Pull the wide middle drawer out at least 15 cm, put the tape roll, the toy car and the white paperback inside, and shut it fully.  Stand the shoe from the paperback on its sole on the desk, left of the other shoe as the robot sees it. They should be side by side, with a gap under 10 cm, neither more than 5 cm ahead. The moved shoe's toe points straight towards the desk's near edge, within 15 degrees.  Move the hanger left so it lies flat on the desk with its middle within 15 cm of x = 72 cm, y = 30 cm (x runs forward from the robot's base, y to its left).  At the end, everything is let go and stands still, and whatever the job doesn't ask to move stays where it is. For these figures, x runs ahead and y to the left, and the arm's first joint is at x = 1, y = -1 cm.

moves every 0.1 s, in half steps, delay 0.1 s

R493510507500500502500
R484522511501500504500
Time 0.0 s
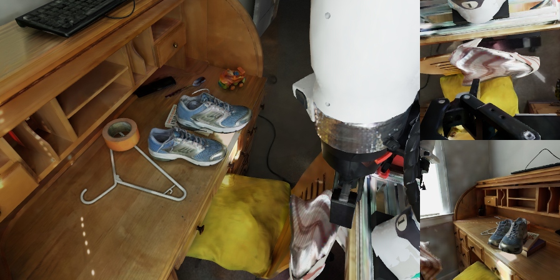C549 R558593299533594501456516412088e650499285

R460552529502498513500
R440580545502496519500
R420612563504496523500
R407632577503494527500
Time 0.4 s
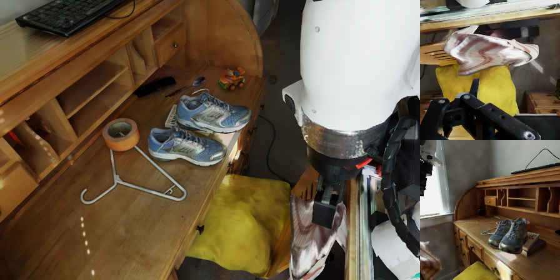C549 R551600302525597502455514412088e647498285

R399646584502492529500
R395650585502492529500
R394652583503492527500
R392652582503492527500
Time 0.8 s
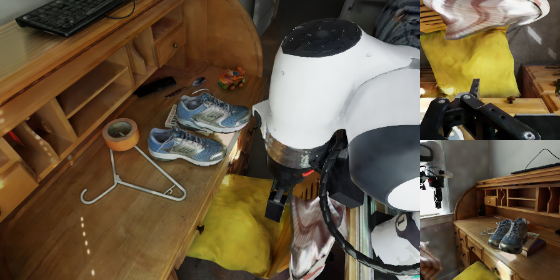C549 R536620313508600506455509411088e630493289

R392650578501492527500
R395648575499492526500
R405628565500494522500
R411612556498496520500
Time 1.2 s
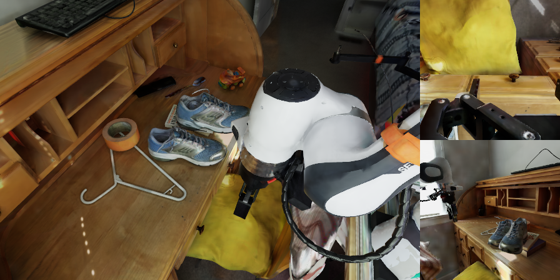C549 R522640324493599508458504409088e604492300

R429582541499498514500
R443558529498500510500
R462532519499500506500
R472512509
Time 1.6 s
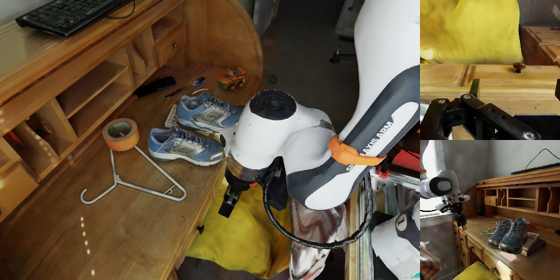C549 R514653330486599507459501409088e586498312

R479500504
R485496503
R489496502
R492496500
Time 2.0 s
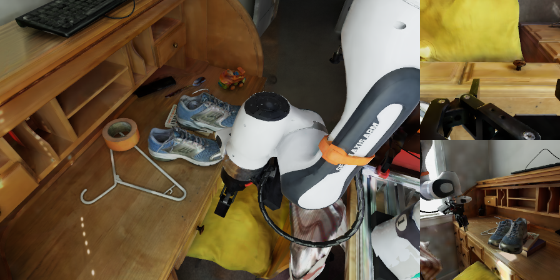C549 R512654331485599507460500409088e584499313

R492496500
R494498501
hold
hold
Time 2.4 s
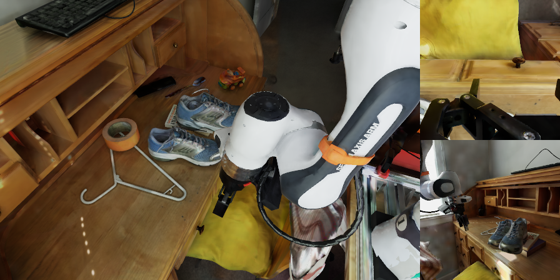C549 R511653331484599507460500409088e584499313

hold
hold
R498510500
R496518497
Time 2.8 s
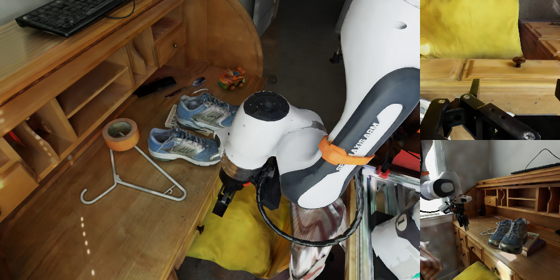C549 R511653331484598507459500409088e583500313

R487540493502500502472
R480562490502500502472
R470590486502500502476
R463612482500500502485
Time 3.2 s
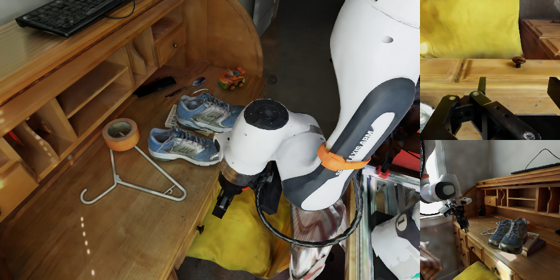C549 R510658330483598508459500409069e578503313

R458624485500500500495
R456632487502500500500
R455626493
R456620495
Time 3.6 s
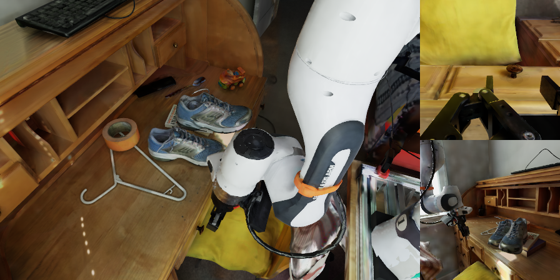C549 R505673327482598508460500408059e562514311

R457606500502502502500
R461592502
R468576508
R471564511
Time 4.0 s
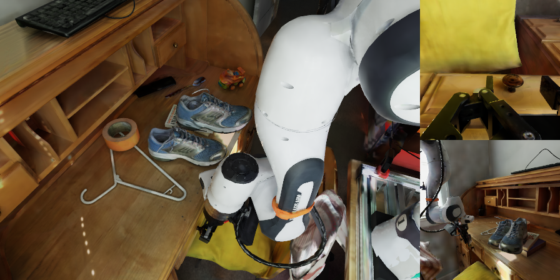C549 R500688326481598508461500408059e550527308

R475550511
R480540510
R484528507
R489520504
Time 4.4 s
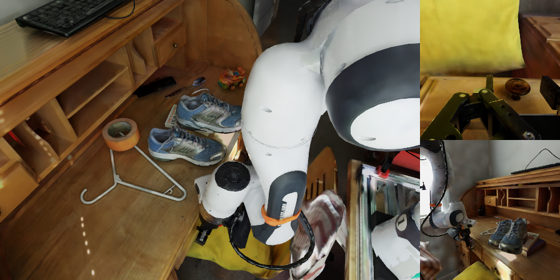C549 R497695327481598509461501408059e546534308

R493512503
R496508501
R498504500
hold
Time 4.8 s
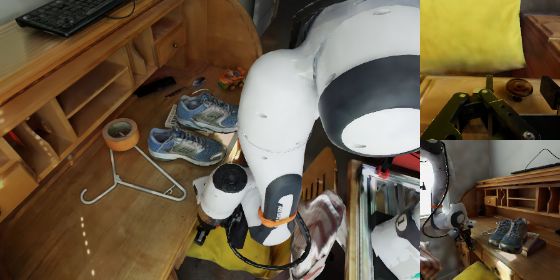C549 R496696327481598509461501408059e545536309

R500502500498504502460
R500502500498504502460
R502504498498504500460
R503502496498502500460
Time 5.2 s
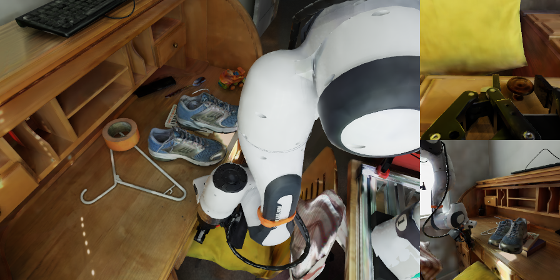C549 R496696328481598509460501408041e545537308

R504502499500500500463
R505502503500500498468
R513502498498500498468
R521502496499500496468
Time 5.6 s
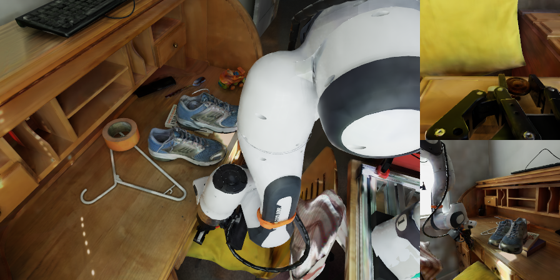C549 R496696327480598509459500409032e545536309

R546502485496500489490
R568502475493500482490
R602502461489500475490
R631502447486500469490
R651502437487498465490
R662502433487498463490
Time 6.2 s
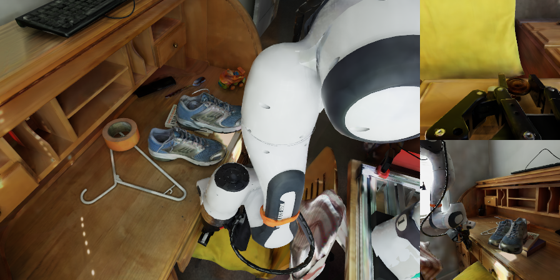C549 R501696324485599506458499409032e546534311

R665502431489496465490
R664502433490496469490
R658502436491494474490
R651502439493494476490
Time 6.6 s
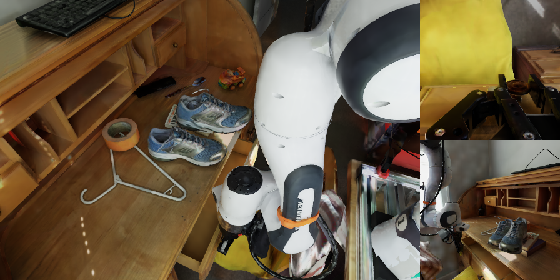C549 R517697317496600501457499410032e549530313

R633502445496494481490
R618502452497494483490
R595502462498496487490
R577502471500496488490
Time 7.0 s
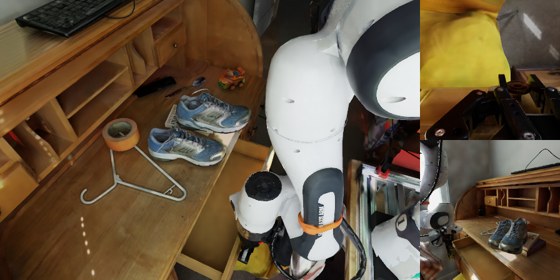C549 R531697311502600498458499409032e550529312

R557502479500496490490
R544502484502496492490
R537502489502498492490
R535502489502498492490
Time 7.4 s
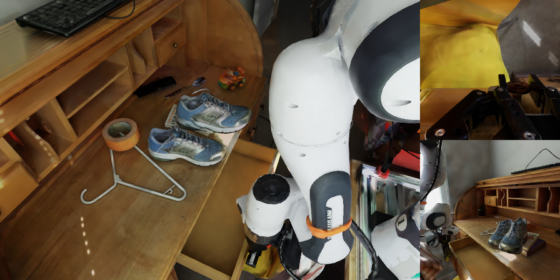C549 R535696310503600497458499409032e550529311

R535502489502498492490
R535502489502498492490
R535502489502498492490
R535502489502498492490
R535502489502498492490
R535502489502498492490
R535502489502498492490
R535502489502498492490
R535502489502498492490
R537502487502498492490
R542502486502498492490
R548502483501498494490
R553502480501498494490
R551502482501498494490
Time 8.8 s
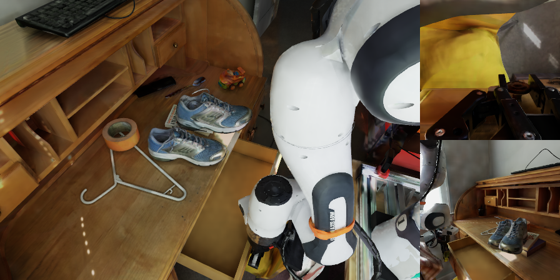C549 R537696309504600497458499409032e549528310

R546502483
R535502489501498496519
R526502493501498496520
R513502498501498496519
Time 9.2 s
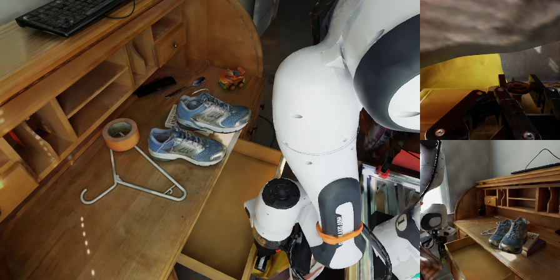C549 R541697307505600497459499409036e549529308

R495500505502498498512
R480490510
R471482514
R473438513
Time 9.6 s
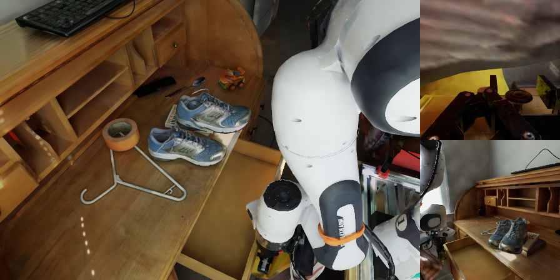C549 R543697306506600497459500409052e549529308

R477394512
R477354512502504502500
R479328514499508504500
R466330528500520510506
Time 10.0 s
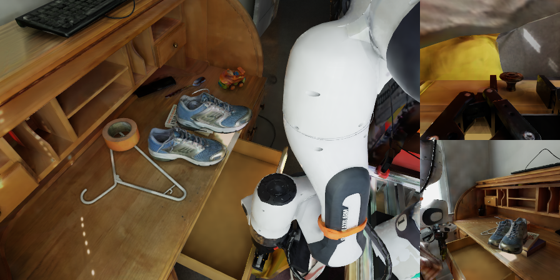C549 R539689307506600497458500409052e556520309

R449340543503532515506
R420372563504552521500
R398398569503566525500
R382422570503576527500
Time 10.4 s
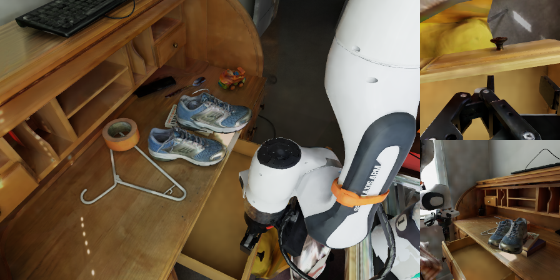C549 R529669312497600496443495418058e573505314

R366438569502580531500
R351444570502584533500
R345448571501584535500
R341452570501586535500
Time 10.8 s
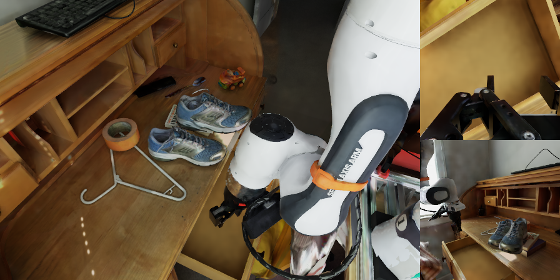C549 R511660322482598501416485448058e576503312

R337456569501586535500
R335458571501586535500
R332460572501584537500
R332460574501584537500
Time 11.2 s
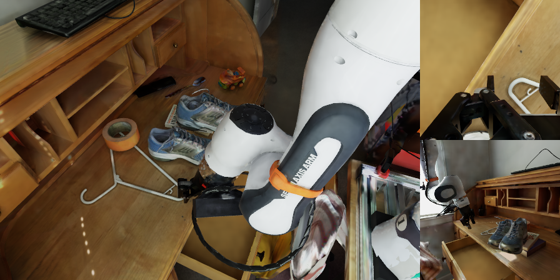C549 R490653332469594513405470488058e571506305

R331460578503584537500
R328458582503584535500
R327458581505584536500
R336464585504578531500
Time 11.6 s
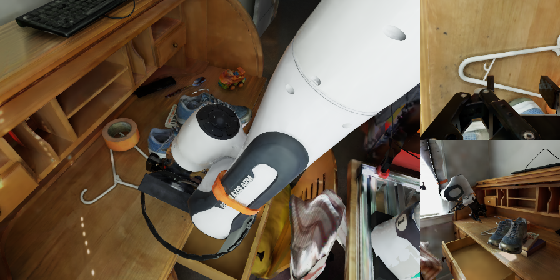C549 R469647343462588528416454529058e562514293

R343468593506572530500
R365480612507560526500
R382490629508550522500
R410502645505536515500
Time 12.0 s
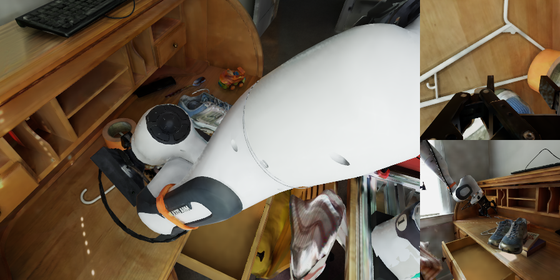C549 R451642355463583542439444556058e552527280

R428510653504526511500
R443512642502518509500
R452510627500514508500
R458506585497508505500
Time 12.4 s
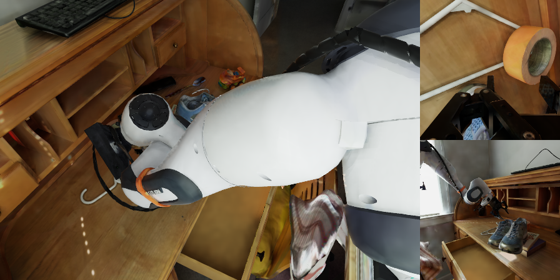C549 R444644376465579550450439561058e544540284

R461504553495504505500
R465500522495502505500
R470496506
R476494499
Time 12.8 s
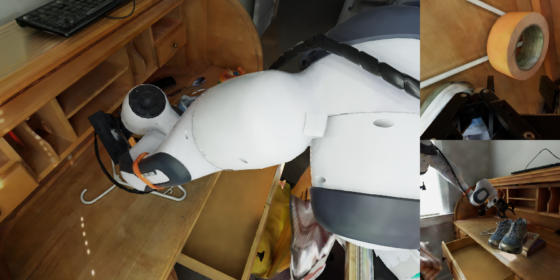C549 R442646385465578551453438563058e541544291

R480494498
R482492500
R484492501
R485492501
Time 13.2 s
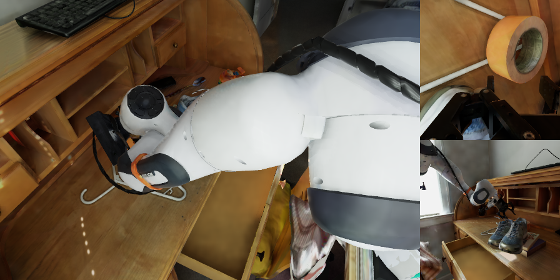C549 R440646385465578551453438563058e541545291

R491494502
R496498501
hold
hold
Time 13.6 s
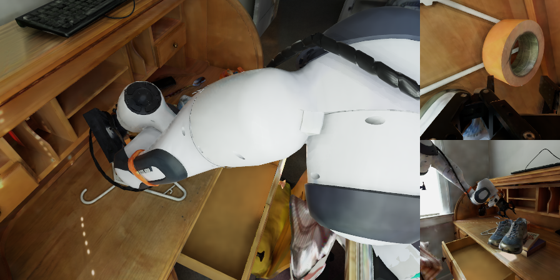C549 R439645386464579550454438564058e541545292

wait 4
R500502502
R497508504
R488522508498496502500
R481536514496494501500
R471550523493492503500
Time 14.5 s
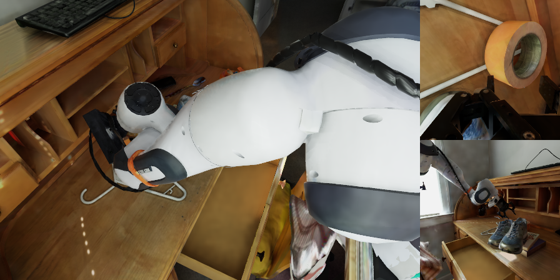C549 R438647385464580549454440565058e540546293

R463558533495490505500
R460562535495490505500
R460562535499492506500
R466556528501492504500
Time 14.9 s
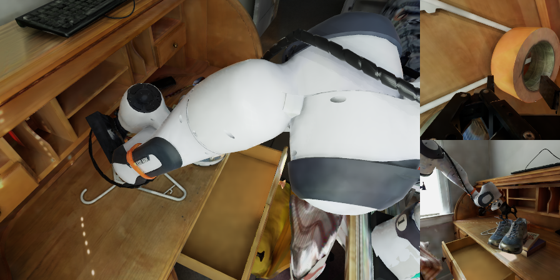C549 R435654387462582543453443568058e539550301

R471552521504494503500
R477544514505494503500
R482538511505494503500
R486530509505496503500
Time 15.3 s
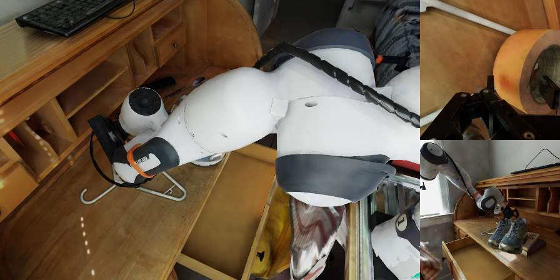C549 R432661390461582541453444568058e538556306

R488522510505496503500
R490514510506496501500
R492510509506496501500
R495508507506496501500
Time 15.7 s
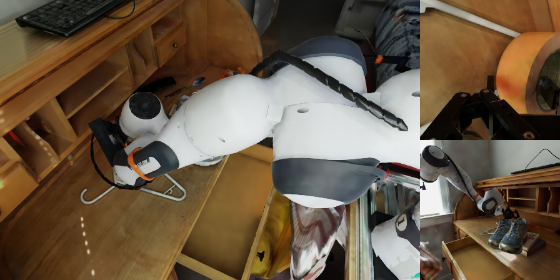C549 R431663390460582541453443567058e537558307

R497508505506498501500
R497508505
R499508506
R499506506
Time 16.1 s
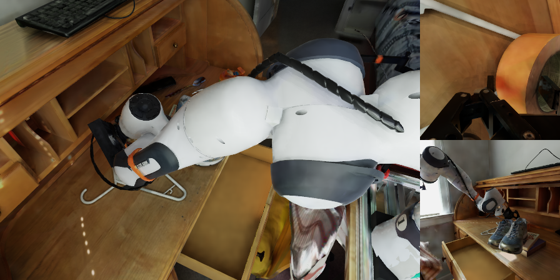C549 R431664390460582542452443567058e537559307

R499502506
R499498504
R499494504
R500494502
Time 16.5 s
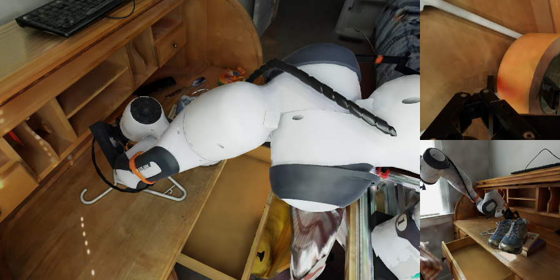C549 R431665391459581543452441565058e537561307

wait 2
R503502496
R503502496
R503502496
R503502496
R503502495498500500460
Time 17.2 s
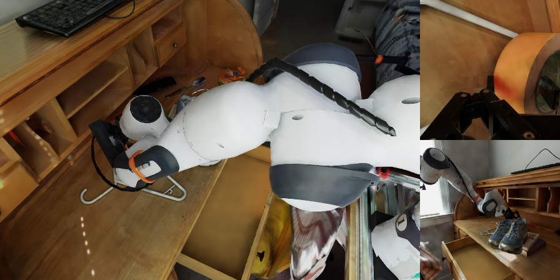C549 R430664392459580543453441565058e537561307

R503502495498500500460
R503502496498500500460
R503500496498500500460
R507504497498500498464
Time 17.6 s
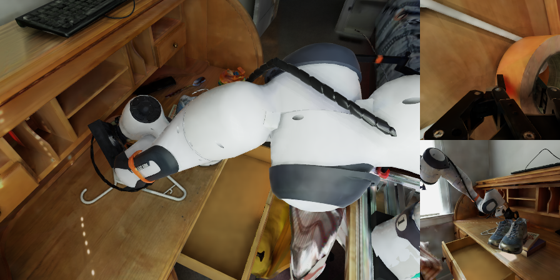C549 R430664391459580543453441565031e537561307

R508504502498500498474
R511494498498500498476
R511484496498500498476
R513474474493500495476
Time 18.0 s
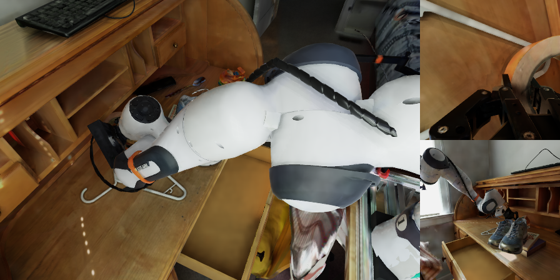C549 R430664391459580543452441565024e537560307

R518464453487500491490
R518462420482500486490
R519458396477500483490
R530458384487480483490
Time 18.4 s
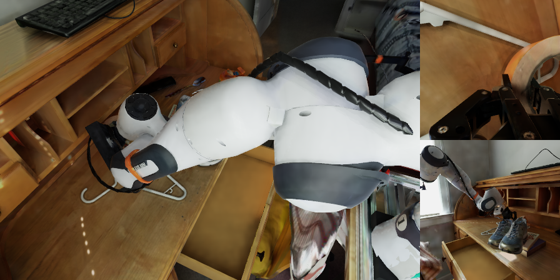C549 R431664385463585538449447568024e538557305

R543458380499460485490
R557460377505438485490
R564458372506424481490
R565450368506414479490
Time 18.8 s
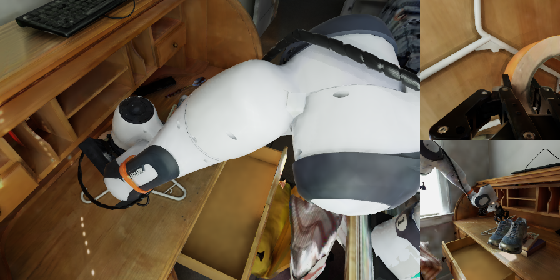C549 R434663367464589529432454557024e540546301

R566444364504410478490
R566440364504408480490
R565440368506410481490
R579442383506410481490
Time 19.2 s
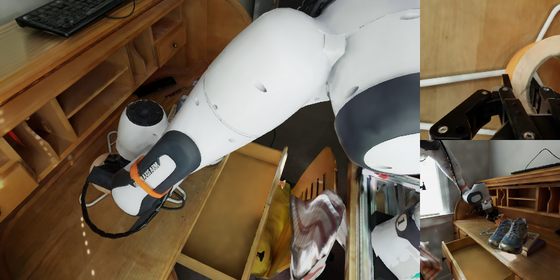C549 R442660347465593515409463520024e546533302

R591448394506412479490
R615454417505414476490
R635458439505416476490
R660462463503418476490
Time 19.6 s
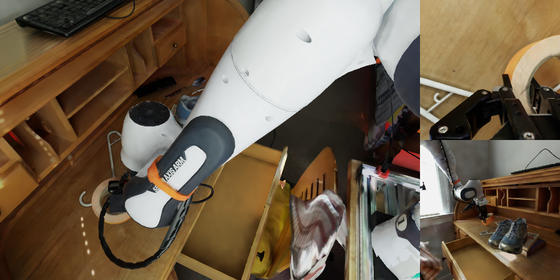C549 R453658330473596502406474477024e553522304

R677466481503420476490
R691468492503422474490
R697468497505422475490
R693472496505426476490
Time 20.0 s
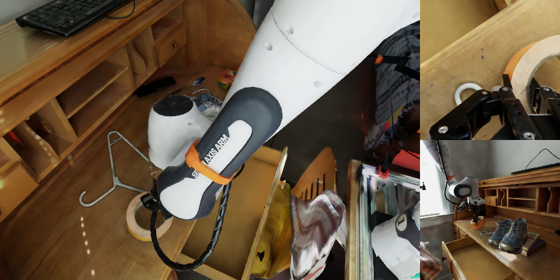C549 R477658326487599494421487441024e563513308

R685476494504428478490
R662492494504436482490
R637506497503446484490
R600528500502460490490
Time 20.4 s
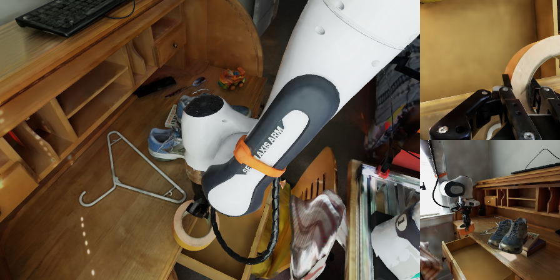C549 R503660324502600493445496416024e571506310

R569548504503470495490
R531570508504482501490
R506592511504490503490
R491608513503496505490
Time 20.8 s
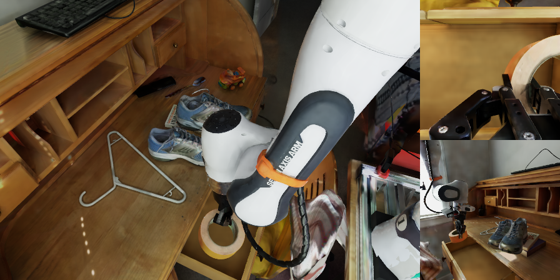C549 R516667323509599494458498409024e570507311

R483618513
R475614513
R471606514
R467588514
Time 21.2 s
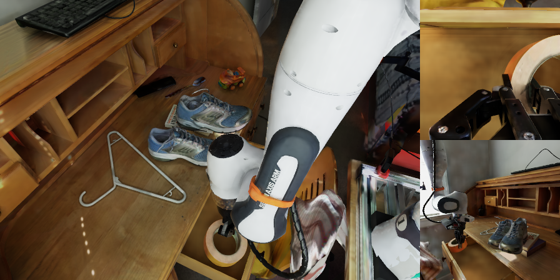C549 R519683323510599495459499409024e559517314

R467574512
R467556512501500506490
R467542510501500506490
R469528510501500506490
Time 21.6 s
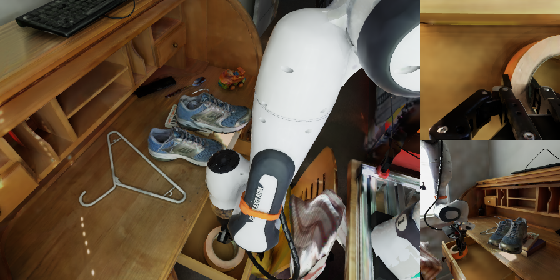C549 R518694323510599495459499409024e552527316

R474520509
R478516508
R480514508
R482512509
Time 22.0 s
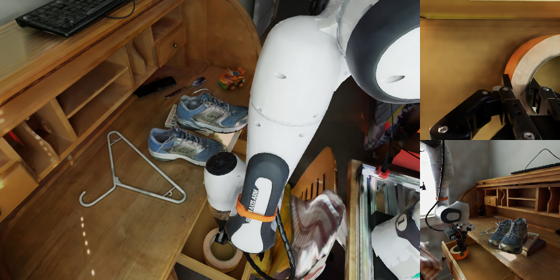C549 R517696323510599495459499409023e551529316

R482512507
R484510507
R487508505
R489508506
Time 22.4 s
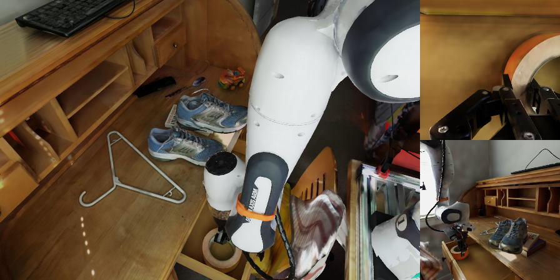C549 R516697324508600495460499408023e550529317

R491508504
R493508503
R495508503
R496508501
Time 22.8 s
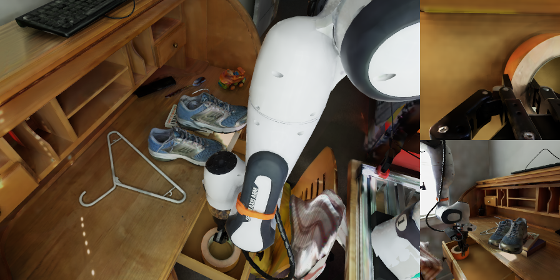C549 R515697324508600495460498408023e550530318

R496508501
R496508501
R496508501
R496508501
R496508501
R496508501
R496506501
R496508501
R496506501500502500527
R496506501500502500527
R496506501500502500527
R502502498500502500518
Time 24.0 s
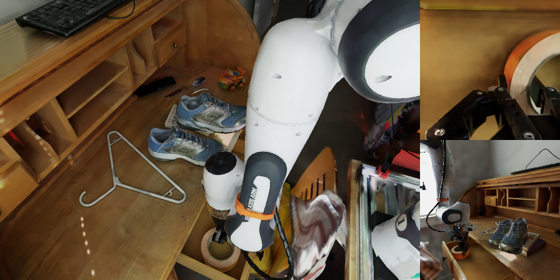C549 R514698325507600495460498408036e550530318

R505482497500502498509
R505464497
R503424496500500500500
R503386496
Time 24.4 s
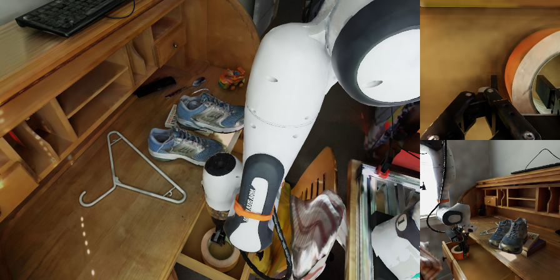C549 R513698325506600495459498409050e550530318

R505342495502498500500
R512308492
R507298493502498498500
R505302495502498498500
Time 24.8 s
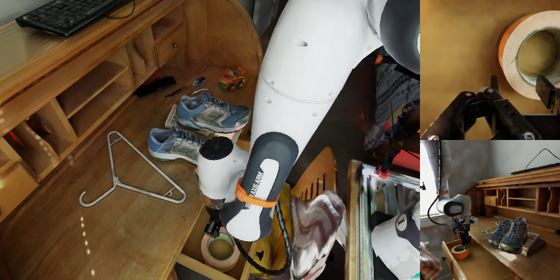C549 R508683326504600496460498408050e558520316

R483332505504498501490
R463362513504496501490
R427406528504496501493
R394438538504498499500
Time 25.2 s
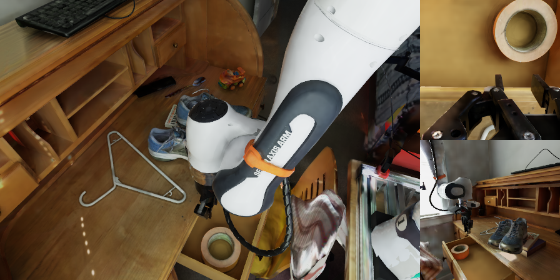C549 R501660328500600497461498408040e570507312

R363466550504498499500
R344486554504498499500
R333502558502496498500
R327510559502496498500
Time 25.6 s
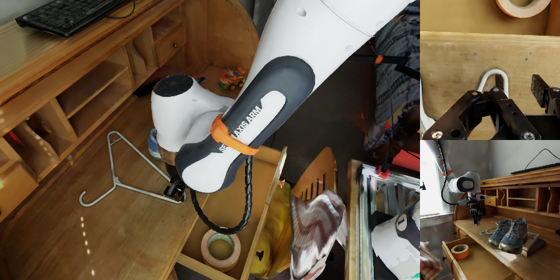C549 R481652336497600500462498407040e567510313

R331510558502496498500
R336508557502494498500
R358506549502494498500
R377502543502494498500
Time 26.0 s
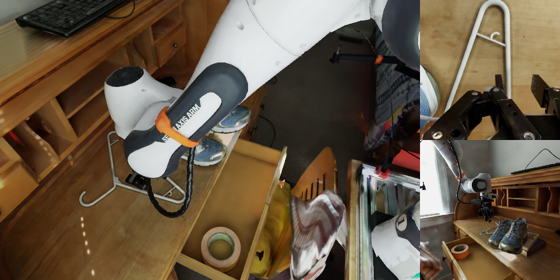C549 R457653345494600501462499407040e556522317

R411500529503494496500
R435498518501494496500
R462496507501494496500
R482492498501494496500
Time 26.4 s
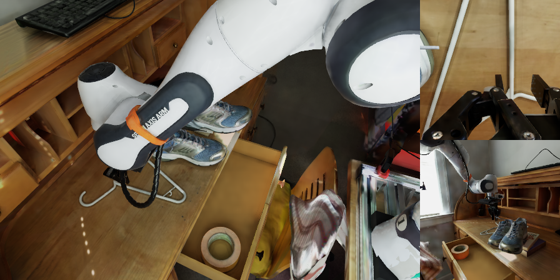C549 R444654350493600502462499407040e549533319

R495490495499494494500
R502488492499494494500
R504486493499494494500
R504486491499494494500
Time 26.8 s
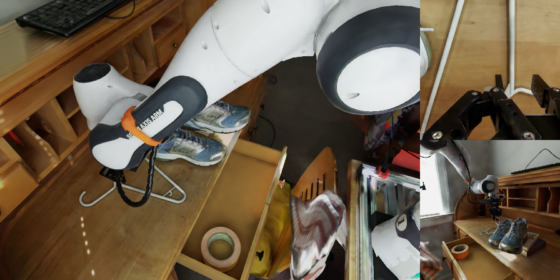C549 R442655351493600502462500407040e548535320

R504488493501494496500
R502492492
R504496493
R503498495
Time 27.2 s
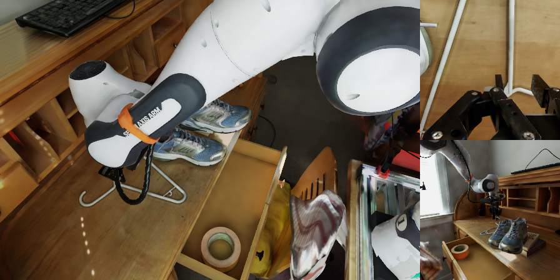C549 R442654350495600502465500406040e547535319

R505498497
R504498499
R504498501
R504498499
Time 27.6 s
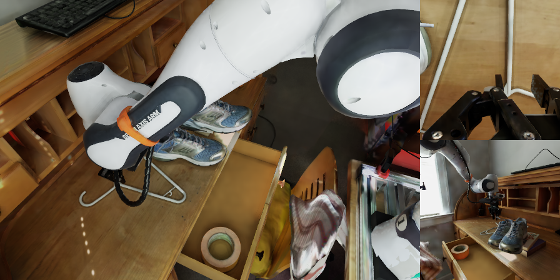C549 R442654350495600503465501406040e547535319

R504498499
R503498496
R503498496
R503498496
R503498496
R505498497
R505498497
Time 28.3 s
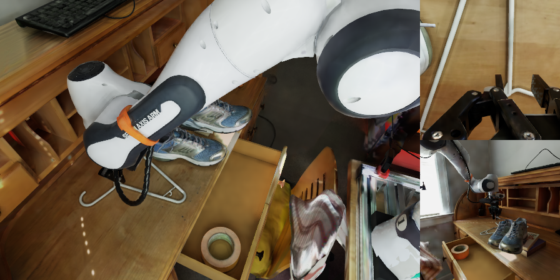C549 R442653350495600503465501406040e547535319

hold
hold
hold
hold
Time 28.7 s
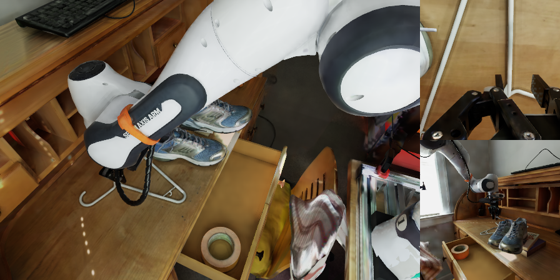C549 R443653350495600502465501406040e548535319

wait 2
R494516501
R489530502500498502500
R483558503500494502500
R475584503500492502500
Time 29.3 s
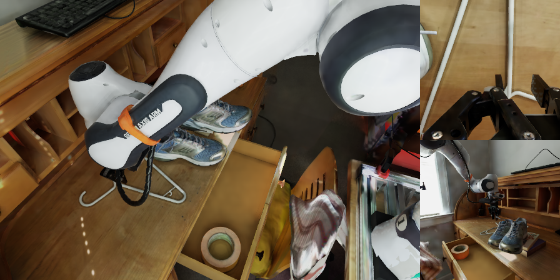C549 R443654350496600502466501406040e547535319

R473592503500494502500
R469586504
R468570506
R468552508
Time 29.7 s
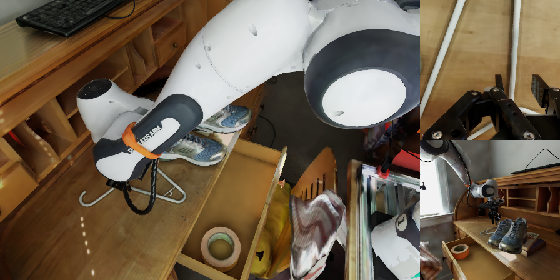C549 R444664349497600502468501405040e545540319

R468536508
R470528506
R472520507
R474518507
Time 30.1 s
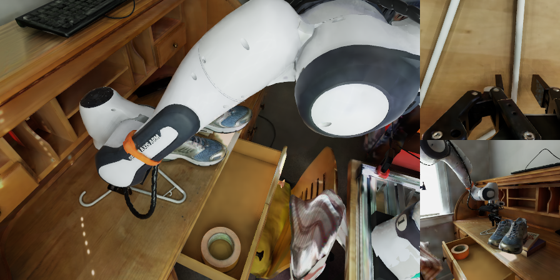C549 R443669349497600502468501405040e544544320

R474516505
R476516505
R476516505
R476516505
R478514506
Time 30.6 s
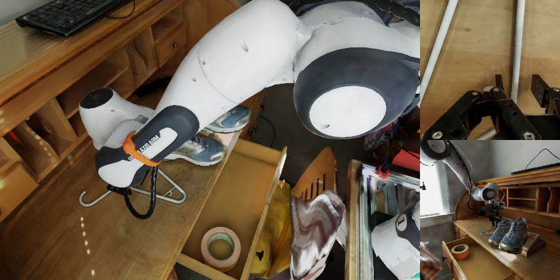C549 R442669349496600502468501405040e543545320

R483508505
R487502505
R500500500
R500500500
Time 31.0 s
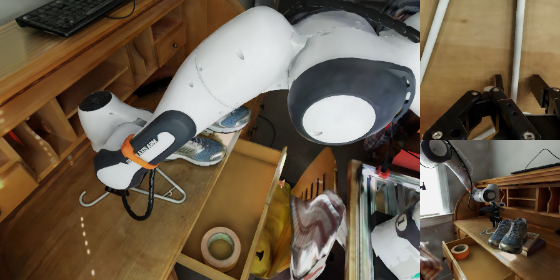C549 R440671350495600502468500405040e543547320

hold
hold
R502500498500500500460
R502500498500500500460
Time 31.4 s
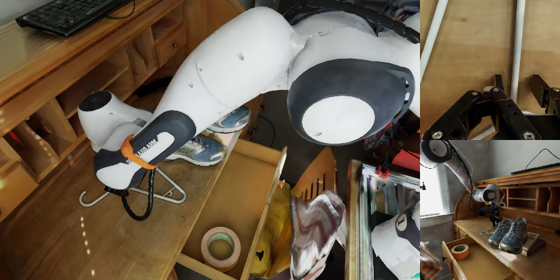C549 R440671350495600502468500405038e542548320

R504500501500500500464
R506502501500500498473
R507502504500500498483
R507502504500500498492
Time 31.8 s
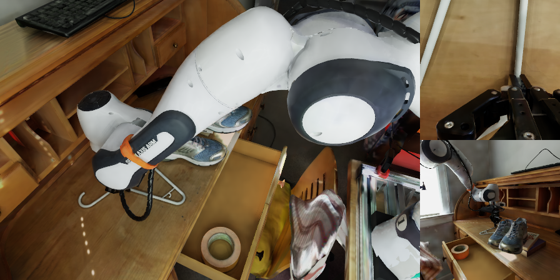C549 R439670349494600502469500405007e542548320

R505500497500500498493
R504496493500500498493
R496488477
R489480461
R481470443
R475460430
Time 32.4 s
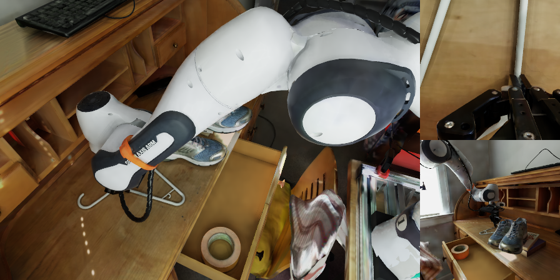C549 R439670347494600502469500405007e542548319

R470452416
R471450409
R471452390503504496493
R470458376503504496493
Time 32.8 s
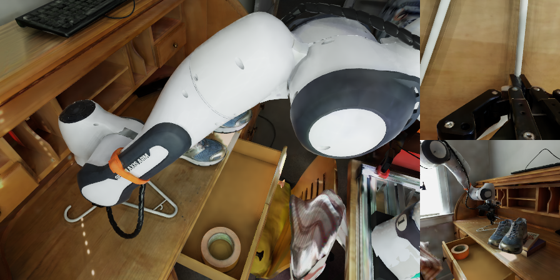C549 R434668336493600501470499404007e541548314

R470464357503504496493
R468470347503504495493
R468476347505504495493
R464482352505504497493
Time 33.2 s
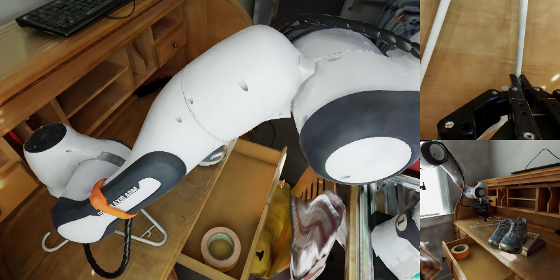C549 R429665314494600500471498404007e540548306

R466494377505506497493
R468502398505506497493
R473510431507506497493
R477514454506504499493
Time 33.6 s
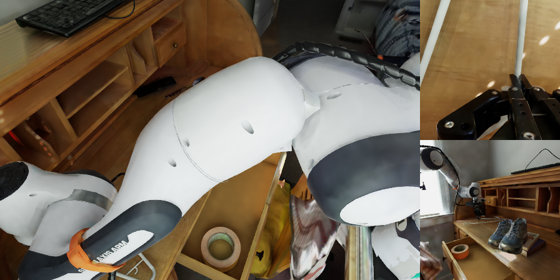C549 R425664294495600499470498405007e538552298

R482518476506504499493
R488518489506504499493
R491514496504504499493
R491508496504504499493
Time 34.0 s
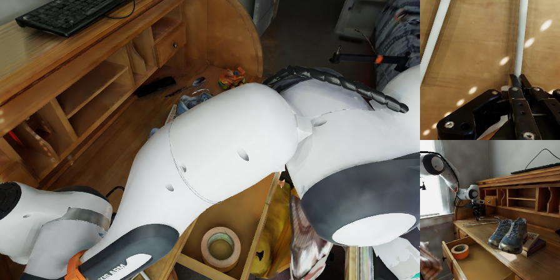C549 R424669289495600500470498405007e537557295

R491502496504504499493
R493498496504504499493
R495496497504504499493
R499496496504504499493
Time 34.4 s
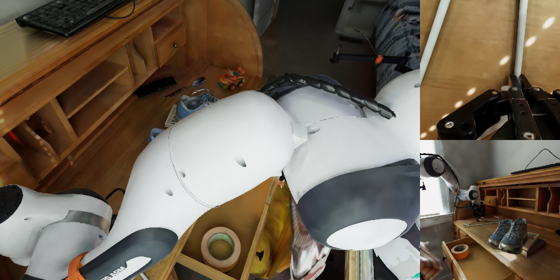C549 R423670289494600500470498405007e537559295

R499496496504504499493
R499496496505504497493
R499496496505504497493
R499496496504504499493
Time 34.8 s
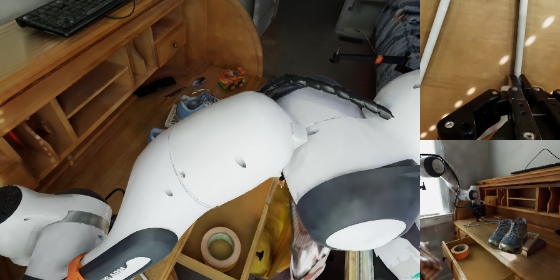C549 R423670289495600500470499405007e537560295

R498496498
R500496498
hold
hold
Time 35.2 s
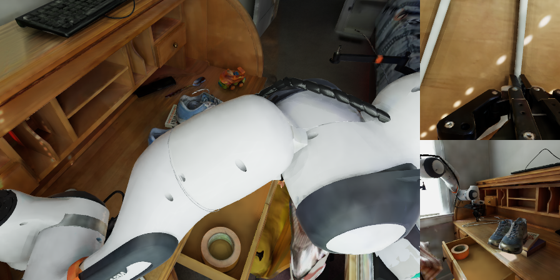C549 R423670289495600502468500405007e537561295

hold
hold
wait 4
R502498502500498500528
R502498502500498500528
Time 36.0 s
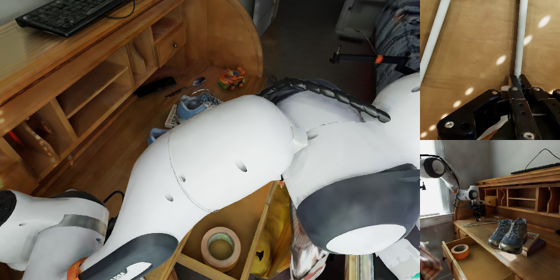C549 R423670289495600502468500405008e537561295

R502498500500498500526
R502498500500498500517
R502486500500498500508
R500472500
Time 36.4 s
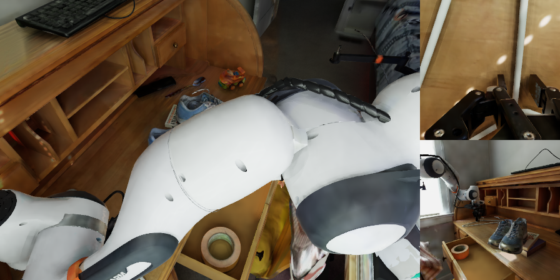C549 R423670289495600502468500405035e537560295

R508444510500498500540
R520420522500498498540
R549400559500494498540
R580388590500492498540
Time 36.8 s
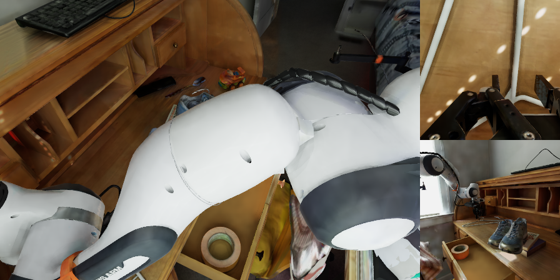C549 R421663290493600503468500405052e538556296

R605384617498490498531
R621382630498488500522
R630388632498488502513
R636394625497486504505
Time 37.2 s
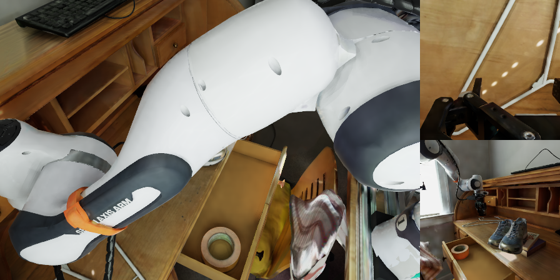C549 R430647308494600504471502404085e544537302

R639408622497486504500
R638420617497486505500
R637438621495486505500
R634450623495484507500
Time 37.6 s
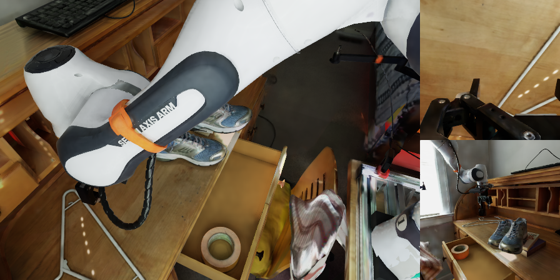C549 R446632331494600504476503403087e557519310

R632462626495484507500
R627468628494484509500
R623470629496486509500
R619470630496486509500
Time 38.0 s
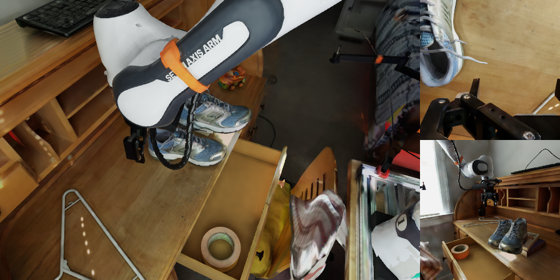C549 R464626354494600503482502402087e568509316

R616470632498486510500
R612470633498486512500
R610470634498486512500
R607470636500486512500
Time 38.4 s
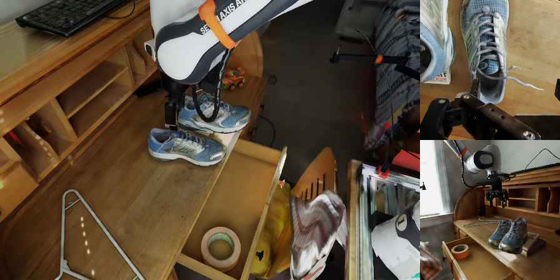C549 R482622377492600502488501401087e578505321

R602470631500486510500
R595472625500486510500
R580476602498486508500
R565478582496488507500
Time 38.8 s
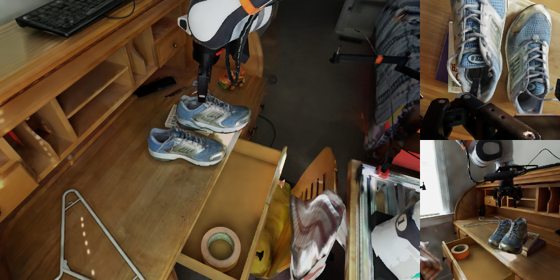C549 R499618400489599502493502400087e584503326

R540482555496490507500
R519484537497492505500
R503488517497494505500
R493492505497496505500
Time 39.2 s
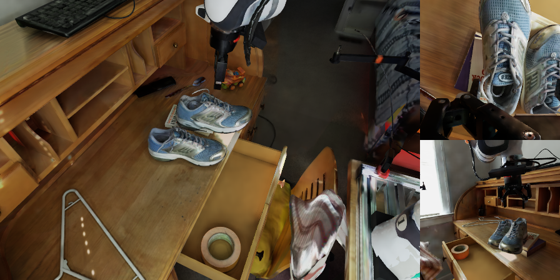C549 R507616410488599501497501400087e587503328

R488496500499496506500
R488496498
R488496498
R488496498
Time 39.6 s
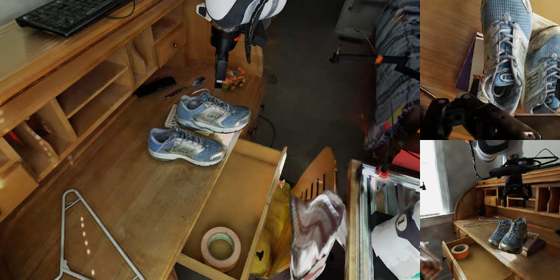C549 R508616410488599501498501400087e587503328

R490496500
R492498500
R494498501
hold
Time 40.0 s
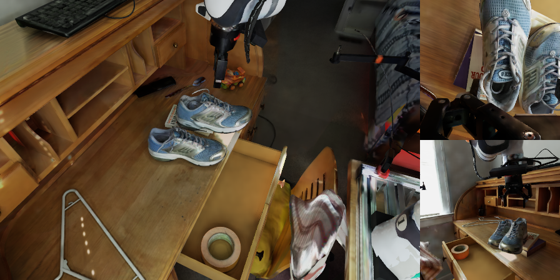C549 R506616410486599500499500400087e587503328

hold
hold
hold
hold
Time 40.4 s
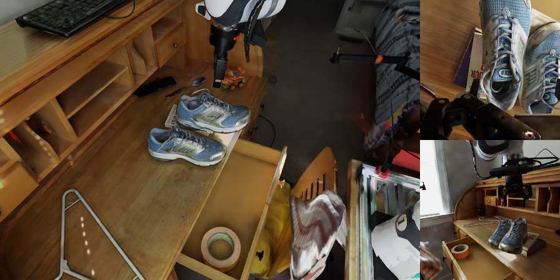C549 R506615410486599500499500400087e587503328

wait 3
R500510500
R498518502
R491542502
R487564505498498500500
R482586507498496500500
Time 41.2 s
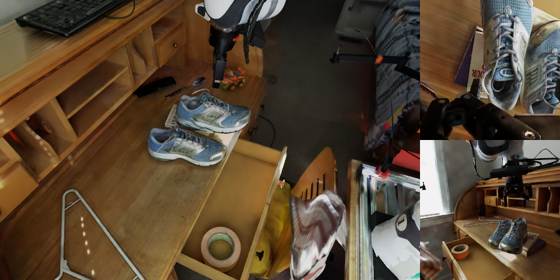C549 R505617411485599501499501400087e586503329

R480600510498494500500
R479596512
R479588512
R479572512
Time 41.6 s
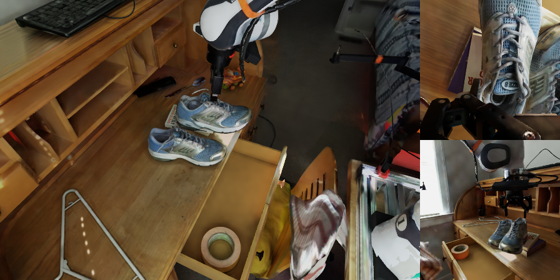C549 R504630410486599500501500400087e582508333

R479560512
R482550511
R484546509
R486540509
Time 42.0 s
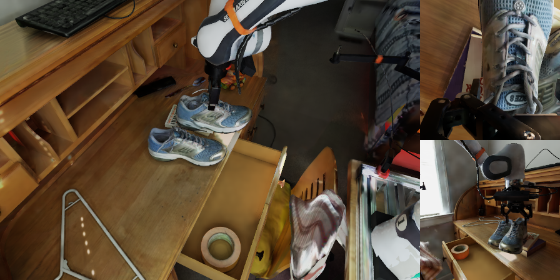C549 R502639411486599500501500400087e578512337

R488536508
R490528508
R490522508
R491514506
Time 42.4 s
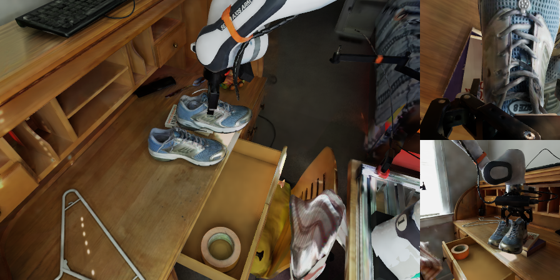C549 R501643411486599500501500400087e576514338

R491510506
R493508507
R493508505
R495508505
R495508505
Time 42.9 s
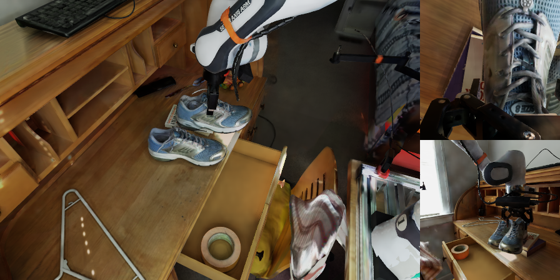C549 R501643411485599500501500400087e576515339

R495506503
R498504502
hold
hold
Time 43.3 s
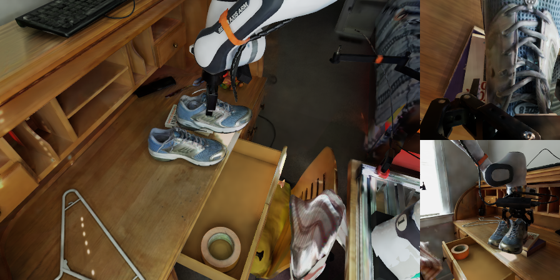C549 R500645412486599499501500400087e575516340

hold
hold
R502498498500500498460
R502498498500500498460
R502498498500500498460
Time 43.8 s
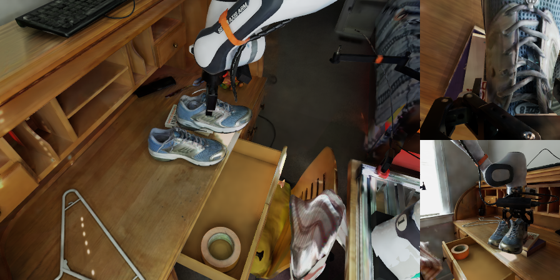C549 R500645412485599499502500400079e575516340

R502498498500500498460
R502484500500500498460
R502470500500500498460
R499428494500502498460
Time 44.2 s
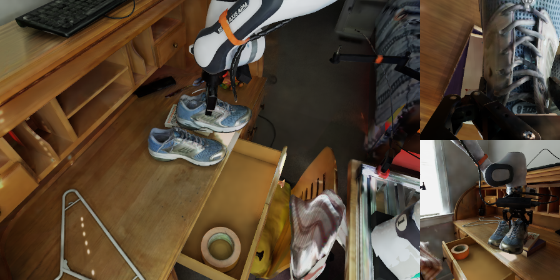C549 R500645412485599499502500400073e575515339

R495388487
R487356471500508498490
R482340458502512498490
R466364426503518496490
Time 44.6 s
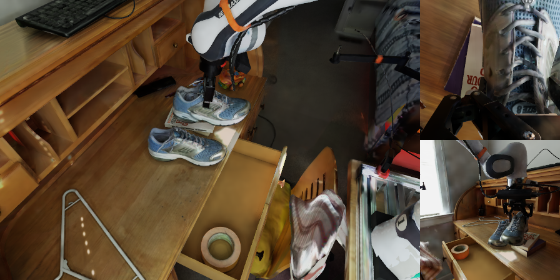C549 R497633411484599499501499400073e578512336

R455396399501522496490
R441440370501526496490
R434472352501530494490
R430488343501532494490
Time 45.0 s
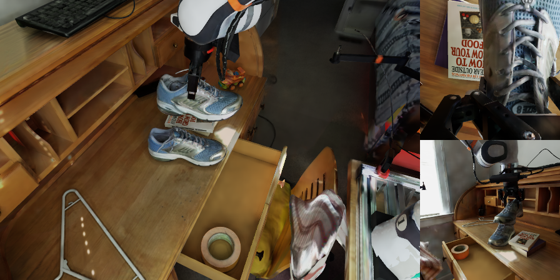C549 R487619398484599500491499400073e580506328

R426492342503534496490
R422490350504534499490
R423488356504534501490
R430498372504532501490
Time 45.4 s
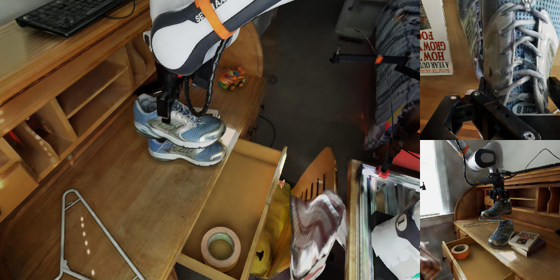C549 R473619374486599501477498403073e576505321

R435510387506530501490
R446534414506524501490
R452558435506520501490
R467586463504514501490
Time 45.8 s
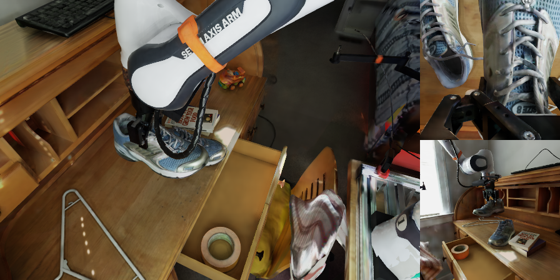C549 R464622354487599503465498406073e572507316

R475606483504510501490
R482612498504508501490
R485610503506506501490
R485594503506504501490
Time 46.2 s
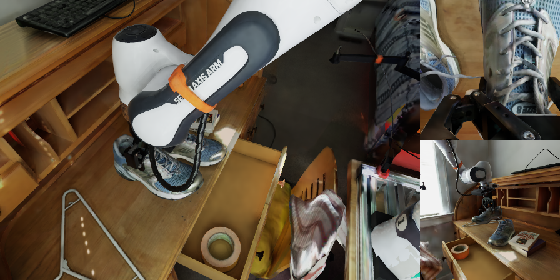C549 R461638350487599503462498408073e565512316

R484580501506504501490
R484558501
R484544501
R483530503
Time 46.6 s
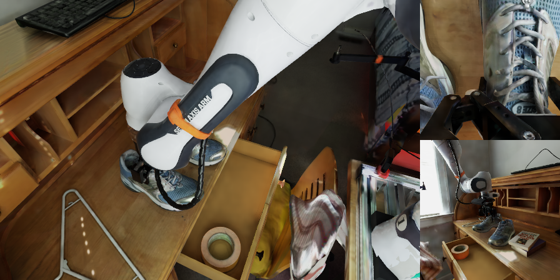C549 R461651350488599504461499408073e559519318

R485522503
R487512504
R487506504
R489502502
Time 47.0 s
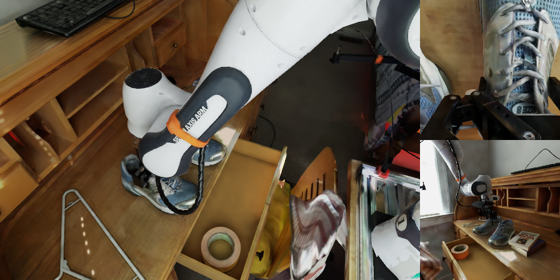C549 R461656350488599504461499408073e557521318

R489502502
R489502502
R489502502
R489502502
R489502502
R489502502
R491502502
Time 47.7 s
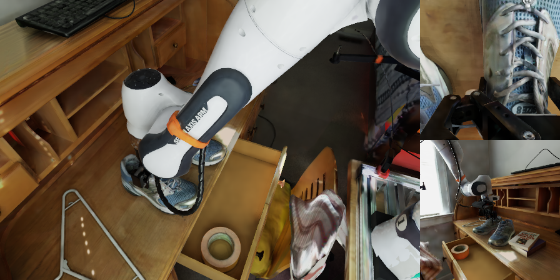C549 R460656350488599505461500408073e557521318

R493502503
R495502503
R497502504
hold
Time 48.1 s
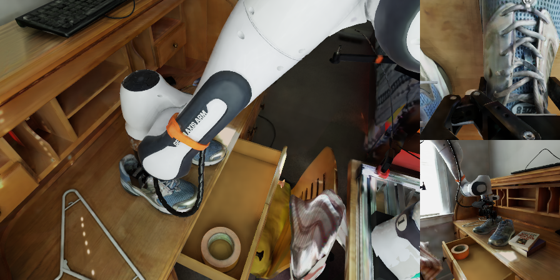C549 R460656350487599506460500408073e556522318

hold
hold
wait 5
R500502502500500500515
R500502502500500500515
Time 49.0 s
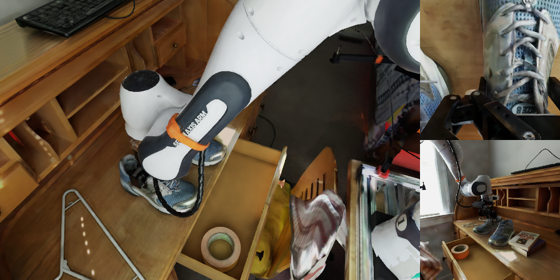C549 R459656350487599506460500408073e556522318

R500502502500500500515
R504502499498498498509
R511490494
R514476493
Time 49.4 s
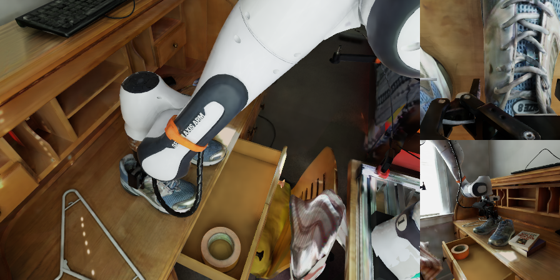C549 R458657351486599507460500409087e555523318

R516450491
R520426490
R526388493
R531360496
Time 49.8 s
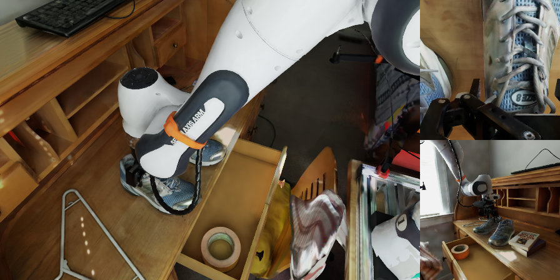C549 R457653351485599507460500409087e557521318

R538350522497496495460
R543352549498494498460
R557396601498490500462
R568440640498486500472
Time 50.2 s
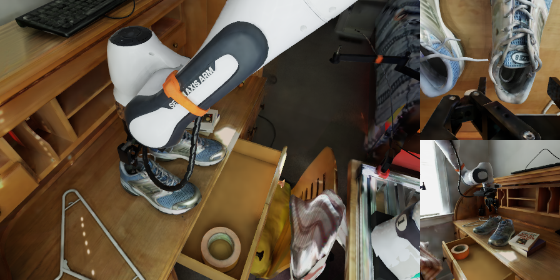C549 R457634356484598508460501408069e564514317

R575478666498484502482
R571498675497482504491
R561502673497480505500
R545502670496478507500
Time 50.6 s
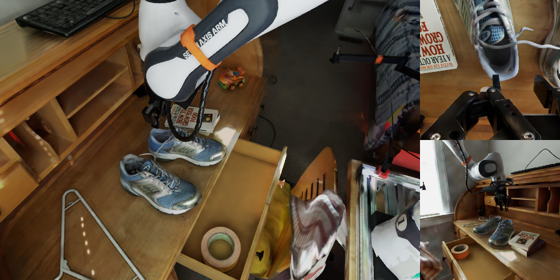C549 R467629384482598510464503407046e569512325

R526512656496478509500
R512520645496480511500
R487542618494482509500
R466558597494482509500
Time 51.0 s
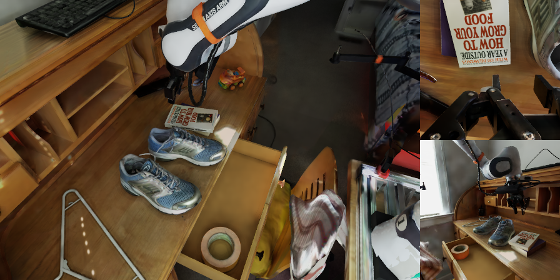C549 R474630410478597511471504404046e570518336

R448570567492484509500
R439574549492486509500
R445558530493488507500
R455538520493490507500
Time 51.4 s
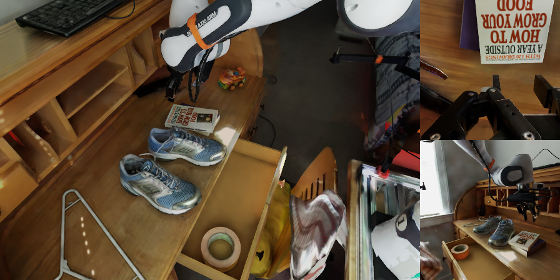C549 R469641423476596510476504403046e565529345

R469514510493492505500
R481496502493494505500
R491488496491494504500
R498486491491494502500
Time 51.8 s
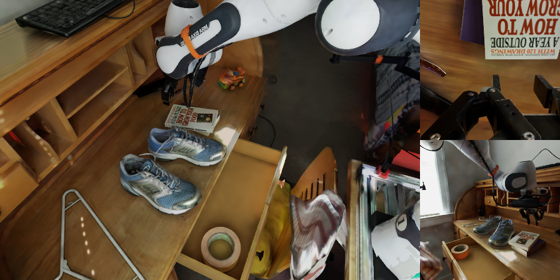C549 R465646426474596510477505403046e562537348

R500486490491494502500
R500488488491494502500
R502490490491494502500
R504492493494496501500
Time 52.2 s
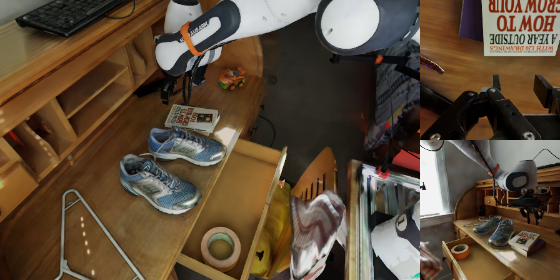C549 R464645425474596508479502402046e563537348

R503494495
R503496496
R501498494
R501498496
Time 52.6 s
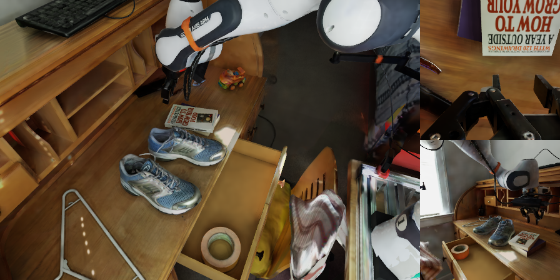C549 R464644425473596506480500402046e564537349

R503498496
R502498498
R504498499
R504498499
R504498499
R504500499
R504500499
R504502499
R504502499
R500508498
R496514499
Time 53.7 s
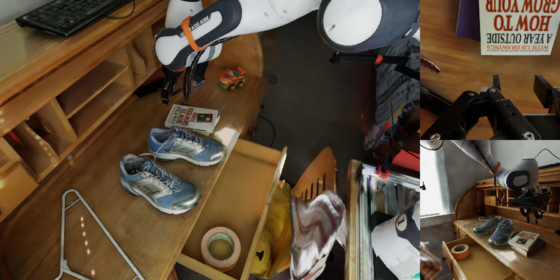C549 R464644424473596505480500402046e564537349

R487532502
R476550505
R466570507
R456584514504500503500
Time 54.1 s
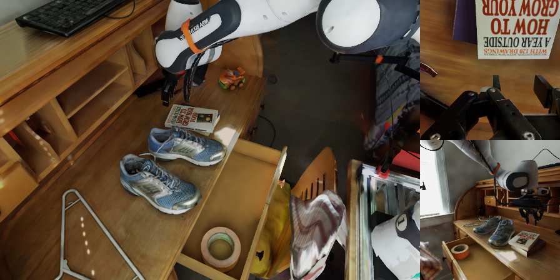C549 R464647423474596504481499402046e563538349

R455584520
R458578524505500503500
R464562525505500503500
R470548527507500505500
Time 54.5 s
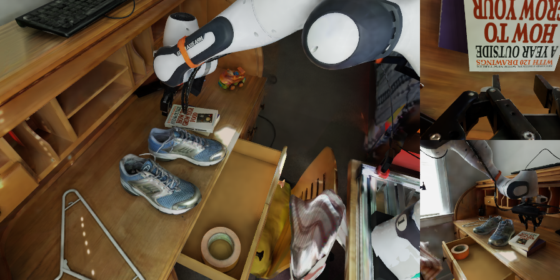C549 R462657422475597503482498402046e560545350

R478532526507500505500
R485520522507500504500
R498516518505500503500
R509514514505500503500
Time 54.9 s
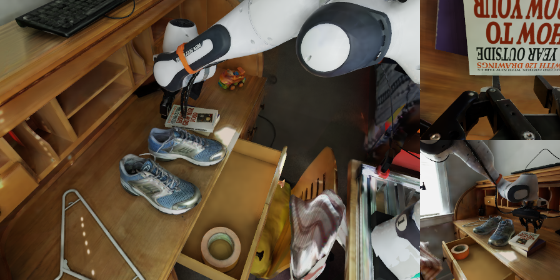C549 R461660423474597503481498402046e559548351

R522514513505500503500
R531512508
R538506504
R539500500
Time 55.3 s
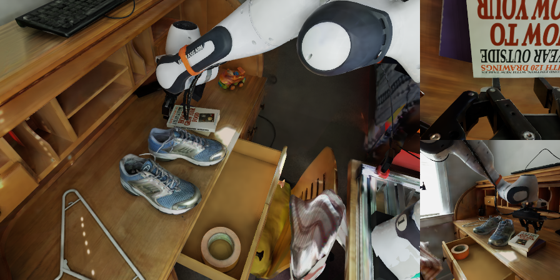C549 R464662424474596504481499402046e560547351

R535496497
R529496496
R521496496
R515498497
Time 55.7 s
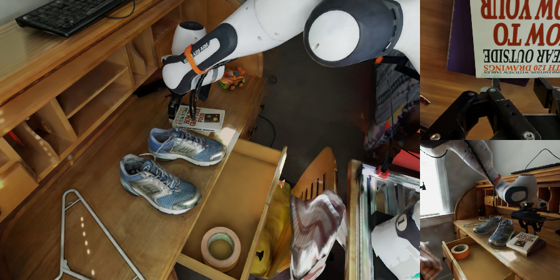C549 R468662424475597505481500402046e562544351

R507500497
hold
hold
hold
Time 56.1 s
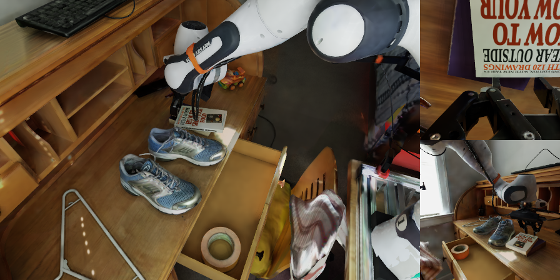C549 R470661423475597505481500402046e562542351

hold
hold
hold
hold
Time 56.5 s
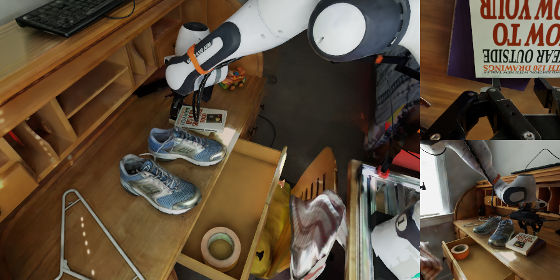C549 R470662423474596505481500402046e563542352

hold
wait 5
R500492500
R500486500
R502466500
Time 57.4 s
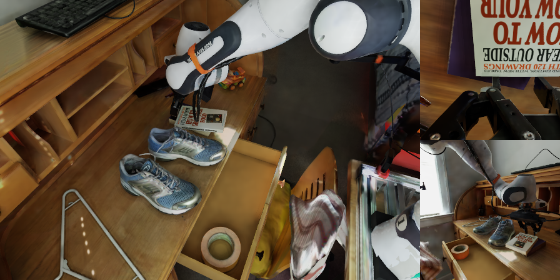C549 R470661423473596506481500402046e563542352

R502450498
R515442495489510502500
R527442489478518506500
R548452483463532511500
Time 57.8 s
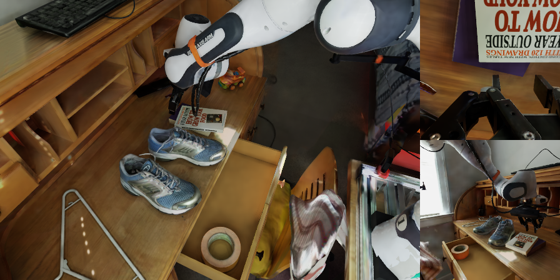C549 R469655424471595505480499402046e565538351

R563462480450542514500
R576472479441550519500
R578476475439554520500
R579478473438554522500
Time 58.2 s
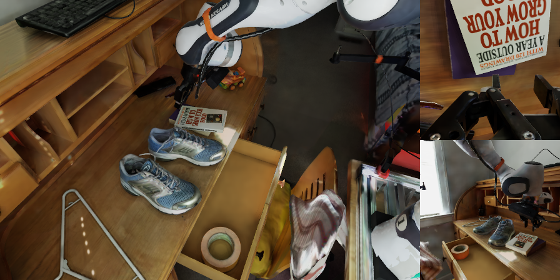C549 R477649423461592491461475411046e573533355

R577480471440554525500
R578484467443554527500
R580486467445554530500
R586492468451552531500
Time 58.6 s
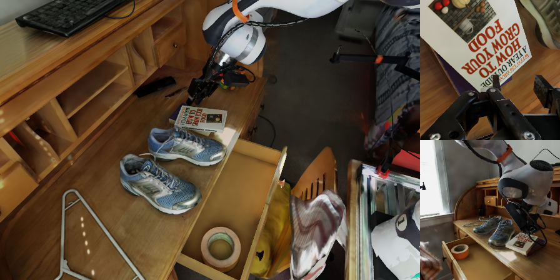C549 R488647420443580479445445437046e586528360

R589496471454554534500
R591502473460556535500
R590508477466558536500
R589516481473560535500
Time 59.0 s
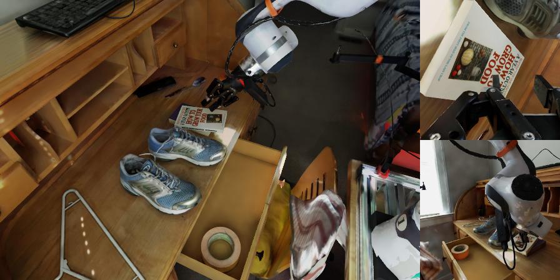C549 R501648417424562482444423469046e600525363

R587520483479562534500
R576526489483560533500
R567530493485556532500
R543532500489544526500
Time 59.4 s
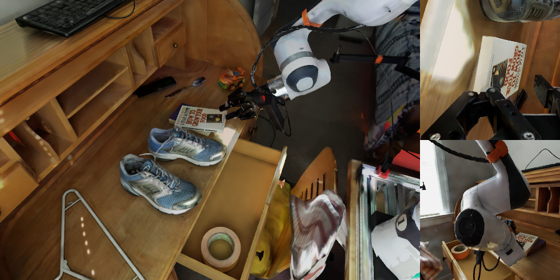C549 R515652413412548503452412495046e614525365

R523530509493532523500
R498526518496520518500
R485522524499510514500
R478518526500506510500
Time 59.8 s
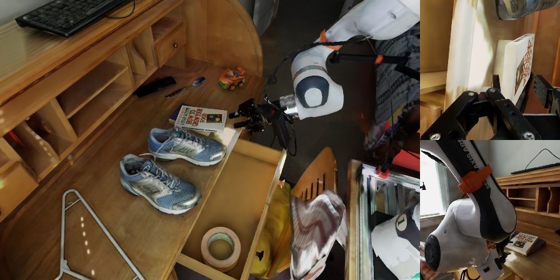C549 R521658410410542515459409506046e620528367

R479518533500504508500
R480514537500504508500
R482512537500504508500
R483510535500504508500
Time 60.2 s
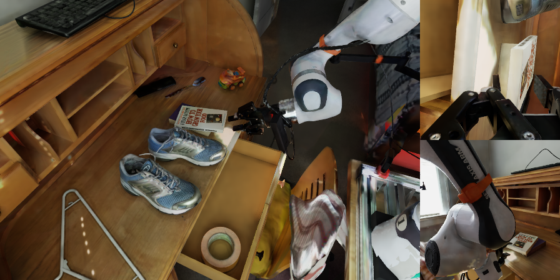C549 R521659409410541515460409506046e621530369

R485508534501504506500
R485506534501504506500
R485506534501504506500
R485506534501504506500
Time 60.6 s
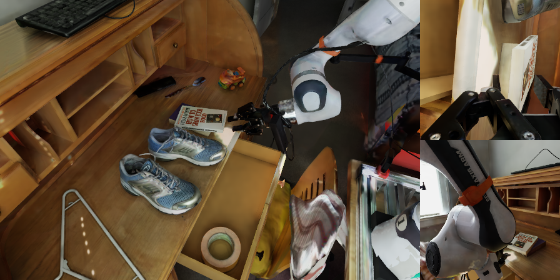C549 R520660409410540515460409507046e621531369

R488506530501502506500
R490506520
R494506511
R497502504
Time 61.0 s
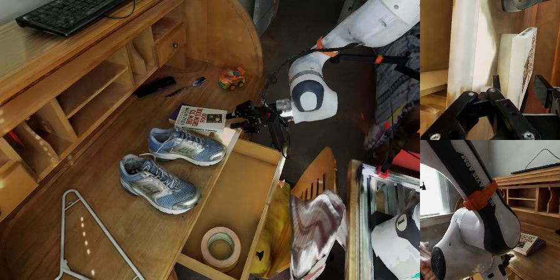C549 R519661413409538517463407506046e620534371

hold
R503496496
R503496496
R503496495
R503496495
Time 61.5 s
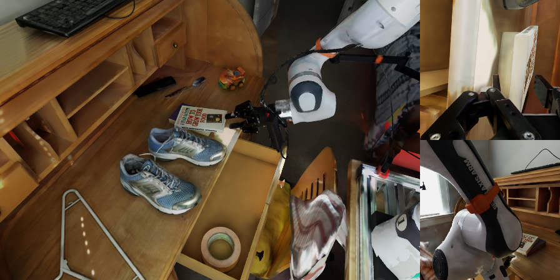C549 R518661414409537517463407507046e620535371

R503496496
R503496496
R503496496
R503496496
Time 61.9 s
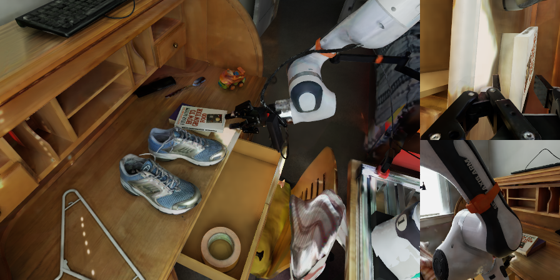C549 R518661414409537516463407507046e620535371

R502496498
R498496498
R494496499
R484498499
R476500499
R467502502
R462502507
R461504511
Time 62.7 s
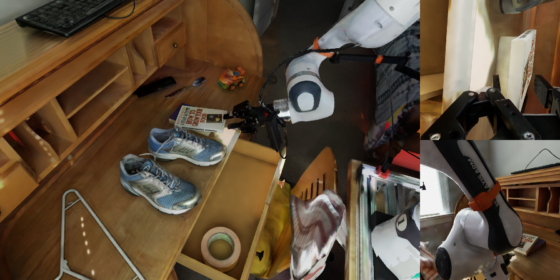C549 R516661413408537515463407506046e618534371

R460506514
R466508516500506498500
R471512514499506496500
R479516514499506496500
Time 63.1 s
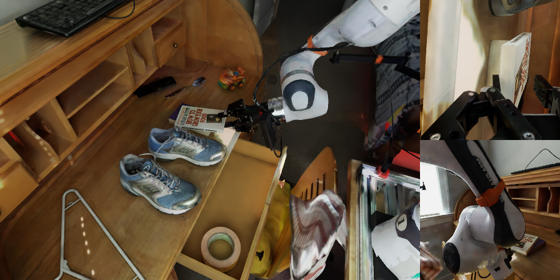C549 R511659413408536515464407505046e616534371

R483516513499506496500
R489516514499506496500
R491518513498506498500
R493518513498506498500
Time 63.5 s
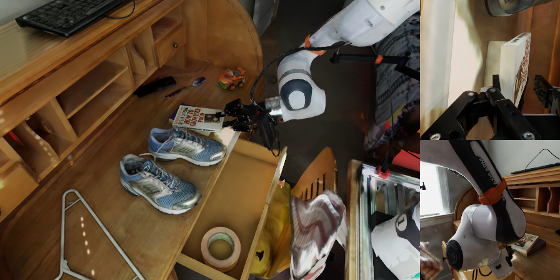C549 R509659413408537515464407505046e614535371

R493518513498506498500
R493518513498506498460
R494516511500504498460
R493512505500502498460
R495508503502500498467
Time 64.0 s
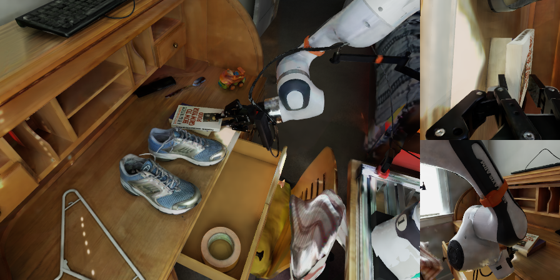C549 R509661415409538516463407507028e614536372

R496498501502500498477
R498494500502500498477
R498482498502500498477
R496472499
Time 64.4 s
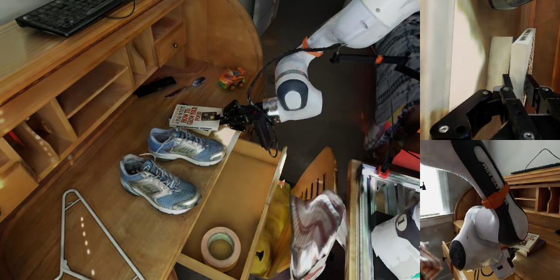C549 R508661415409537517463407507022e613536372

R494456499
R492440498
R495426497
R497416495
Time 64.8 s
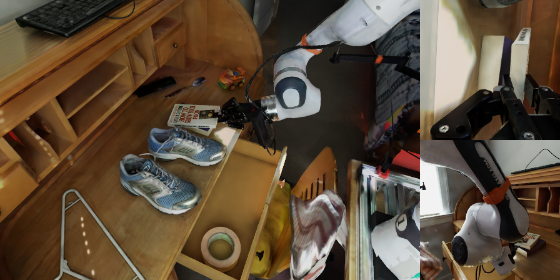C549 R506658416409537518464407507021e613535371

R502410490
R509406484
R518402479496498497481
R527398477496498497482
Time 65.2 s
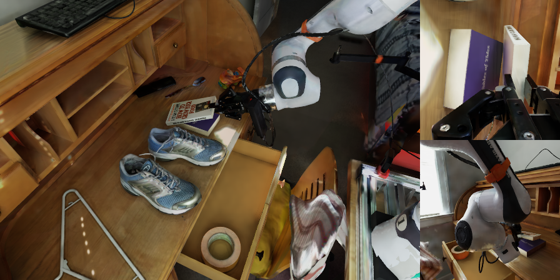C549 R503648418409537518464407506018e612528367

R531410476496498497482
R533422476
R532446474
R528466473
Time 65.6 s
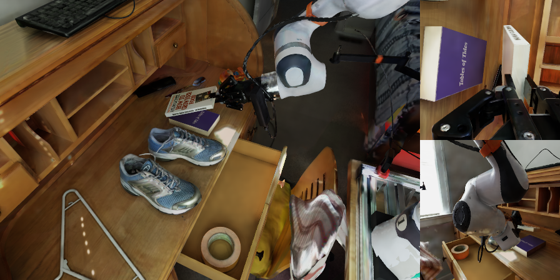C549 R504637418409538518463407506018e611520361

R524478474
R519482475
R518482479
R518480481
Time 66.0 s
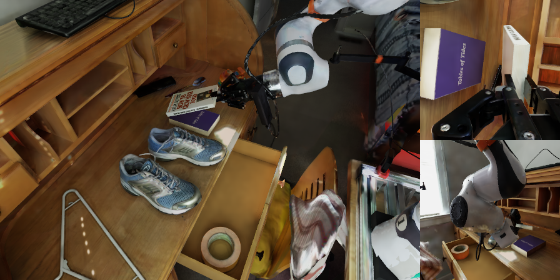C549 R505636417409538518462408506018e611518359

R515480485
R511482488
R504486491
R499492494
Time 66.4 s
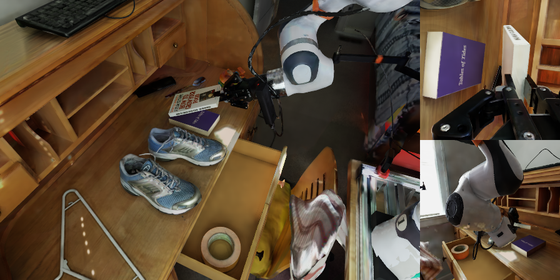C549 R507634416409539517462408507018e613516358

R496498497
R496502501
R497504504
R497504505
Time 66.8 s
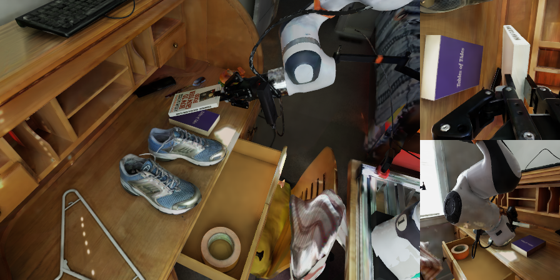C549 R508633414409538516462408507018e613515357

R497504505
R497504505
R497504505
R497504505
R497504505
R499508506
R499512506
R501524504
R505536505
R507548505
R507558505
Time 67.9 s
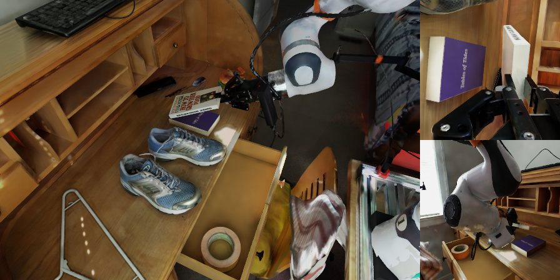C549 R508636414409538516463408508018e613516358

R505560507
R501558506
R499546506
R495536505
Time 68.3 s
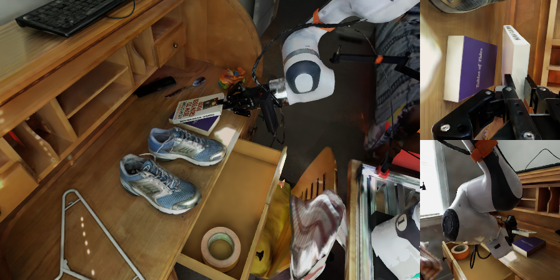C549 R510643414409538516463408509018e614521362

R495522505
R493514505
R493508503506498499528
R495506503506498499528
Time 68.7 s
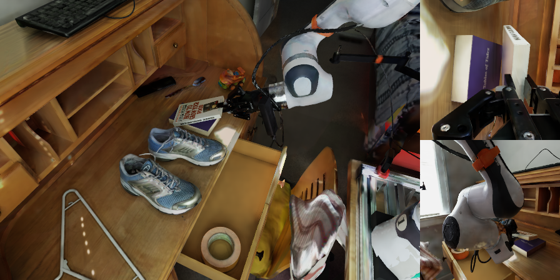C549 R510646415409538516463407509018e614523364

R496510501505498497528
R498516502505500497519
R498524502503500496510
R498530502
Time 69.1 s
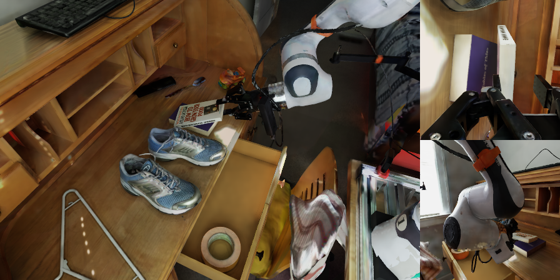C549 R510646415409537516464407508046e613523364

R497538504
R497542504
R499546504
R500548502
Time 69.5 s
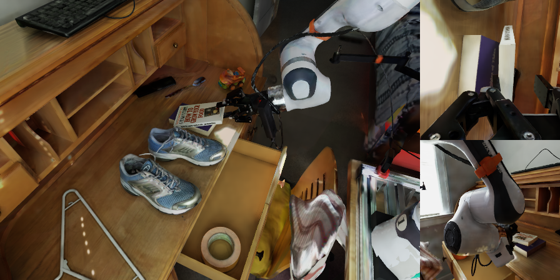C549 R510650415409538516463407508046e613526366

R502548502
R500546502
R499544504
R497542504
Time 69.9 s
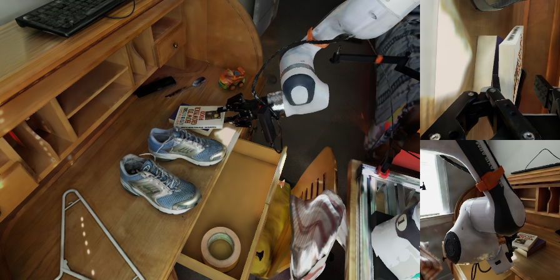C549 R511655415409538516463407508046e612530368

R493536505502498498500
R491532506502496498500
R487526505504492499500
R482522507502488498500
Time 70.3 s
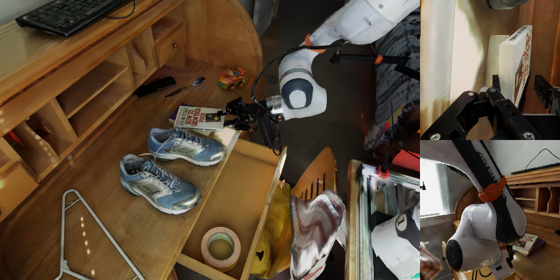C549 R511659415409538516463407507046e612533370

R485518505502490498500
R487516504498492498500
R491514502
R496514499
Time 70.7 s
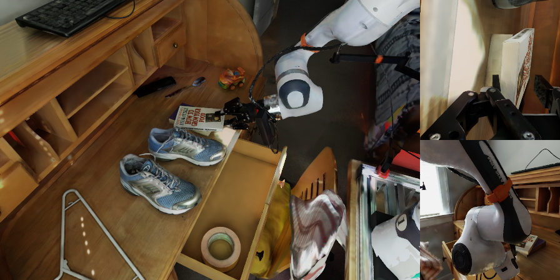C549 R509660416408537512463407503046e611535371

R498512500
R500512498
R500512498
R500510498
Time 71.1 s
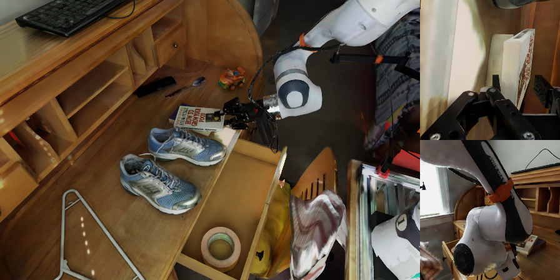C549 R508661416408537511463407504046e610536371

R498508500
R500504500
hold
hold
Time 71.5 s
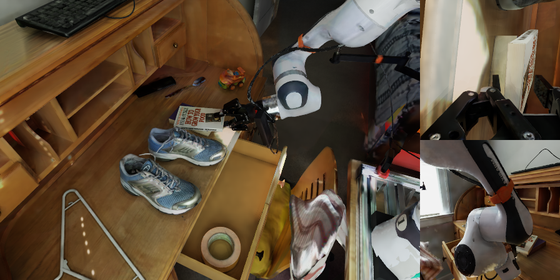C549 R508662416408538510462407504046e609536372

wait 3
R498500500
R496498501
R492498500
R490498500
R490498500
R494500501
R496500501
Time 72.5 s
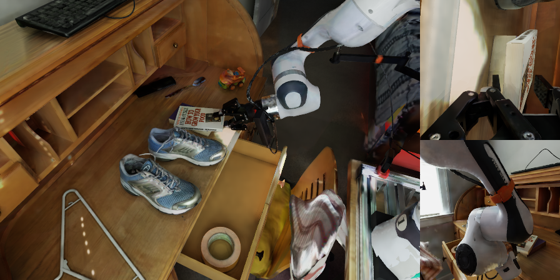C549 R507662416408538510462407504046e609536372

hold
R498502500500502500460
R498502500500502500460
R498502500500502500460
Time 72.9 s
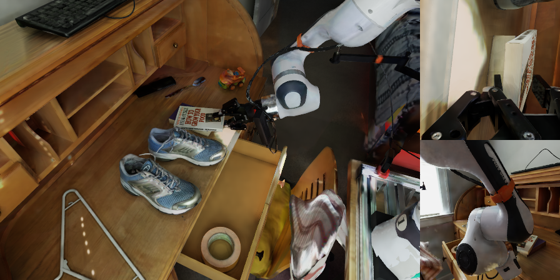C549 R507662416408538510462407504037e609536372

R498500500500502500467
R498496502500502498471
R498492502500502498472
R498482502500502498472
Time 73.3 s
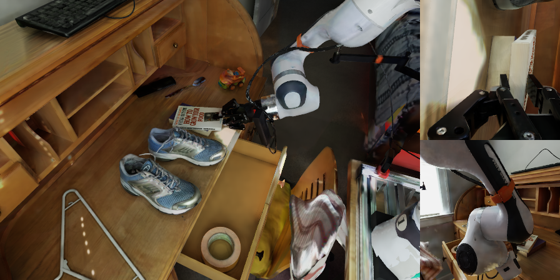C549 R507661416408537510463407504028e609536372

R496472501
R494458499
R494444499
R495434497
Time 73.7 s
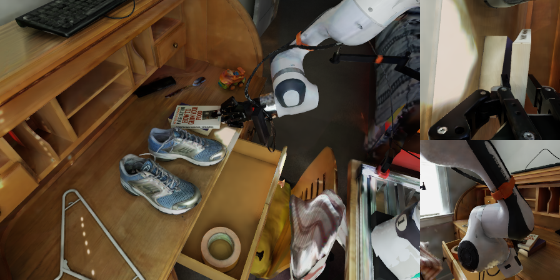C549 R505658417407536511464407504025e609535371

R498428491501500496476
R505424487499500494477
R511424484499500494479
R520418482499500494481
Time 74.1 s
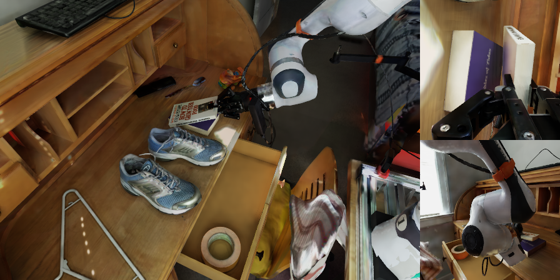C549 R502649419407536511464407504019e608529367

R524406480501500496481
R524414480500500498482
R526424481
R524446480
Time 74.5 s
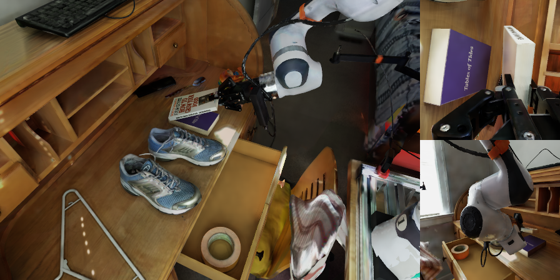C549 R503640419408538511462407504018e607522362

R522464480
R520476482
R517480485
R515480487
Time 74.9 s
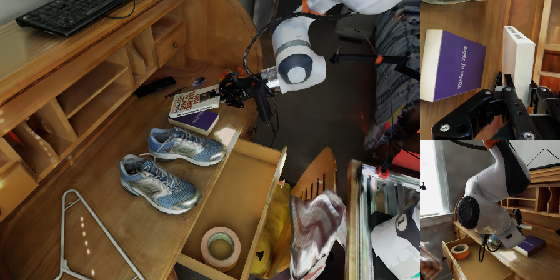C549 R504637418409539511461408504018e607518359

R515478489
R512478490
R508480491
R503486495
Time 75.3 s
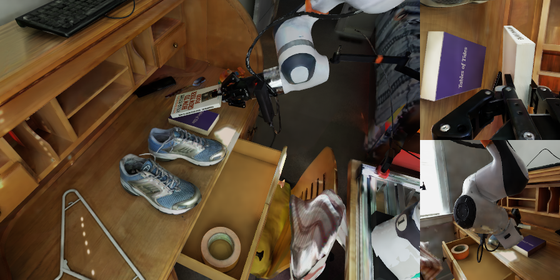C549 R505635417408539512462408504018e608517358

R499494496
R496498497
R496502499
R497504504
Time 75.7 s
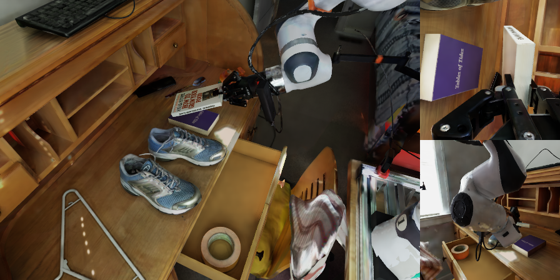C549 R506634416408538511462407504018e609515357

R497504504
R497504504
R497504504
R497504504
R497504504
R497504504
R497504504
R507496504
R518488502
R549464498
R579442493
R598432471501488496490
R606432450501476494490
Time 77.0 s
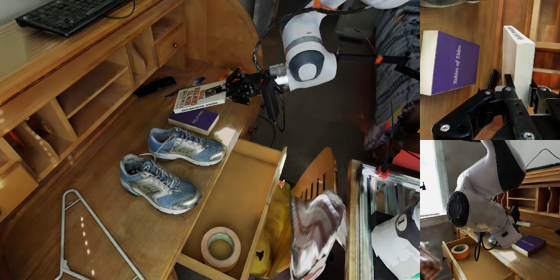C549 R510630417407536512464407505018e611513355

R588454416504458491490
R566478393504444489490
R548500375505434487490
R536512371505428487490
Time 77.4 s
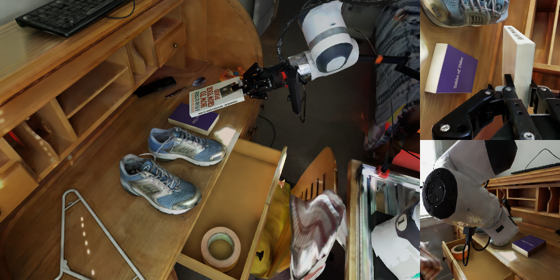C549 R521624408408538493462407495018e614507347

R533518374507426487490
R532520380507426487490
R529520386509426487490
R526520391509426487490
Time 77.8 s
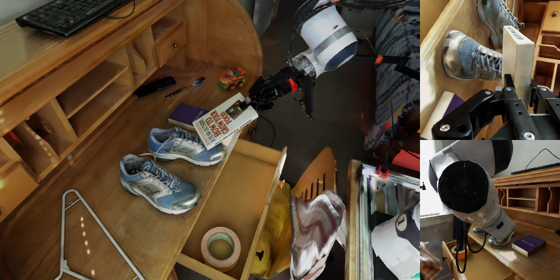C549 R526627388418543461463410478018e614506346

R523520395508424489490
R524522399508424489490
R521530406508428489490
R518538412510434490490
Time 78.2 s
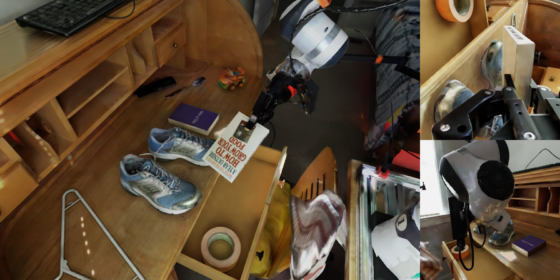C549 R529629370440548436470413462018e610507347

R504560431515452489490
R490578447521466488490
R486578471522480490490
R489572482520488492490
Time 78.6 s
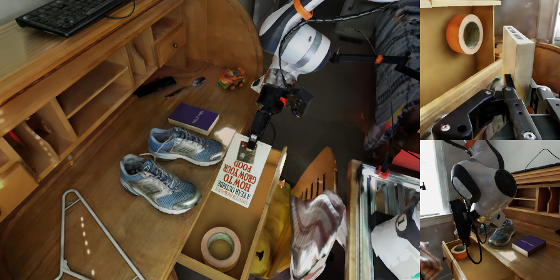C549 R529636359460555427475417451018e605508348

R499550494515494495490
R505532503511496496490
R509518508509496498490
R510514510509496498490
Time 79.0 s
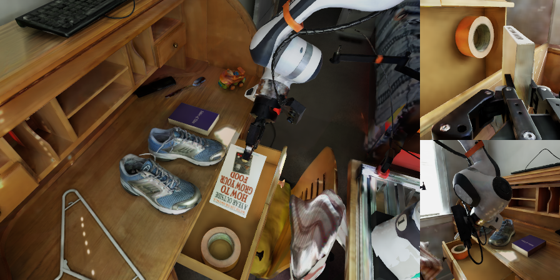C549 R527642356463559428474419447018e602510349

R508512510508496500490
R509512508508496500490
R507510505506496499490
R505506503
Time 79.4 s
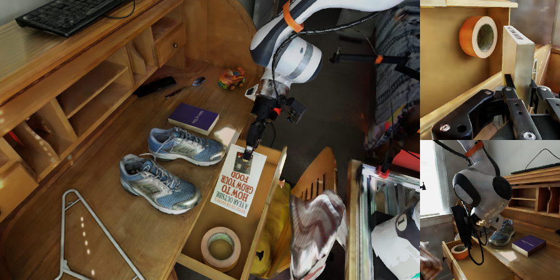C549 R528643357463561429474421445018e602510349

R502504500
hold
hold
hold
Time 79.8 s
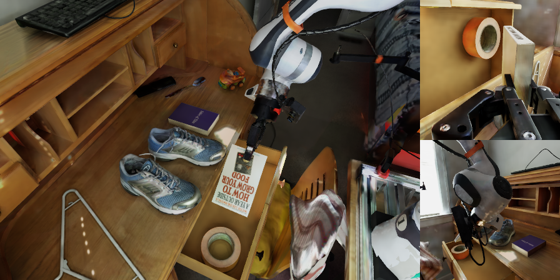C549 R528644357464562430474421444018e602510349

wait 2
R502506500
R500514500
R500536498
R498558498
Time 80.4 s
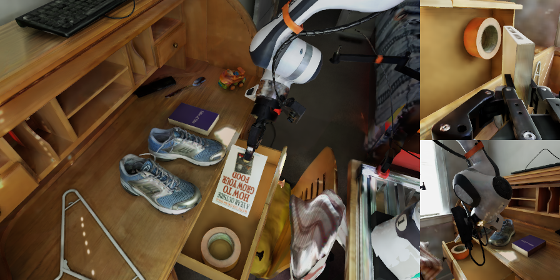C549 R528645357464562430475422443018e602510349

R498582498
R496598497
R494604499
R489604504
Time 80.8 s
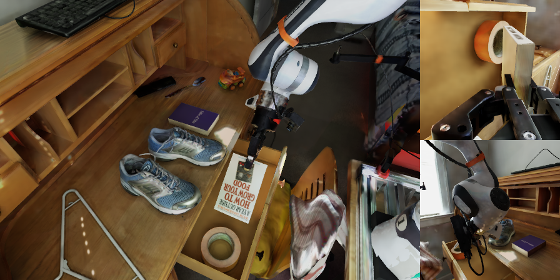C549 R530655356465563431474423442018e600515354

R484596507
R484588511
R484574511
R484564511
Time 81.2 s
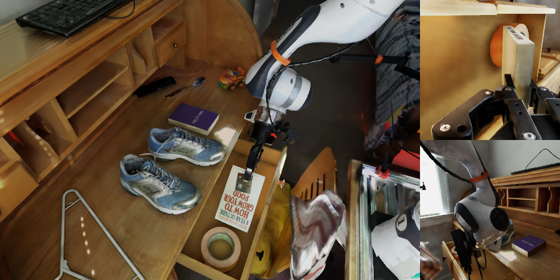C549 R530669356465563431474422443018e598524362

R484550509
R484540507
R486530507
R487522505
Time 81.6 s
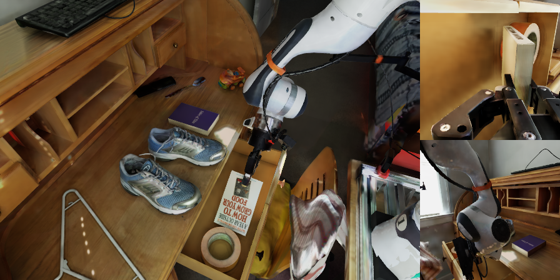C549 R530676356465563430474422443018e597530366

R489514506
R489510506
R491506506
R491506504
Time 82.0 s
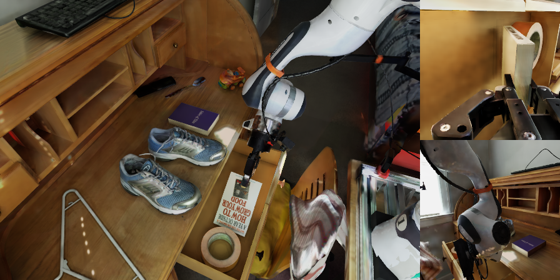C549 R529677356465563430474422443018e596532367

R491506502
R494504501
R496502499
hold
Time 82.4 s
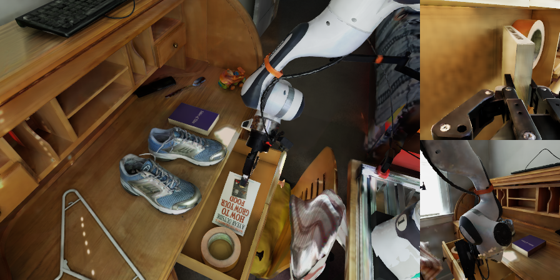C549 R528678357464562430475422443018e596533367

hold
R500494498
R500494498
R500494498
R500494498
R500494498
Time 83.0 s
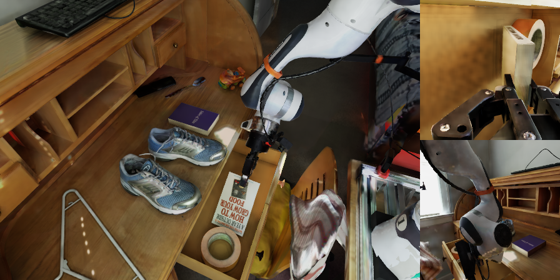C549 R528678357464562430475422443018e596534368

R500496500
R502496500
R502496500
R502500502502500498514
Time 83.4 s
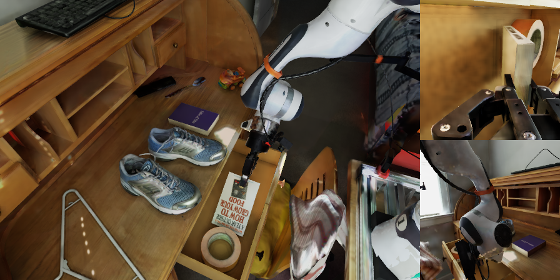C549 R528678357464562430475421444018e596534368

R503504505502500498514
R506512511509500496527
R507520516514500493519
R509530518520502490510
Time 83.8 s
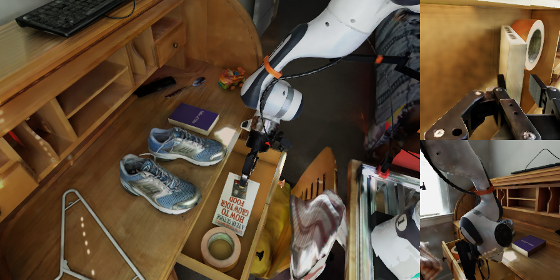C549 R528678357465562430475422443039e596534367

R509536516525502489500
R510542510529500486513
R513544505532500484513
R516546501532500482521
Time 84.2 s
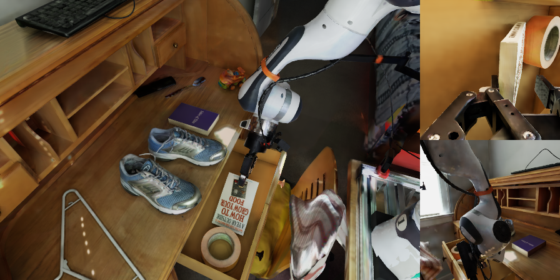C549 R528683360466570437472428436053e594534367

R518546502532500482512
R518544502532500484516
R520544502529500486507
R520540504525500487505
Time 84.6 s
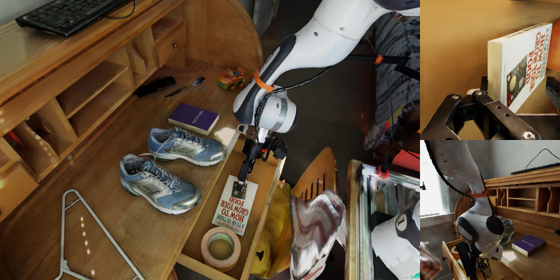C549 R528690361472580447468440427072e589534365

R519538506523502488500
R520532510518502491500
R520528510516502493500
R525518519516502491500
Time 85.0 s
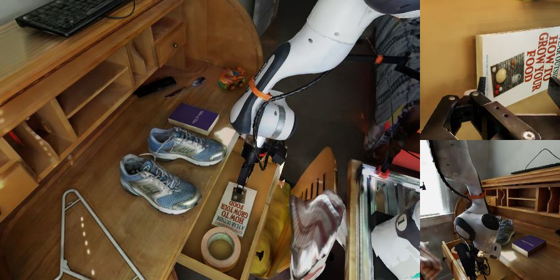C549 R529693362475585454466448422075e585534363

R527510526518502491500
R529480530522498490513
R529448530527494489513
R527394526531488488510
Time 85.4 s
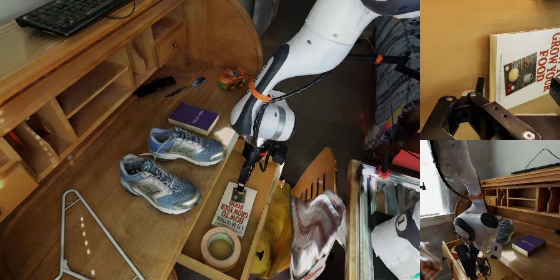C549 R530694365477588459465454419082e584532361

R527352518533482486500
R527326520535478487500
R528316522535474487500
R530332545535474487500
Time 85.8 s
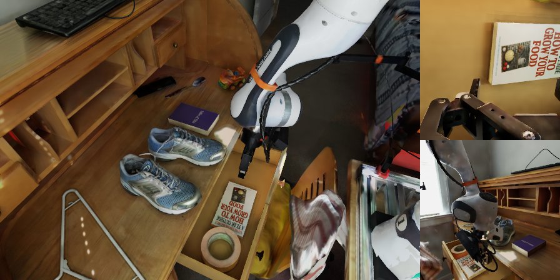C549 R530676371484594471471467410087e584518349

R531354568533474488500
R526392605533472488500
R520424635533472490500
R510452663531472490500
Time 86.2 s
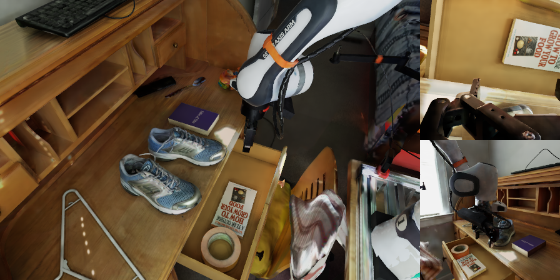C549 R532654383493599487484486402087e588505334

R498470681531470490500
R490480692531470490500
R483490698531468490500
R480496702529466489500
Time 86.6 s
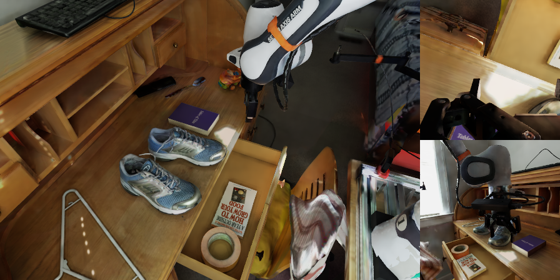C549 R533645409498600503497503400087e589505335

R477498704529464489500
R477498706529462487500
R477498707529462487500
R477498704529464487500
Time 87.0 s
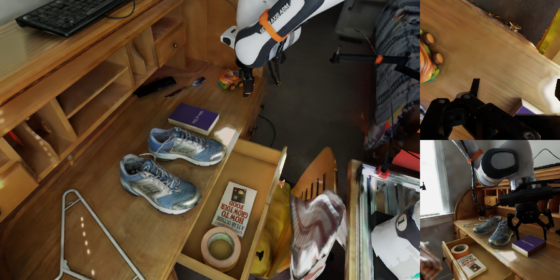C549 R532640437502598520513519403087e585512343

R476500699529466489500
R479504675524468491500
R481508655520472492500
R485516617516478493500
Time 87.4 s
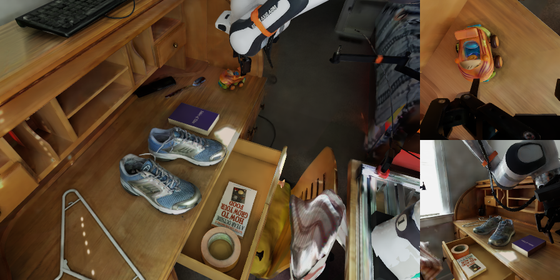C549 R530635463503594534528531409087e581521351

R487520587511482496500
R489524555507488497500
R491522533502490498500
R494522521500492498500
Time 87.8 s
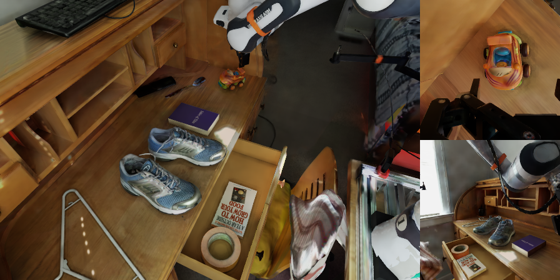C549 R529635474503592539533536413087e580528356

R495522513500492498500
R498522512500494498500
R498522510500494500500
R498520508
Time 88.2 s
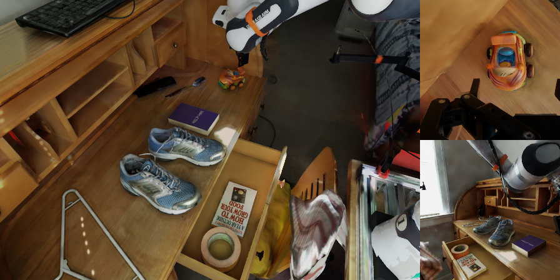C549 R528635476503592539535536413087e580529357

R498514508
R497508505
R493500503
R494498501
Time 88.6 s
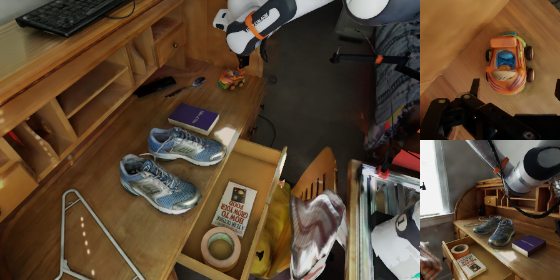C549 R529638477503592539537535414087e579531358

R495496497
R496498497
R499498496
R501500496
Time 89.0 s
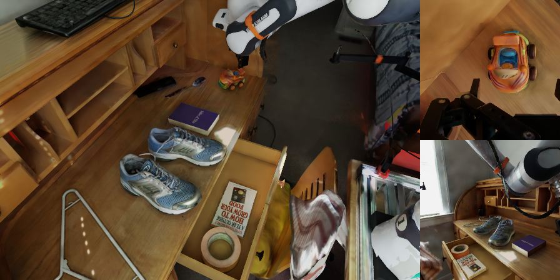C549 R528637477502592540537536414087e579531358

R501500496
R503500496
R501500496
R501500496
R501500496
R501500496
R501500496
R500506498498500498500
R500512502
R500530510495498493500
R498550520494498489500
R496570532493498486500
R491584543491498484500
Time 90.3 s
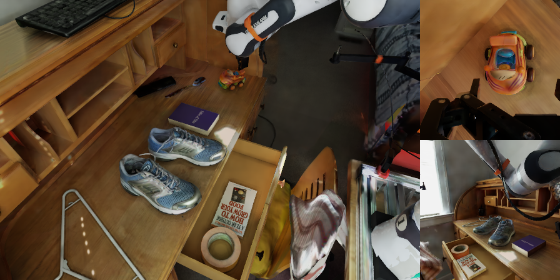C549 R528641477503592538538534414087e579534360

R491586547493498486500
R492584549494498489500
R495574546498498491500
R498564542
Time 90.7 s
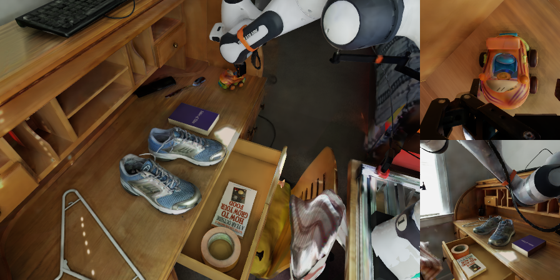C549 R528652481508593535540529413087e577545364

R497550536
R496540530
R495532525
R496526520
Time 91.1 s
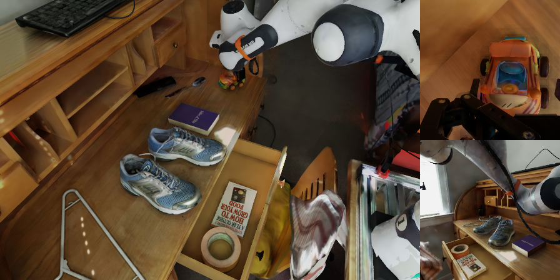C549 R529660485509593535541528413087e576554367

R497520516
R496516511
R496512509
R496508507
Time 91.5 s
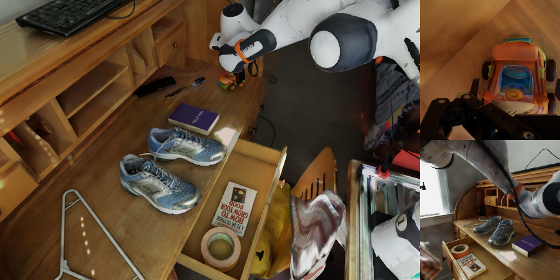C549 R529662486509593535541529413087e576558368

R497506505
R497504504
R497504504
R495504503
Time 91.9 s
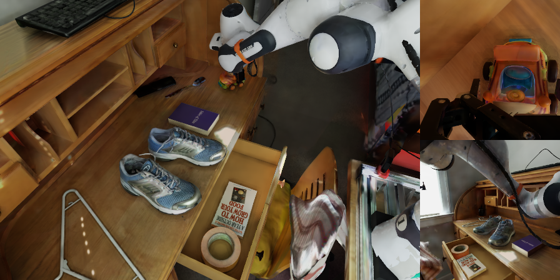C549 R529662487510593535541528413087e576559368

R497504504
R498504502
hold
hold
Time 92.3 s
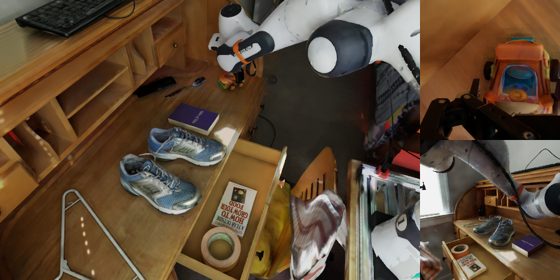C549 R528663487510593534542527413087e576561368

hold
hold
hold
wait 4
R502498498500500500460
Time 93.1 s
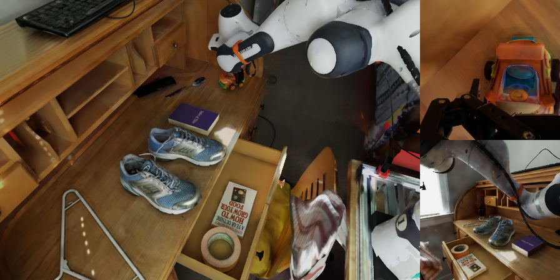C549 R528663487510593535542528413087e576561368

R502498498500502500460
R502498498500500500460
R502498498500500500460
R500490498500500500460
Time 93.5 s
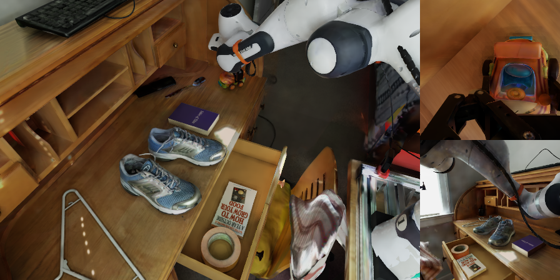C549 R528663487510593534541527413067e576561368

R501480496500500500460
R502460478500500500460
R506440458
R515430417500504500490
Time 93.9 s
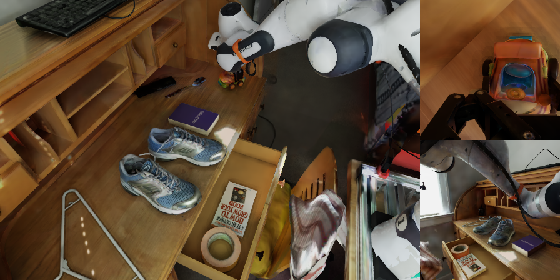C549 R528662487510593534541527413067e576558368

R522426382500506500490
R531440347500518502490
R542454323502530502490
R549468308502540502490
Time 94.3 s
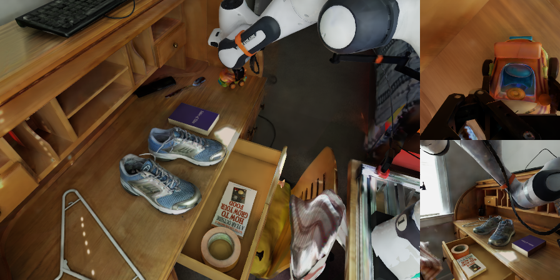C549 R528654475510594533538527411067e575543362

R552478300504546503490
R552480300503548505490
R550480304505550507490
R548478310505550507490
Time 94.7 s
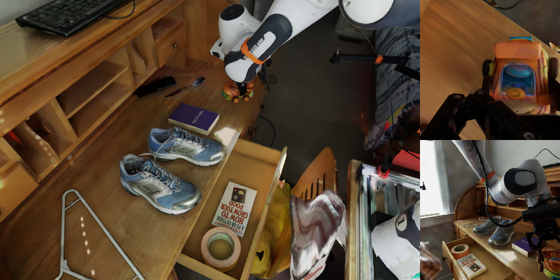C549 R532653449517594529517526405067e573526349

R547478316506550509490
R545476319506550509490
R542478321506550509490
R540478322506550509490
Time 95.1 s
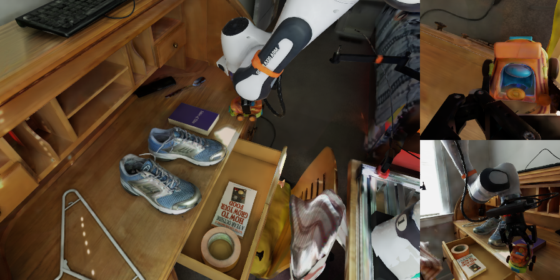C549 R538653422522594524492527404067e574514336

R537478324506550509490
R532484341506544509490
R528490359506538509490
R518502400507526507490
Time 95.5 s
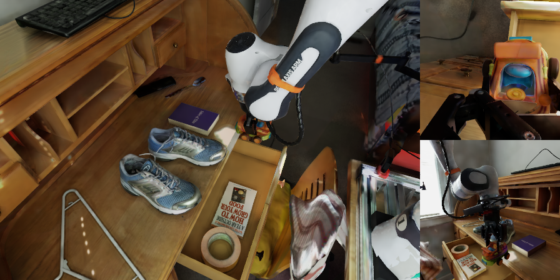C549 R542653397525595519468527409067e577507326

R509514435507518507490
R500516467507510505490
R496516489505504505490
R494508501505502503490
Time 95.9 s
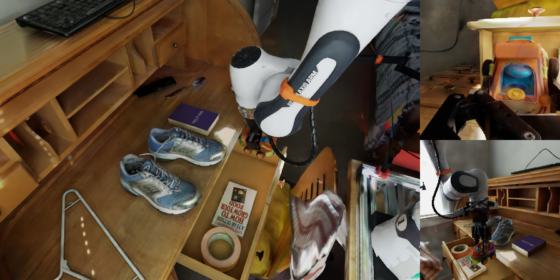C549 R544656385526595517460526412067e579504322

R493504507505500503490
R490502508505500503490
R490502508507500504490
R490502508507500504490
R490500508505500503490
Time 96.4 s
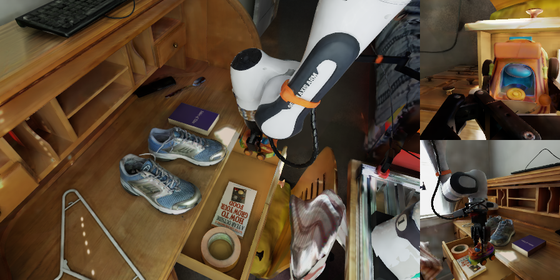C549 R544657385525595517459526413067e579504322

R495500507
R497500505
R499500506
hold
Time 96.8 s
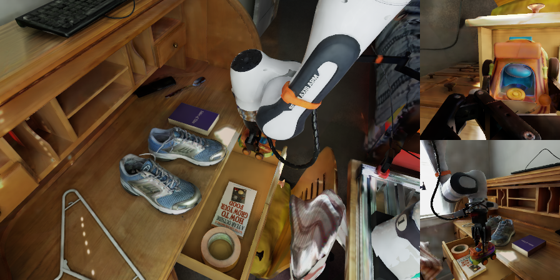C549 R543657385524595519459527413067e578505322

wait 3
R500506500
R500512500
R500530500
R500546500
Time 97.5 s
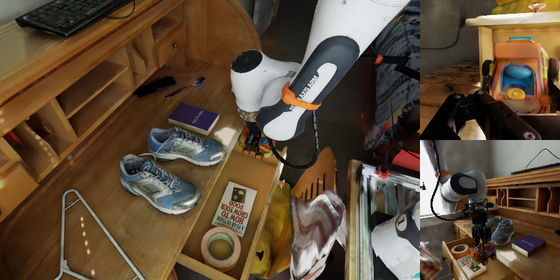C549 R543658386524595519459528413067e577505322

R500566500
R500582502
R497590504
R495594507
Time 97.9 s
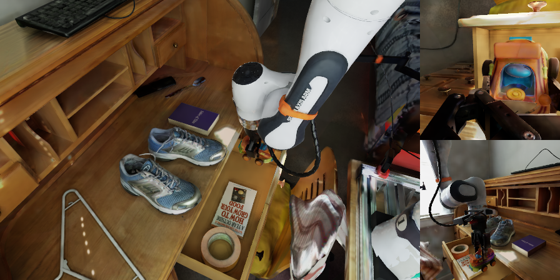C549 R544666385524595519459528413067e572510324

R490598508
R488600508
R487596505
R487592505
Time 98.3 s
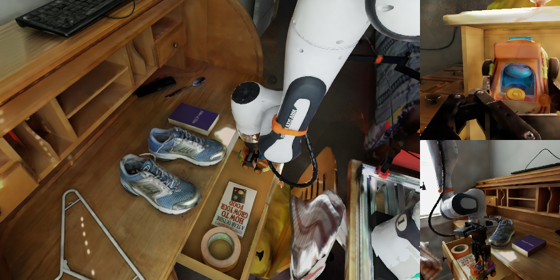C549 R545678385524595520460529413067e563519328

R489578506
R489564506
R489550506497504504490
R489540504497506504490
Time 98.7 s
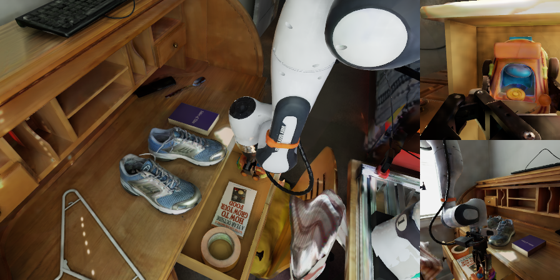C549 R544688385525595521461530413067e557527330

R489530502497506504490
R490524500495506503490
R490518498495504503490
R492514498495504503490
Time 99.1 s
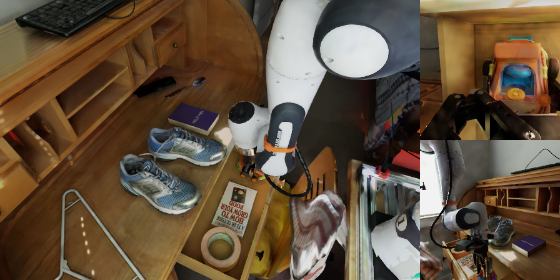C549 R544692386525595521461530413067e555530331

R493510496495504503490
R495510497495504503490
R495508497495504503490
R496508499
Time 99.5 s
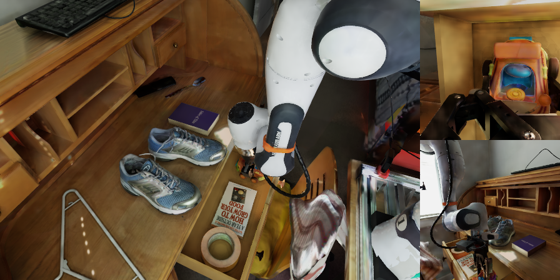C549 R544693386524595521460529413067e555531331

R498506500
hold
hold
hold
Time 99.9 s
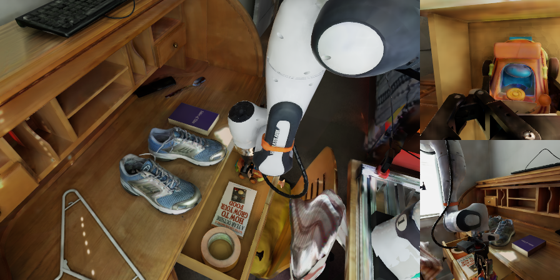C549 R543694386524595519458527413066e555531333

hold
hold
hold
hold
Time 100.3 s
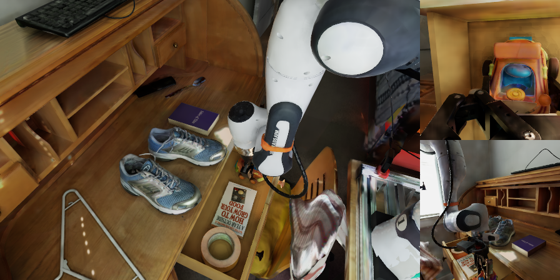C549 R543694386524595519459527413066e555532333

R500498500500500498517
R500498500500500498517
R500498500500500498516
R500498500500500498510
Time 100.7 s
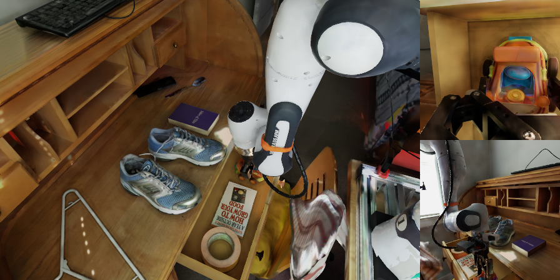C549 R543694386523595519459527413077e555532333

R498488498
R497478495
R494448489
R491420484
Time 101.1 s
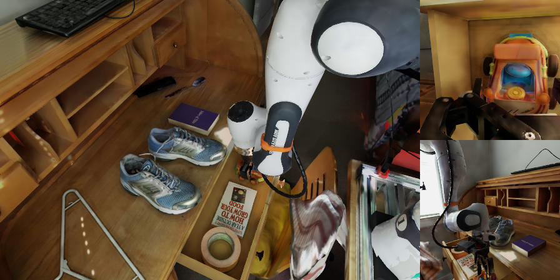C549 R542693386524595519459527413083e556530333

R502380478
R520350471
R553354458495500503460
R582368447489500506460
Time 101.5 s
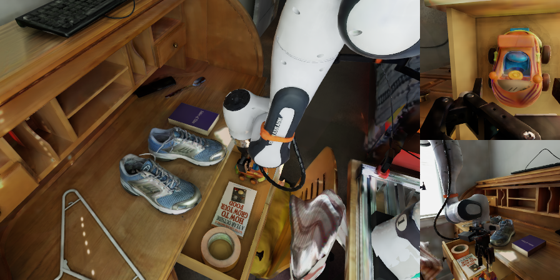C549 R540681386524595519459528413081e561522329

R614412431482498509460
R634450421475498513460
R643478419472498517460
R637494417469498520460
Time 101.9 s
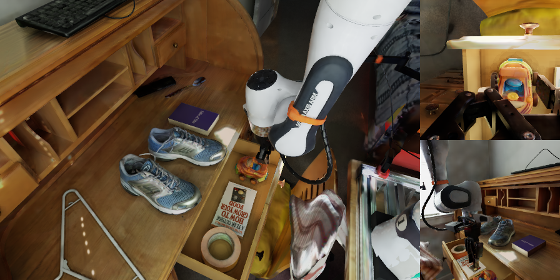C549 R554669379522597511459520411045e575509327

R617512426474498519460
R597526436480498518469
R560556453487498516478
R533586468494498511488
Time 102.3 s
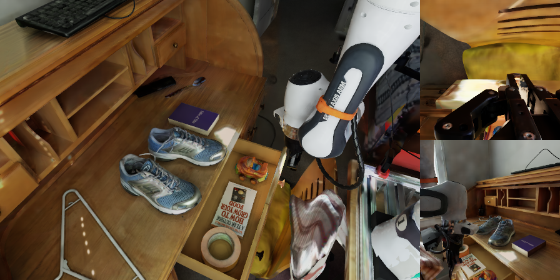C549 R572672369515599498459504409008e585506334

R512608480496498507500
R501620486
R493610496
R487594505
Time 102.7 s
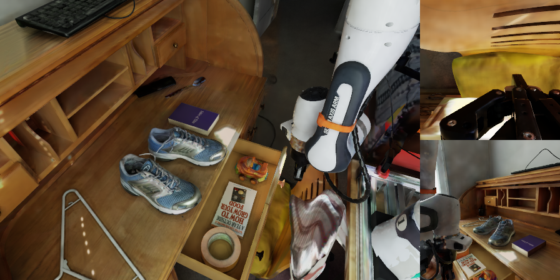C549 R576684365512599495460500408000e581515344

R473566515
R459542520
R440522527505502507500
R426510532506504511500
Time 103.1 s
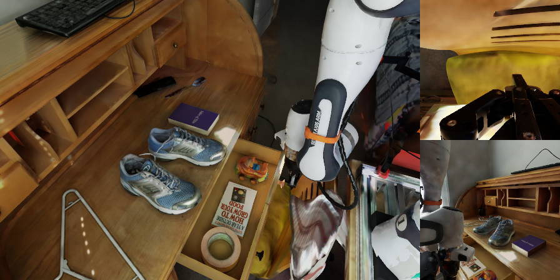C549 R573694367512599495461500408000e575524350

R413504536509504516500
R398502543510504522500
R378502549513506527500
R367502555514506531500
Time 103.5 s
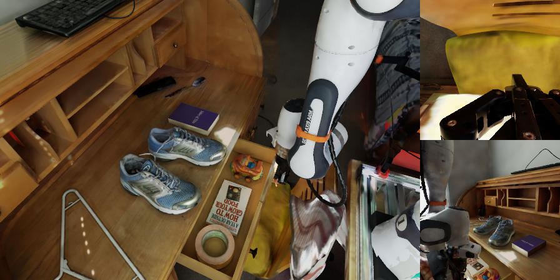C549 R565695371507600497462500408000e575526351

R362502556514506533500
R364502556514506533500
R369502555514506533500
R373502554514506531500
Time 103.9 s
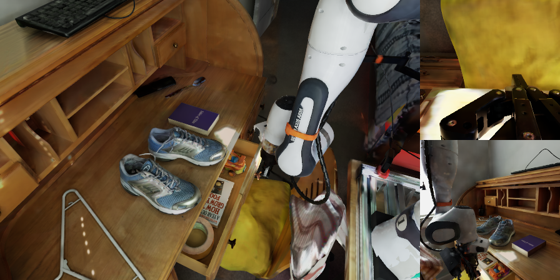C549 R549694377495600502461500408000e575529353

R384502550511506527500
R393502546509506524500
R406500540508506520500
R416500534507506518500
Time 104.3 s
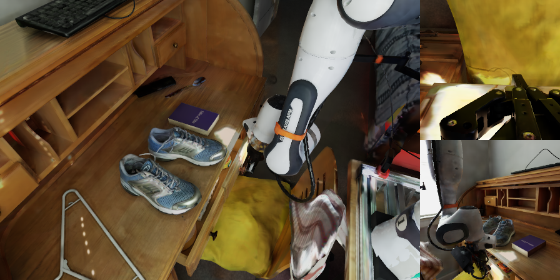C549 R536695383486599507461501408000e573532355

R429500531504506513500
R436500526504506511500
R445500522502506509500
R451500519501504506500
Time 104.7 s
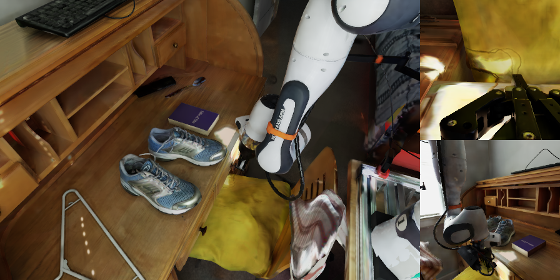C549 R528695386482598509461501408000e572535356

R460500516501504504500
R465498513501504504500
R465496513501504506500
R465496513503504507500
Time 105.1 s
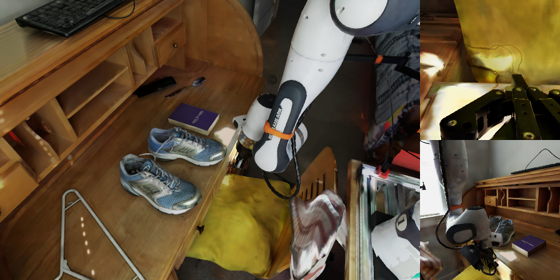C549 R527695387482598508461501408000e572535356

R465496513503504507500
R465496513503504507500
R465496513503504507500
R465496513503504507500
R465494513503504507500
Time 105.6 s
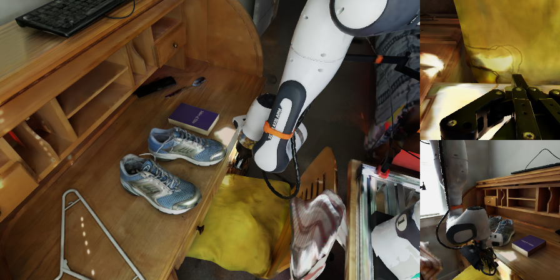C549 R527696387482598508461500408000e572535356

R465494513503504507500
R465494513503504507500
R465494513503504507500
R465494513503502507500
R465494513503502507500
R465494513503502507500
R469492510503502507500
R476492507503502507500
R492488498503502507500
R508484491503502507500
R522470480503502507540
R535456468503502505540
R537426457500502502540
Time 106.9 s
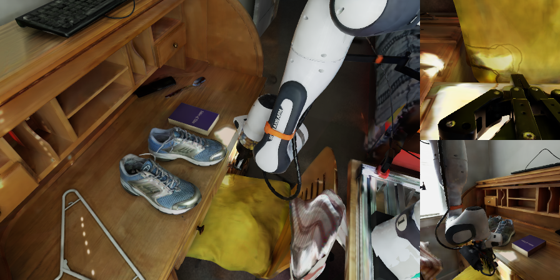C549 R527695387481598509460501408008e572534356

R539398449498502498540
R534372444496502497540
R531358439497502495540
R531360437495502493540
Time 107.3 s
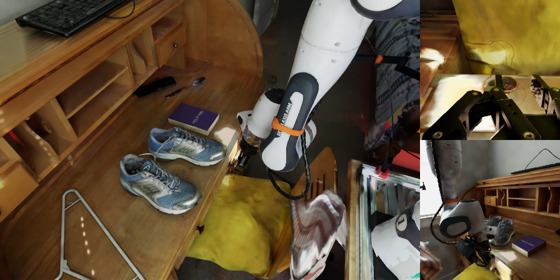C549 R528685383479597510460501408044e576526351

R535370440496502491539
R538390444496502491531
R540410453496504491521
R540436461497504493512
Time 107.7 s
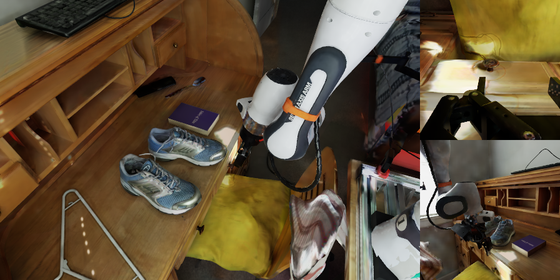C549 R527668378481598509461501408080e583512341

R537454469497504495500
R536472475497504495500
R533484478497504495500
R530490482497504495500
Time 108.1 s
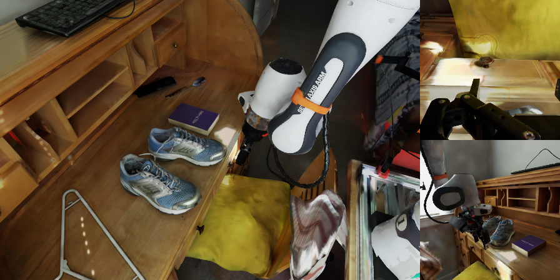C549 R528662375482598508461501408088e587507336

R528494483
R526494483
R526492485
R523492486
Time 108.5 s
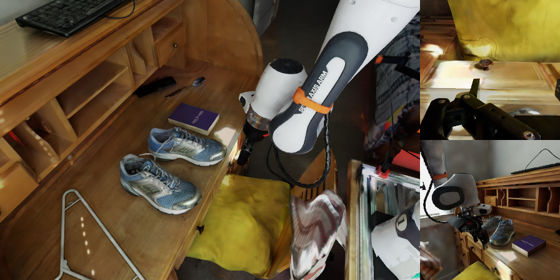C549 R529662374483598507460500408088e588506336

R516492491
R509494496
R502496498
hold
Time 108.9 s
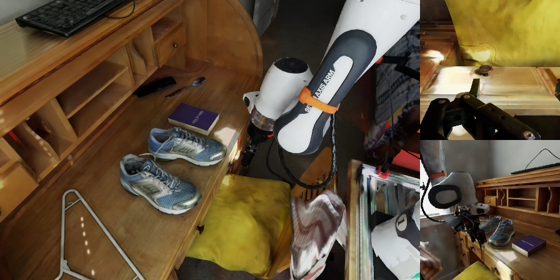C549 R532661373484599507459500409088e589505334

R496502501
R496504501
R498504502
R498504502
R498504502
R498504502
R498504502
R498504502
R498504502
R498504502
R498504502
R496504501
R495502503
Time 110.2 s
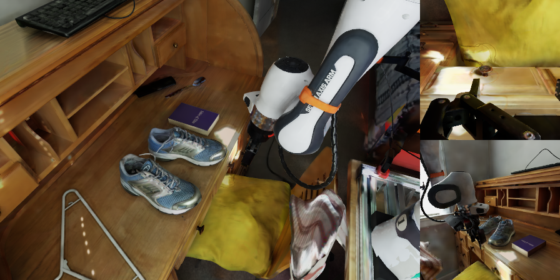C549 R532661373485599507459500409088e589504334

R495502503
R495500503
hold
hold
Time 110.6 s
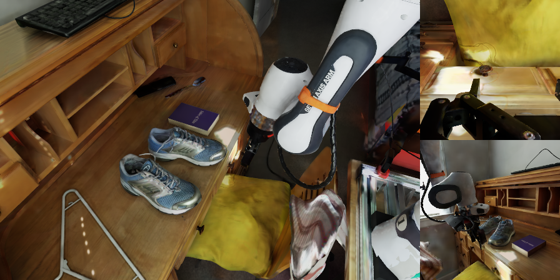C549 R532661373484599507459500409088e589505334

hold
hold
hold
hold
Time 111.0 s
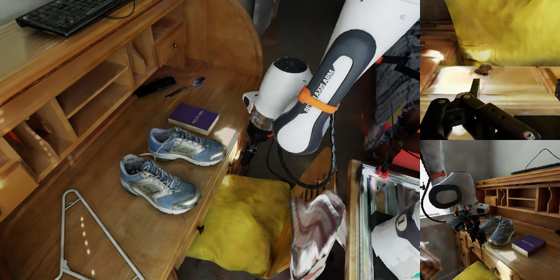C549 R532661373484599507459500409088e589505334

done
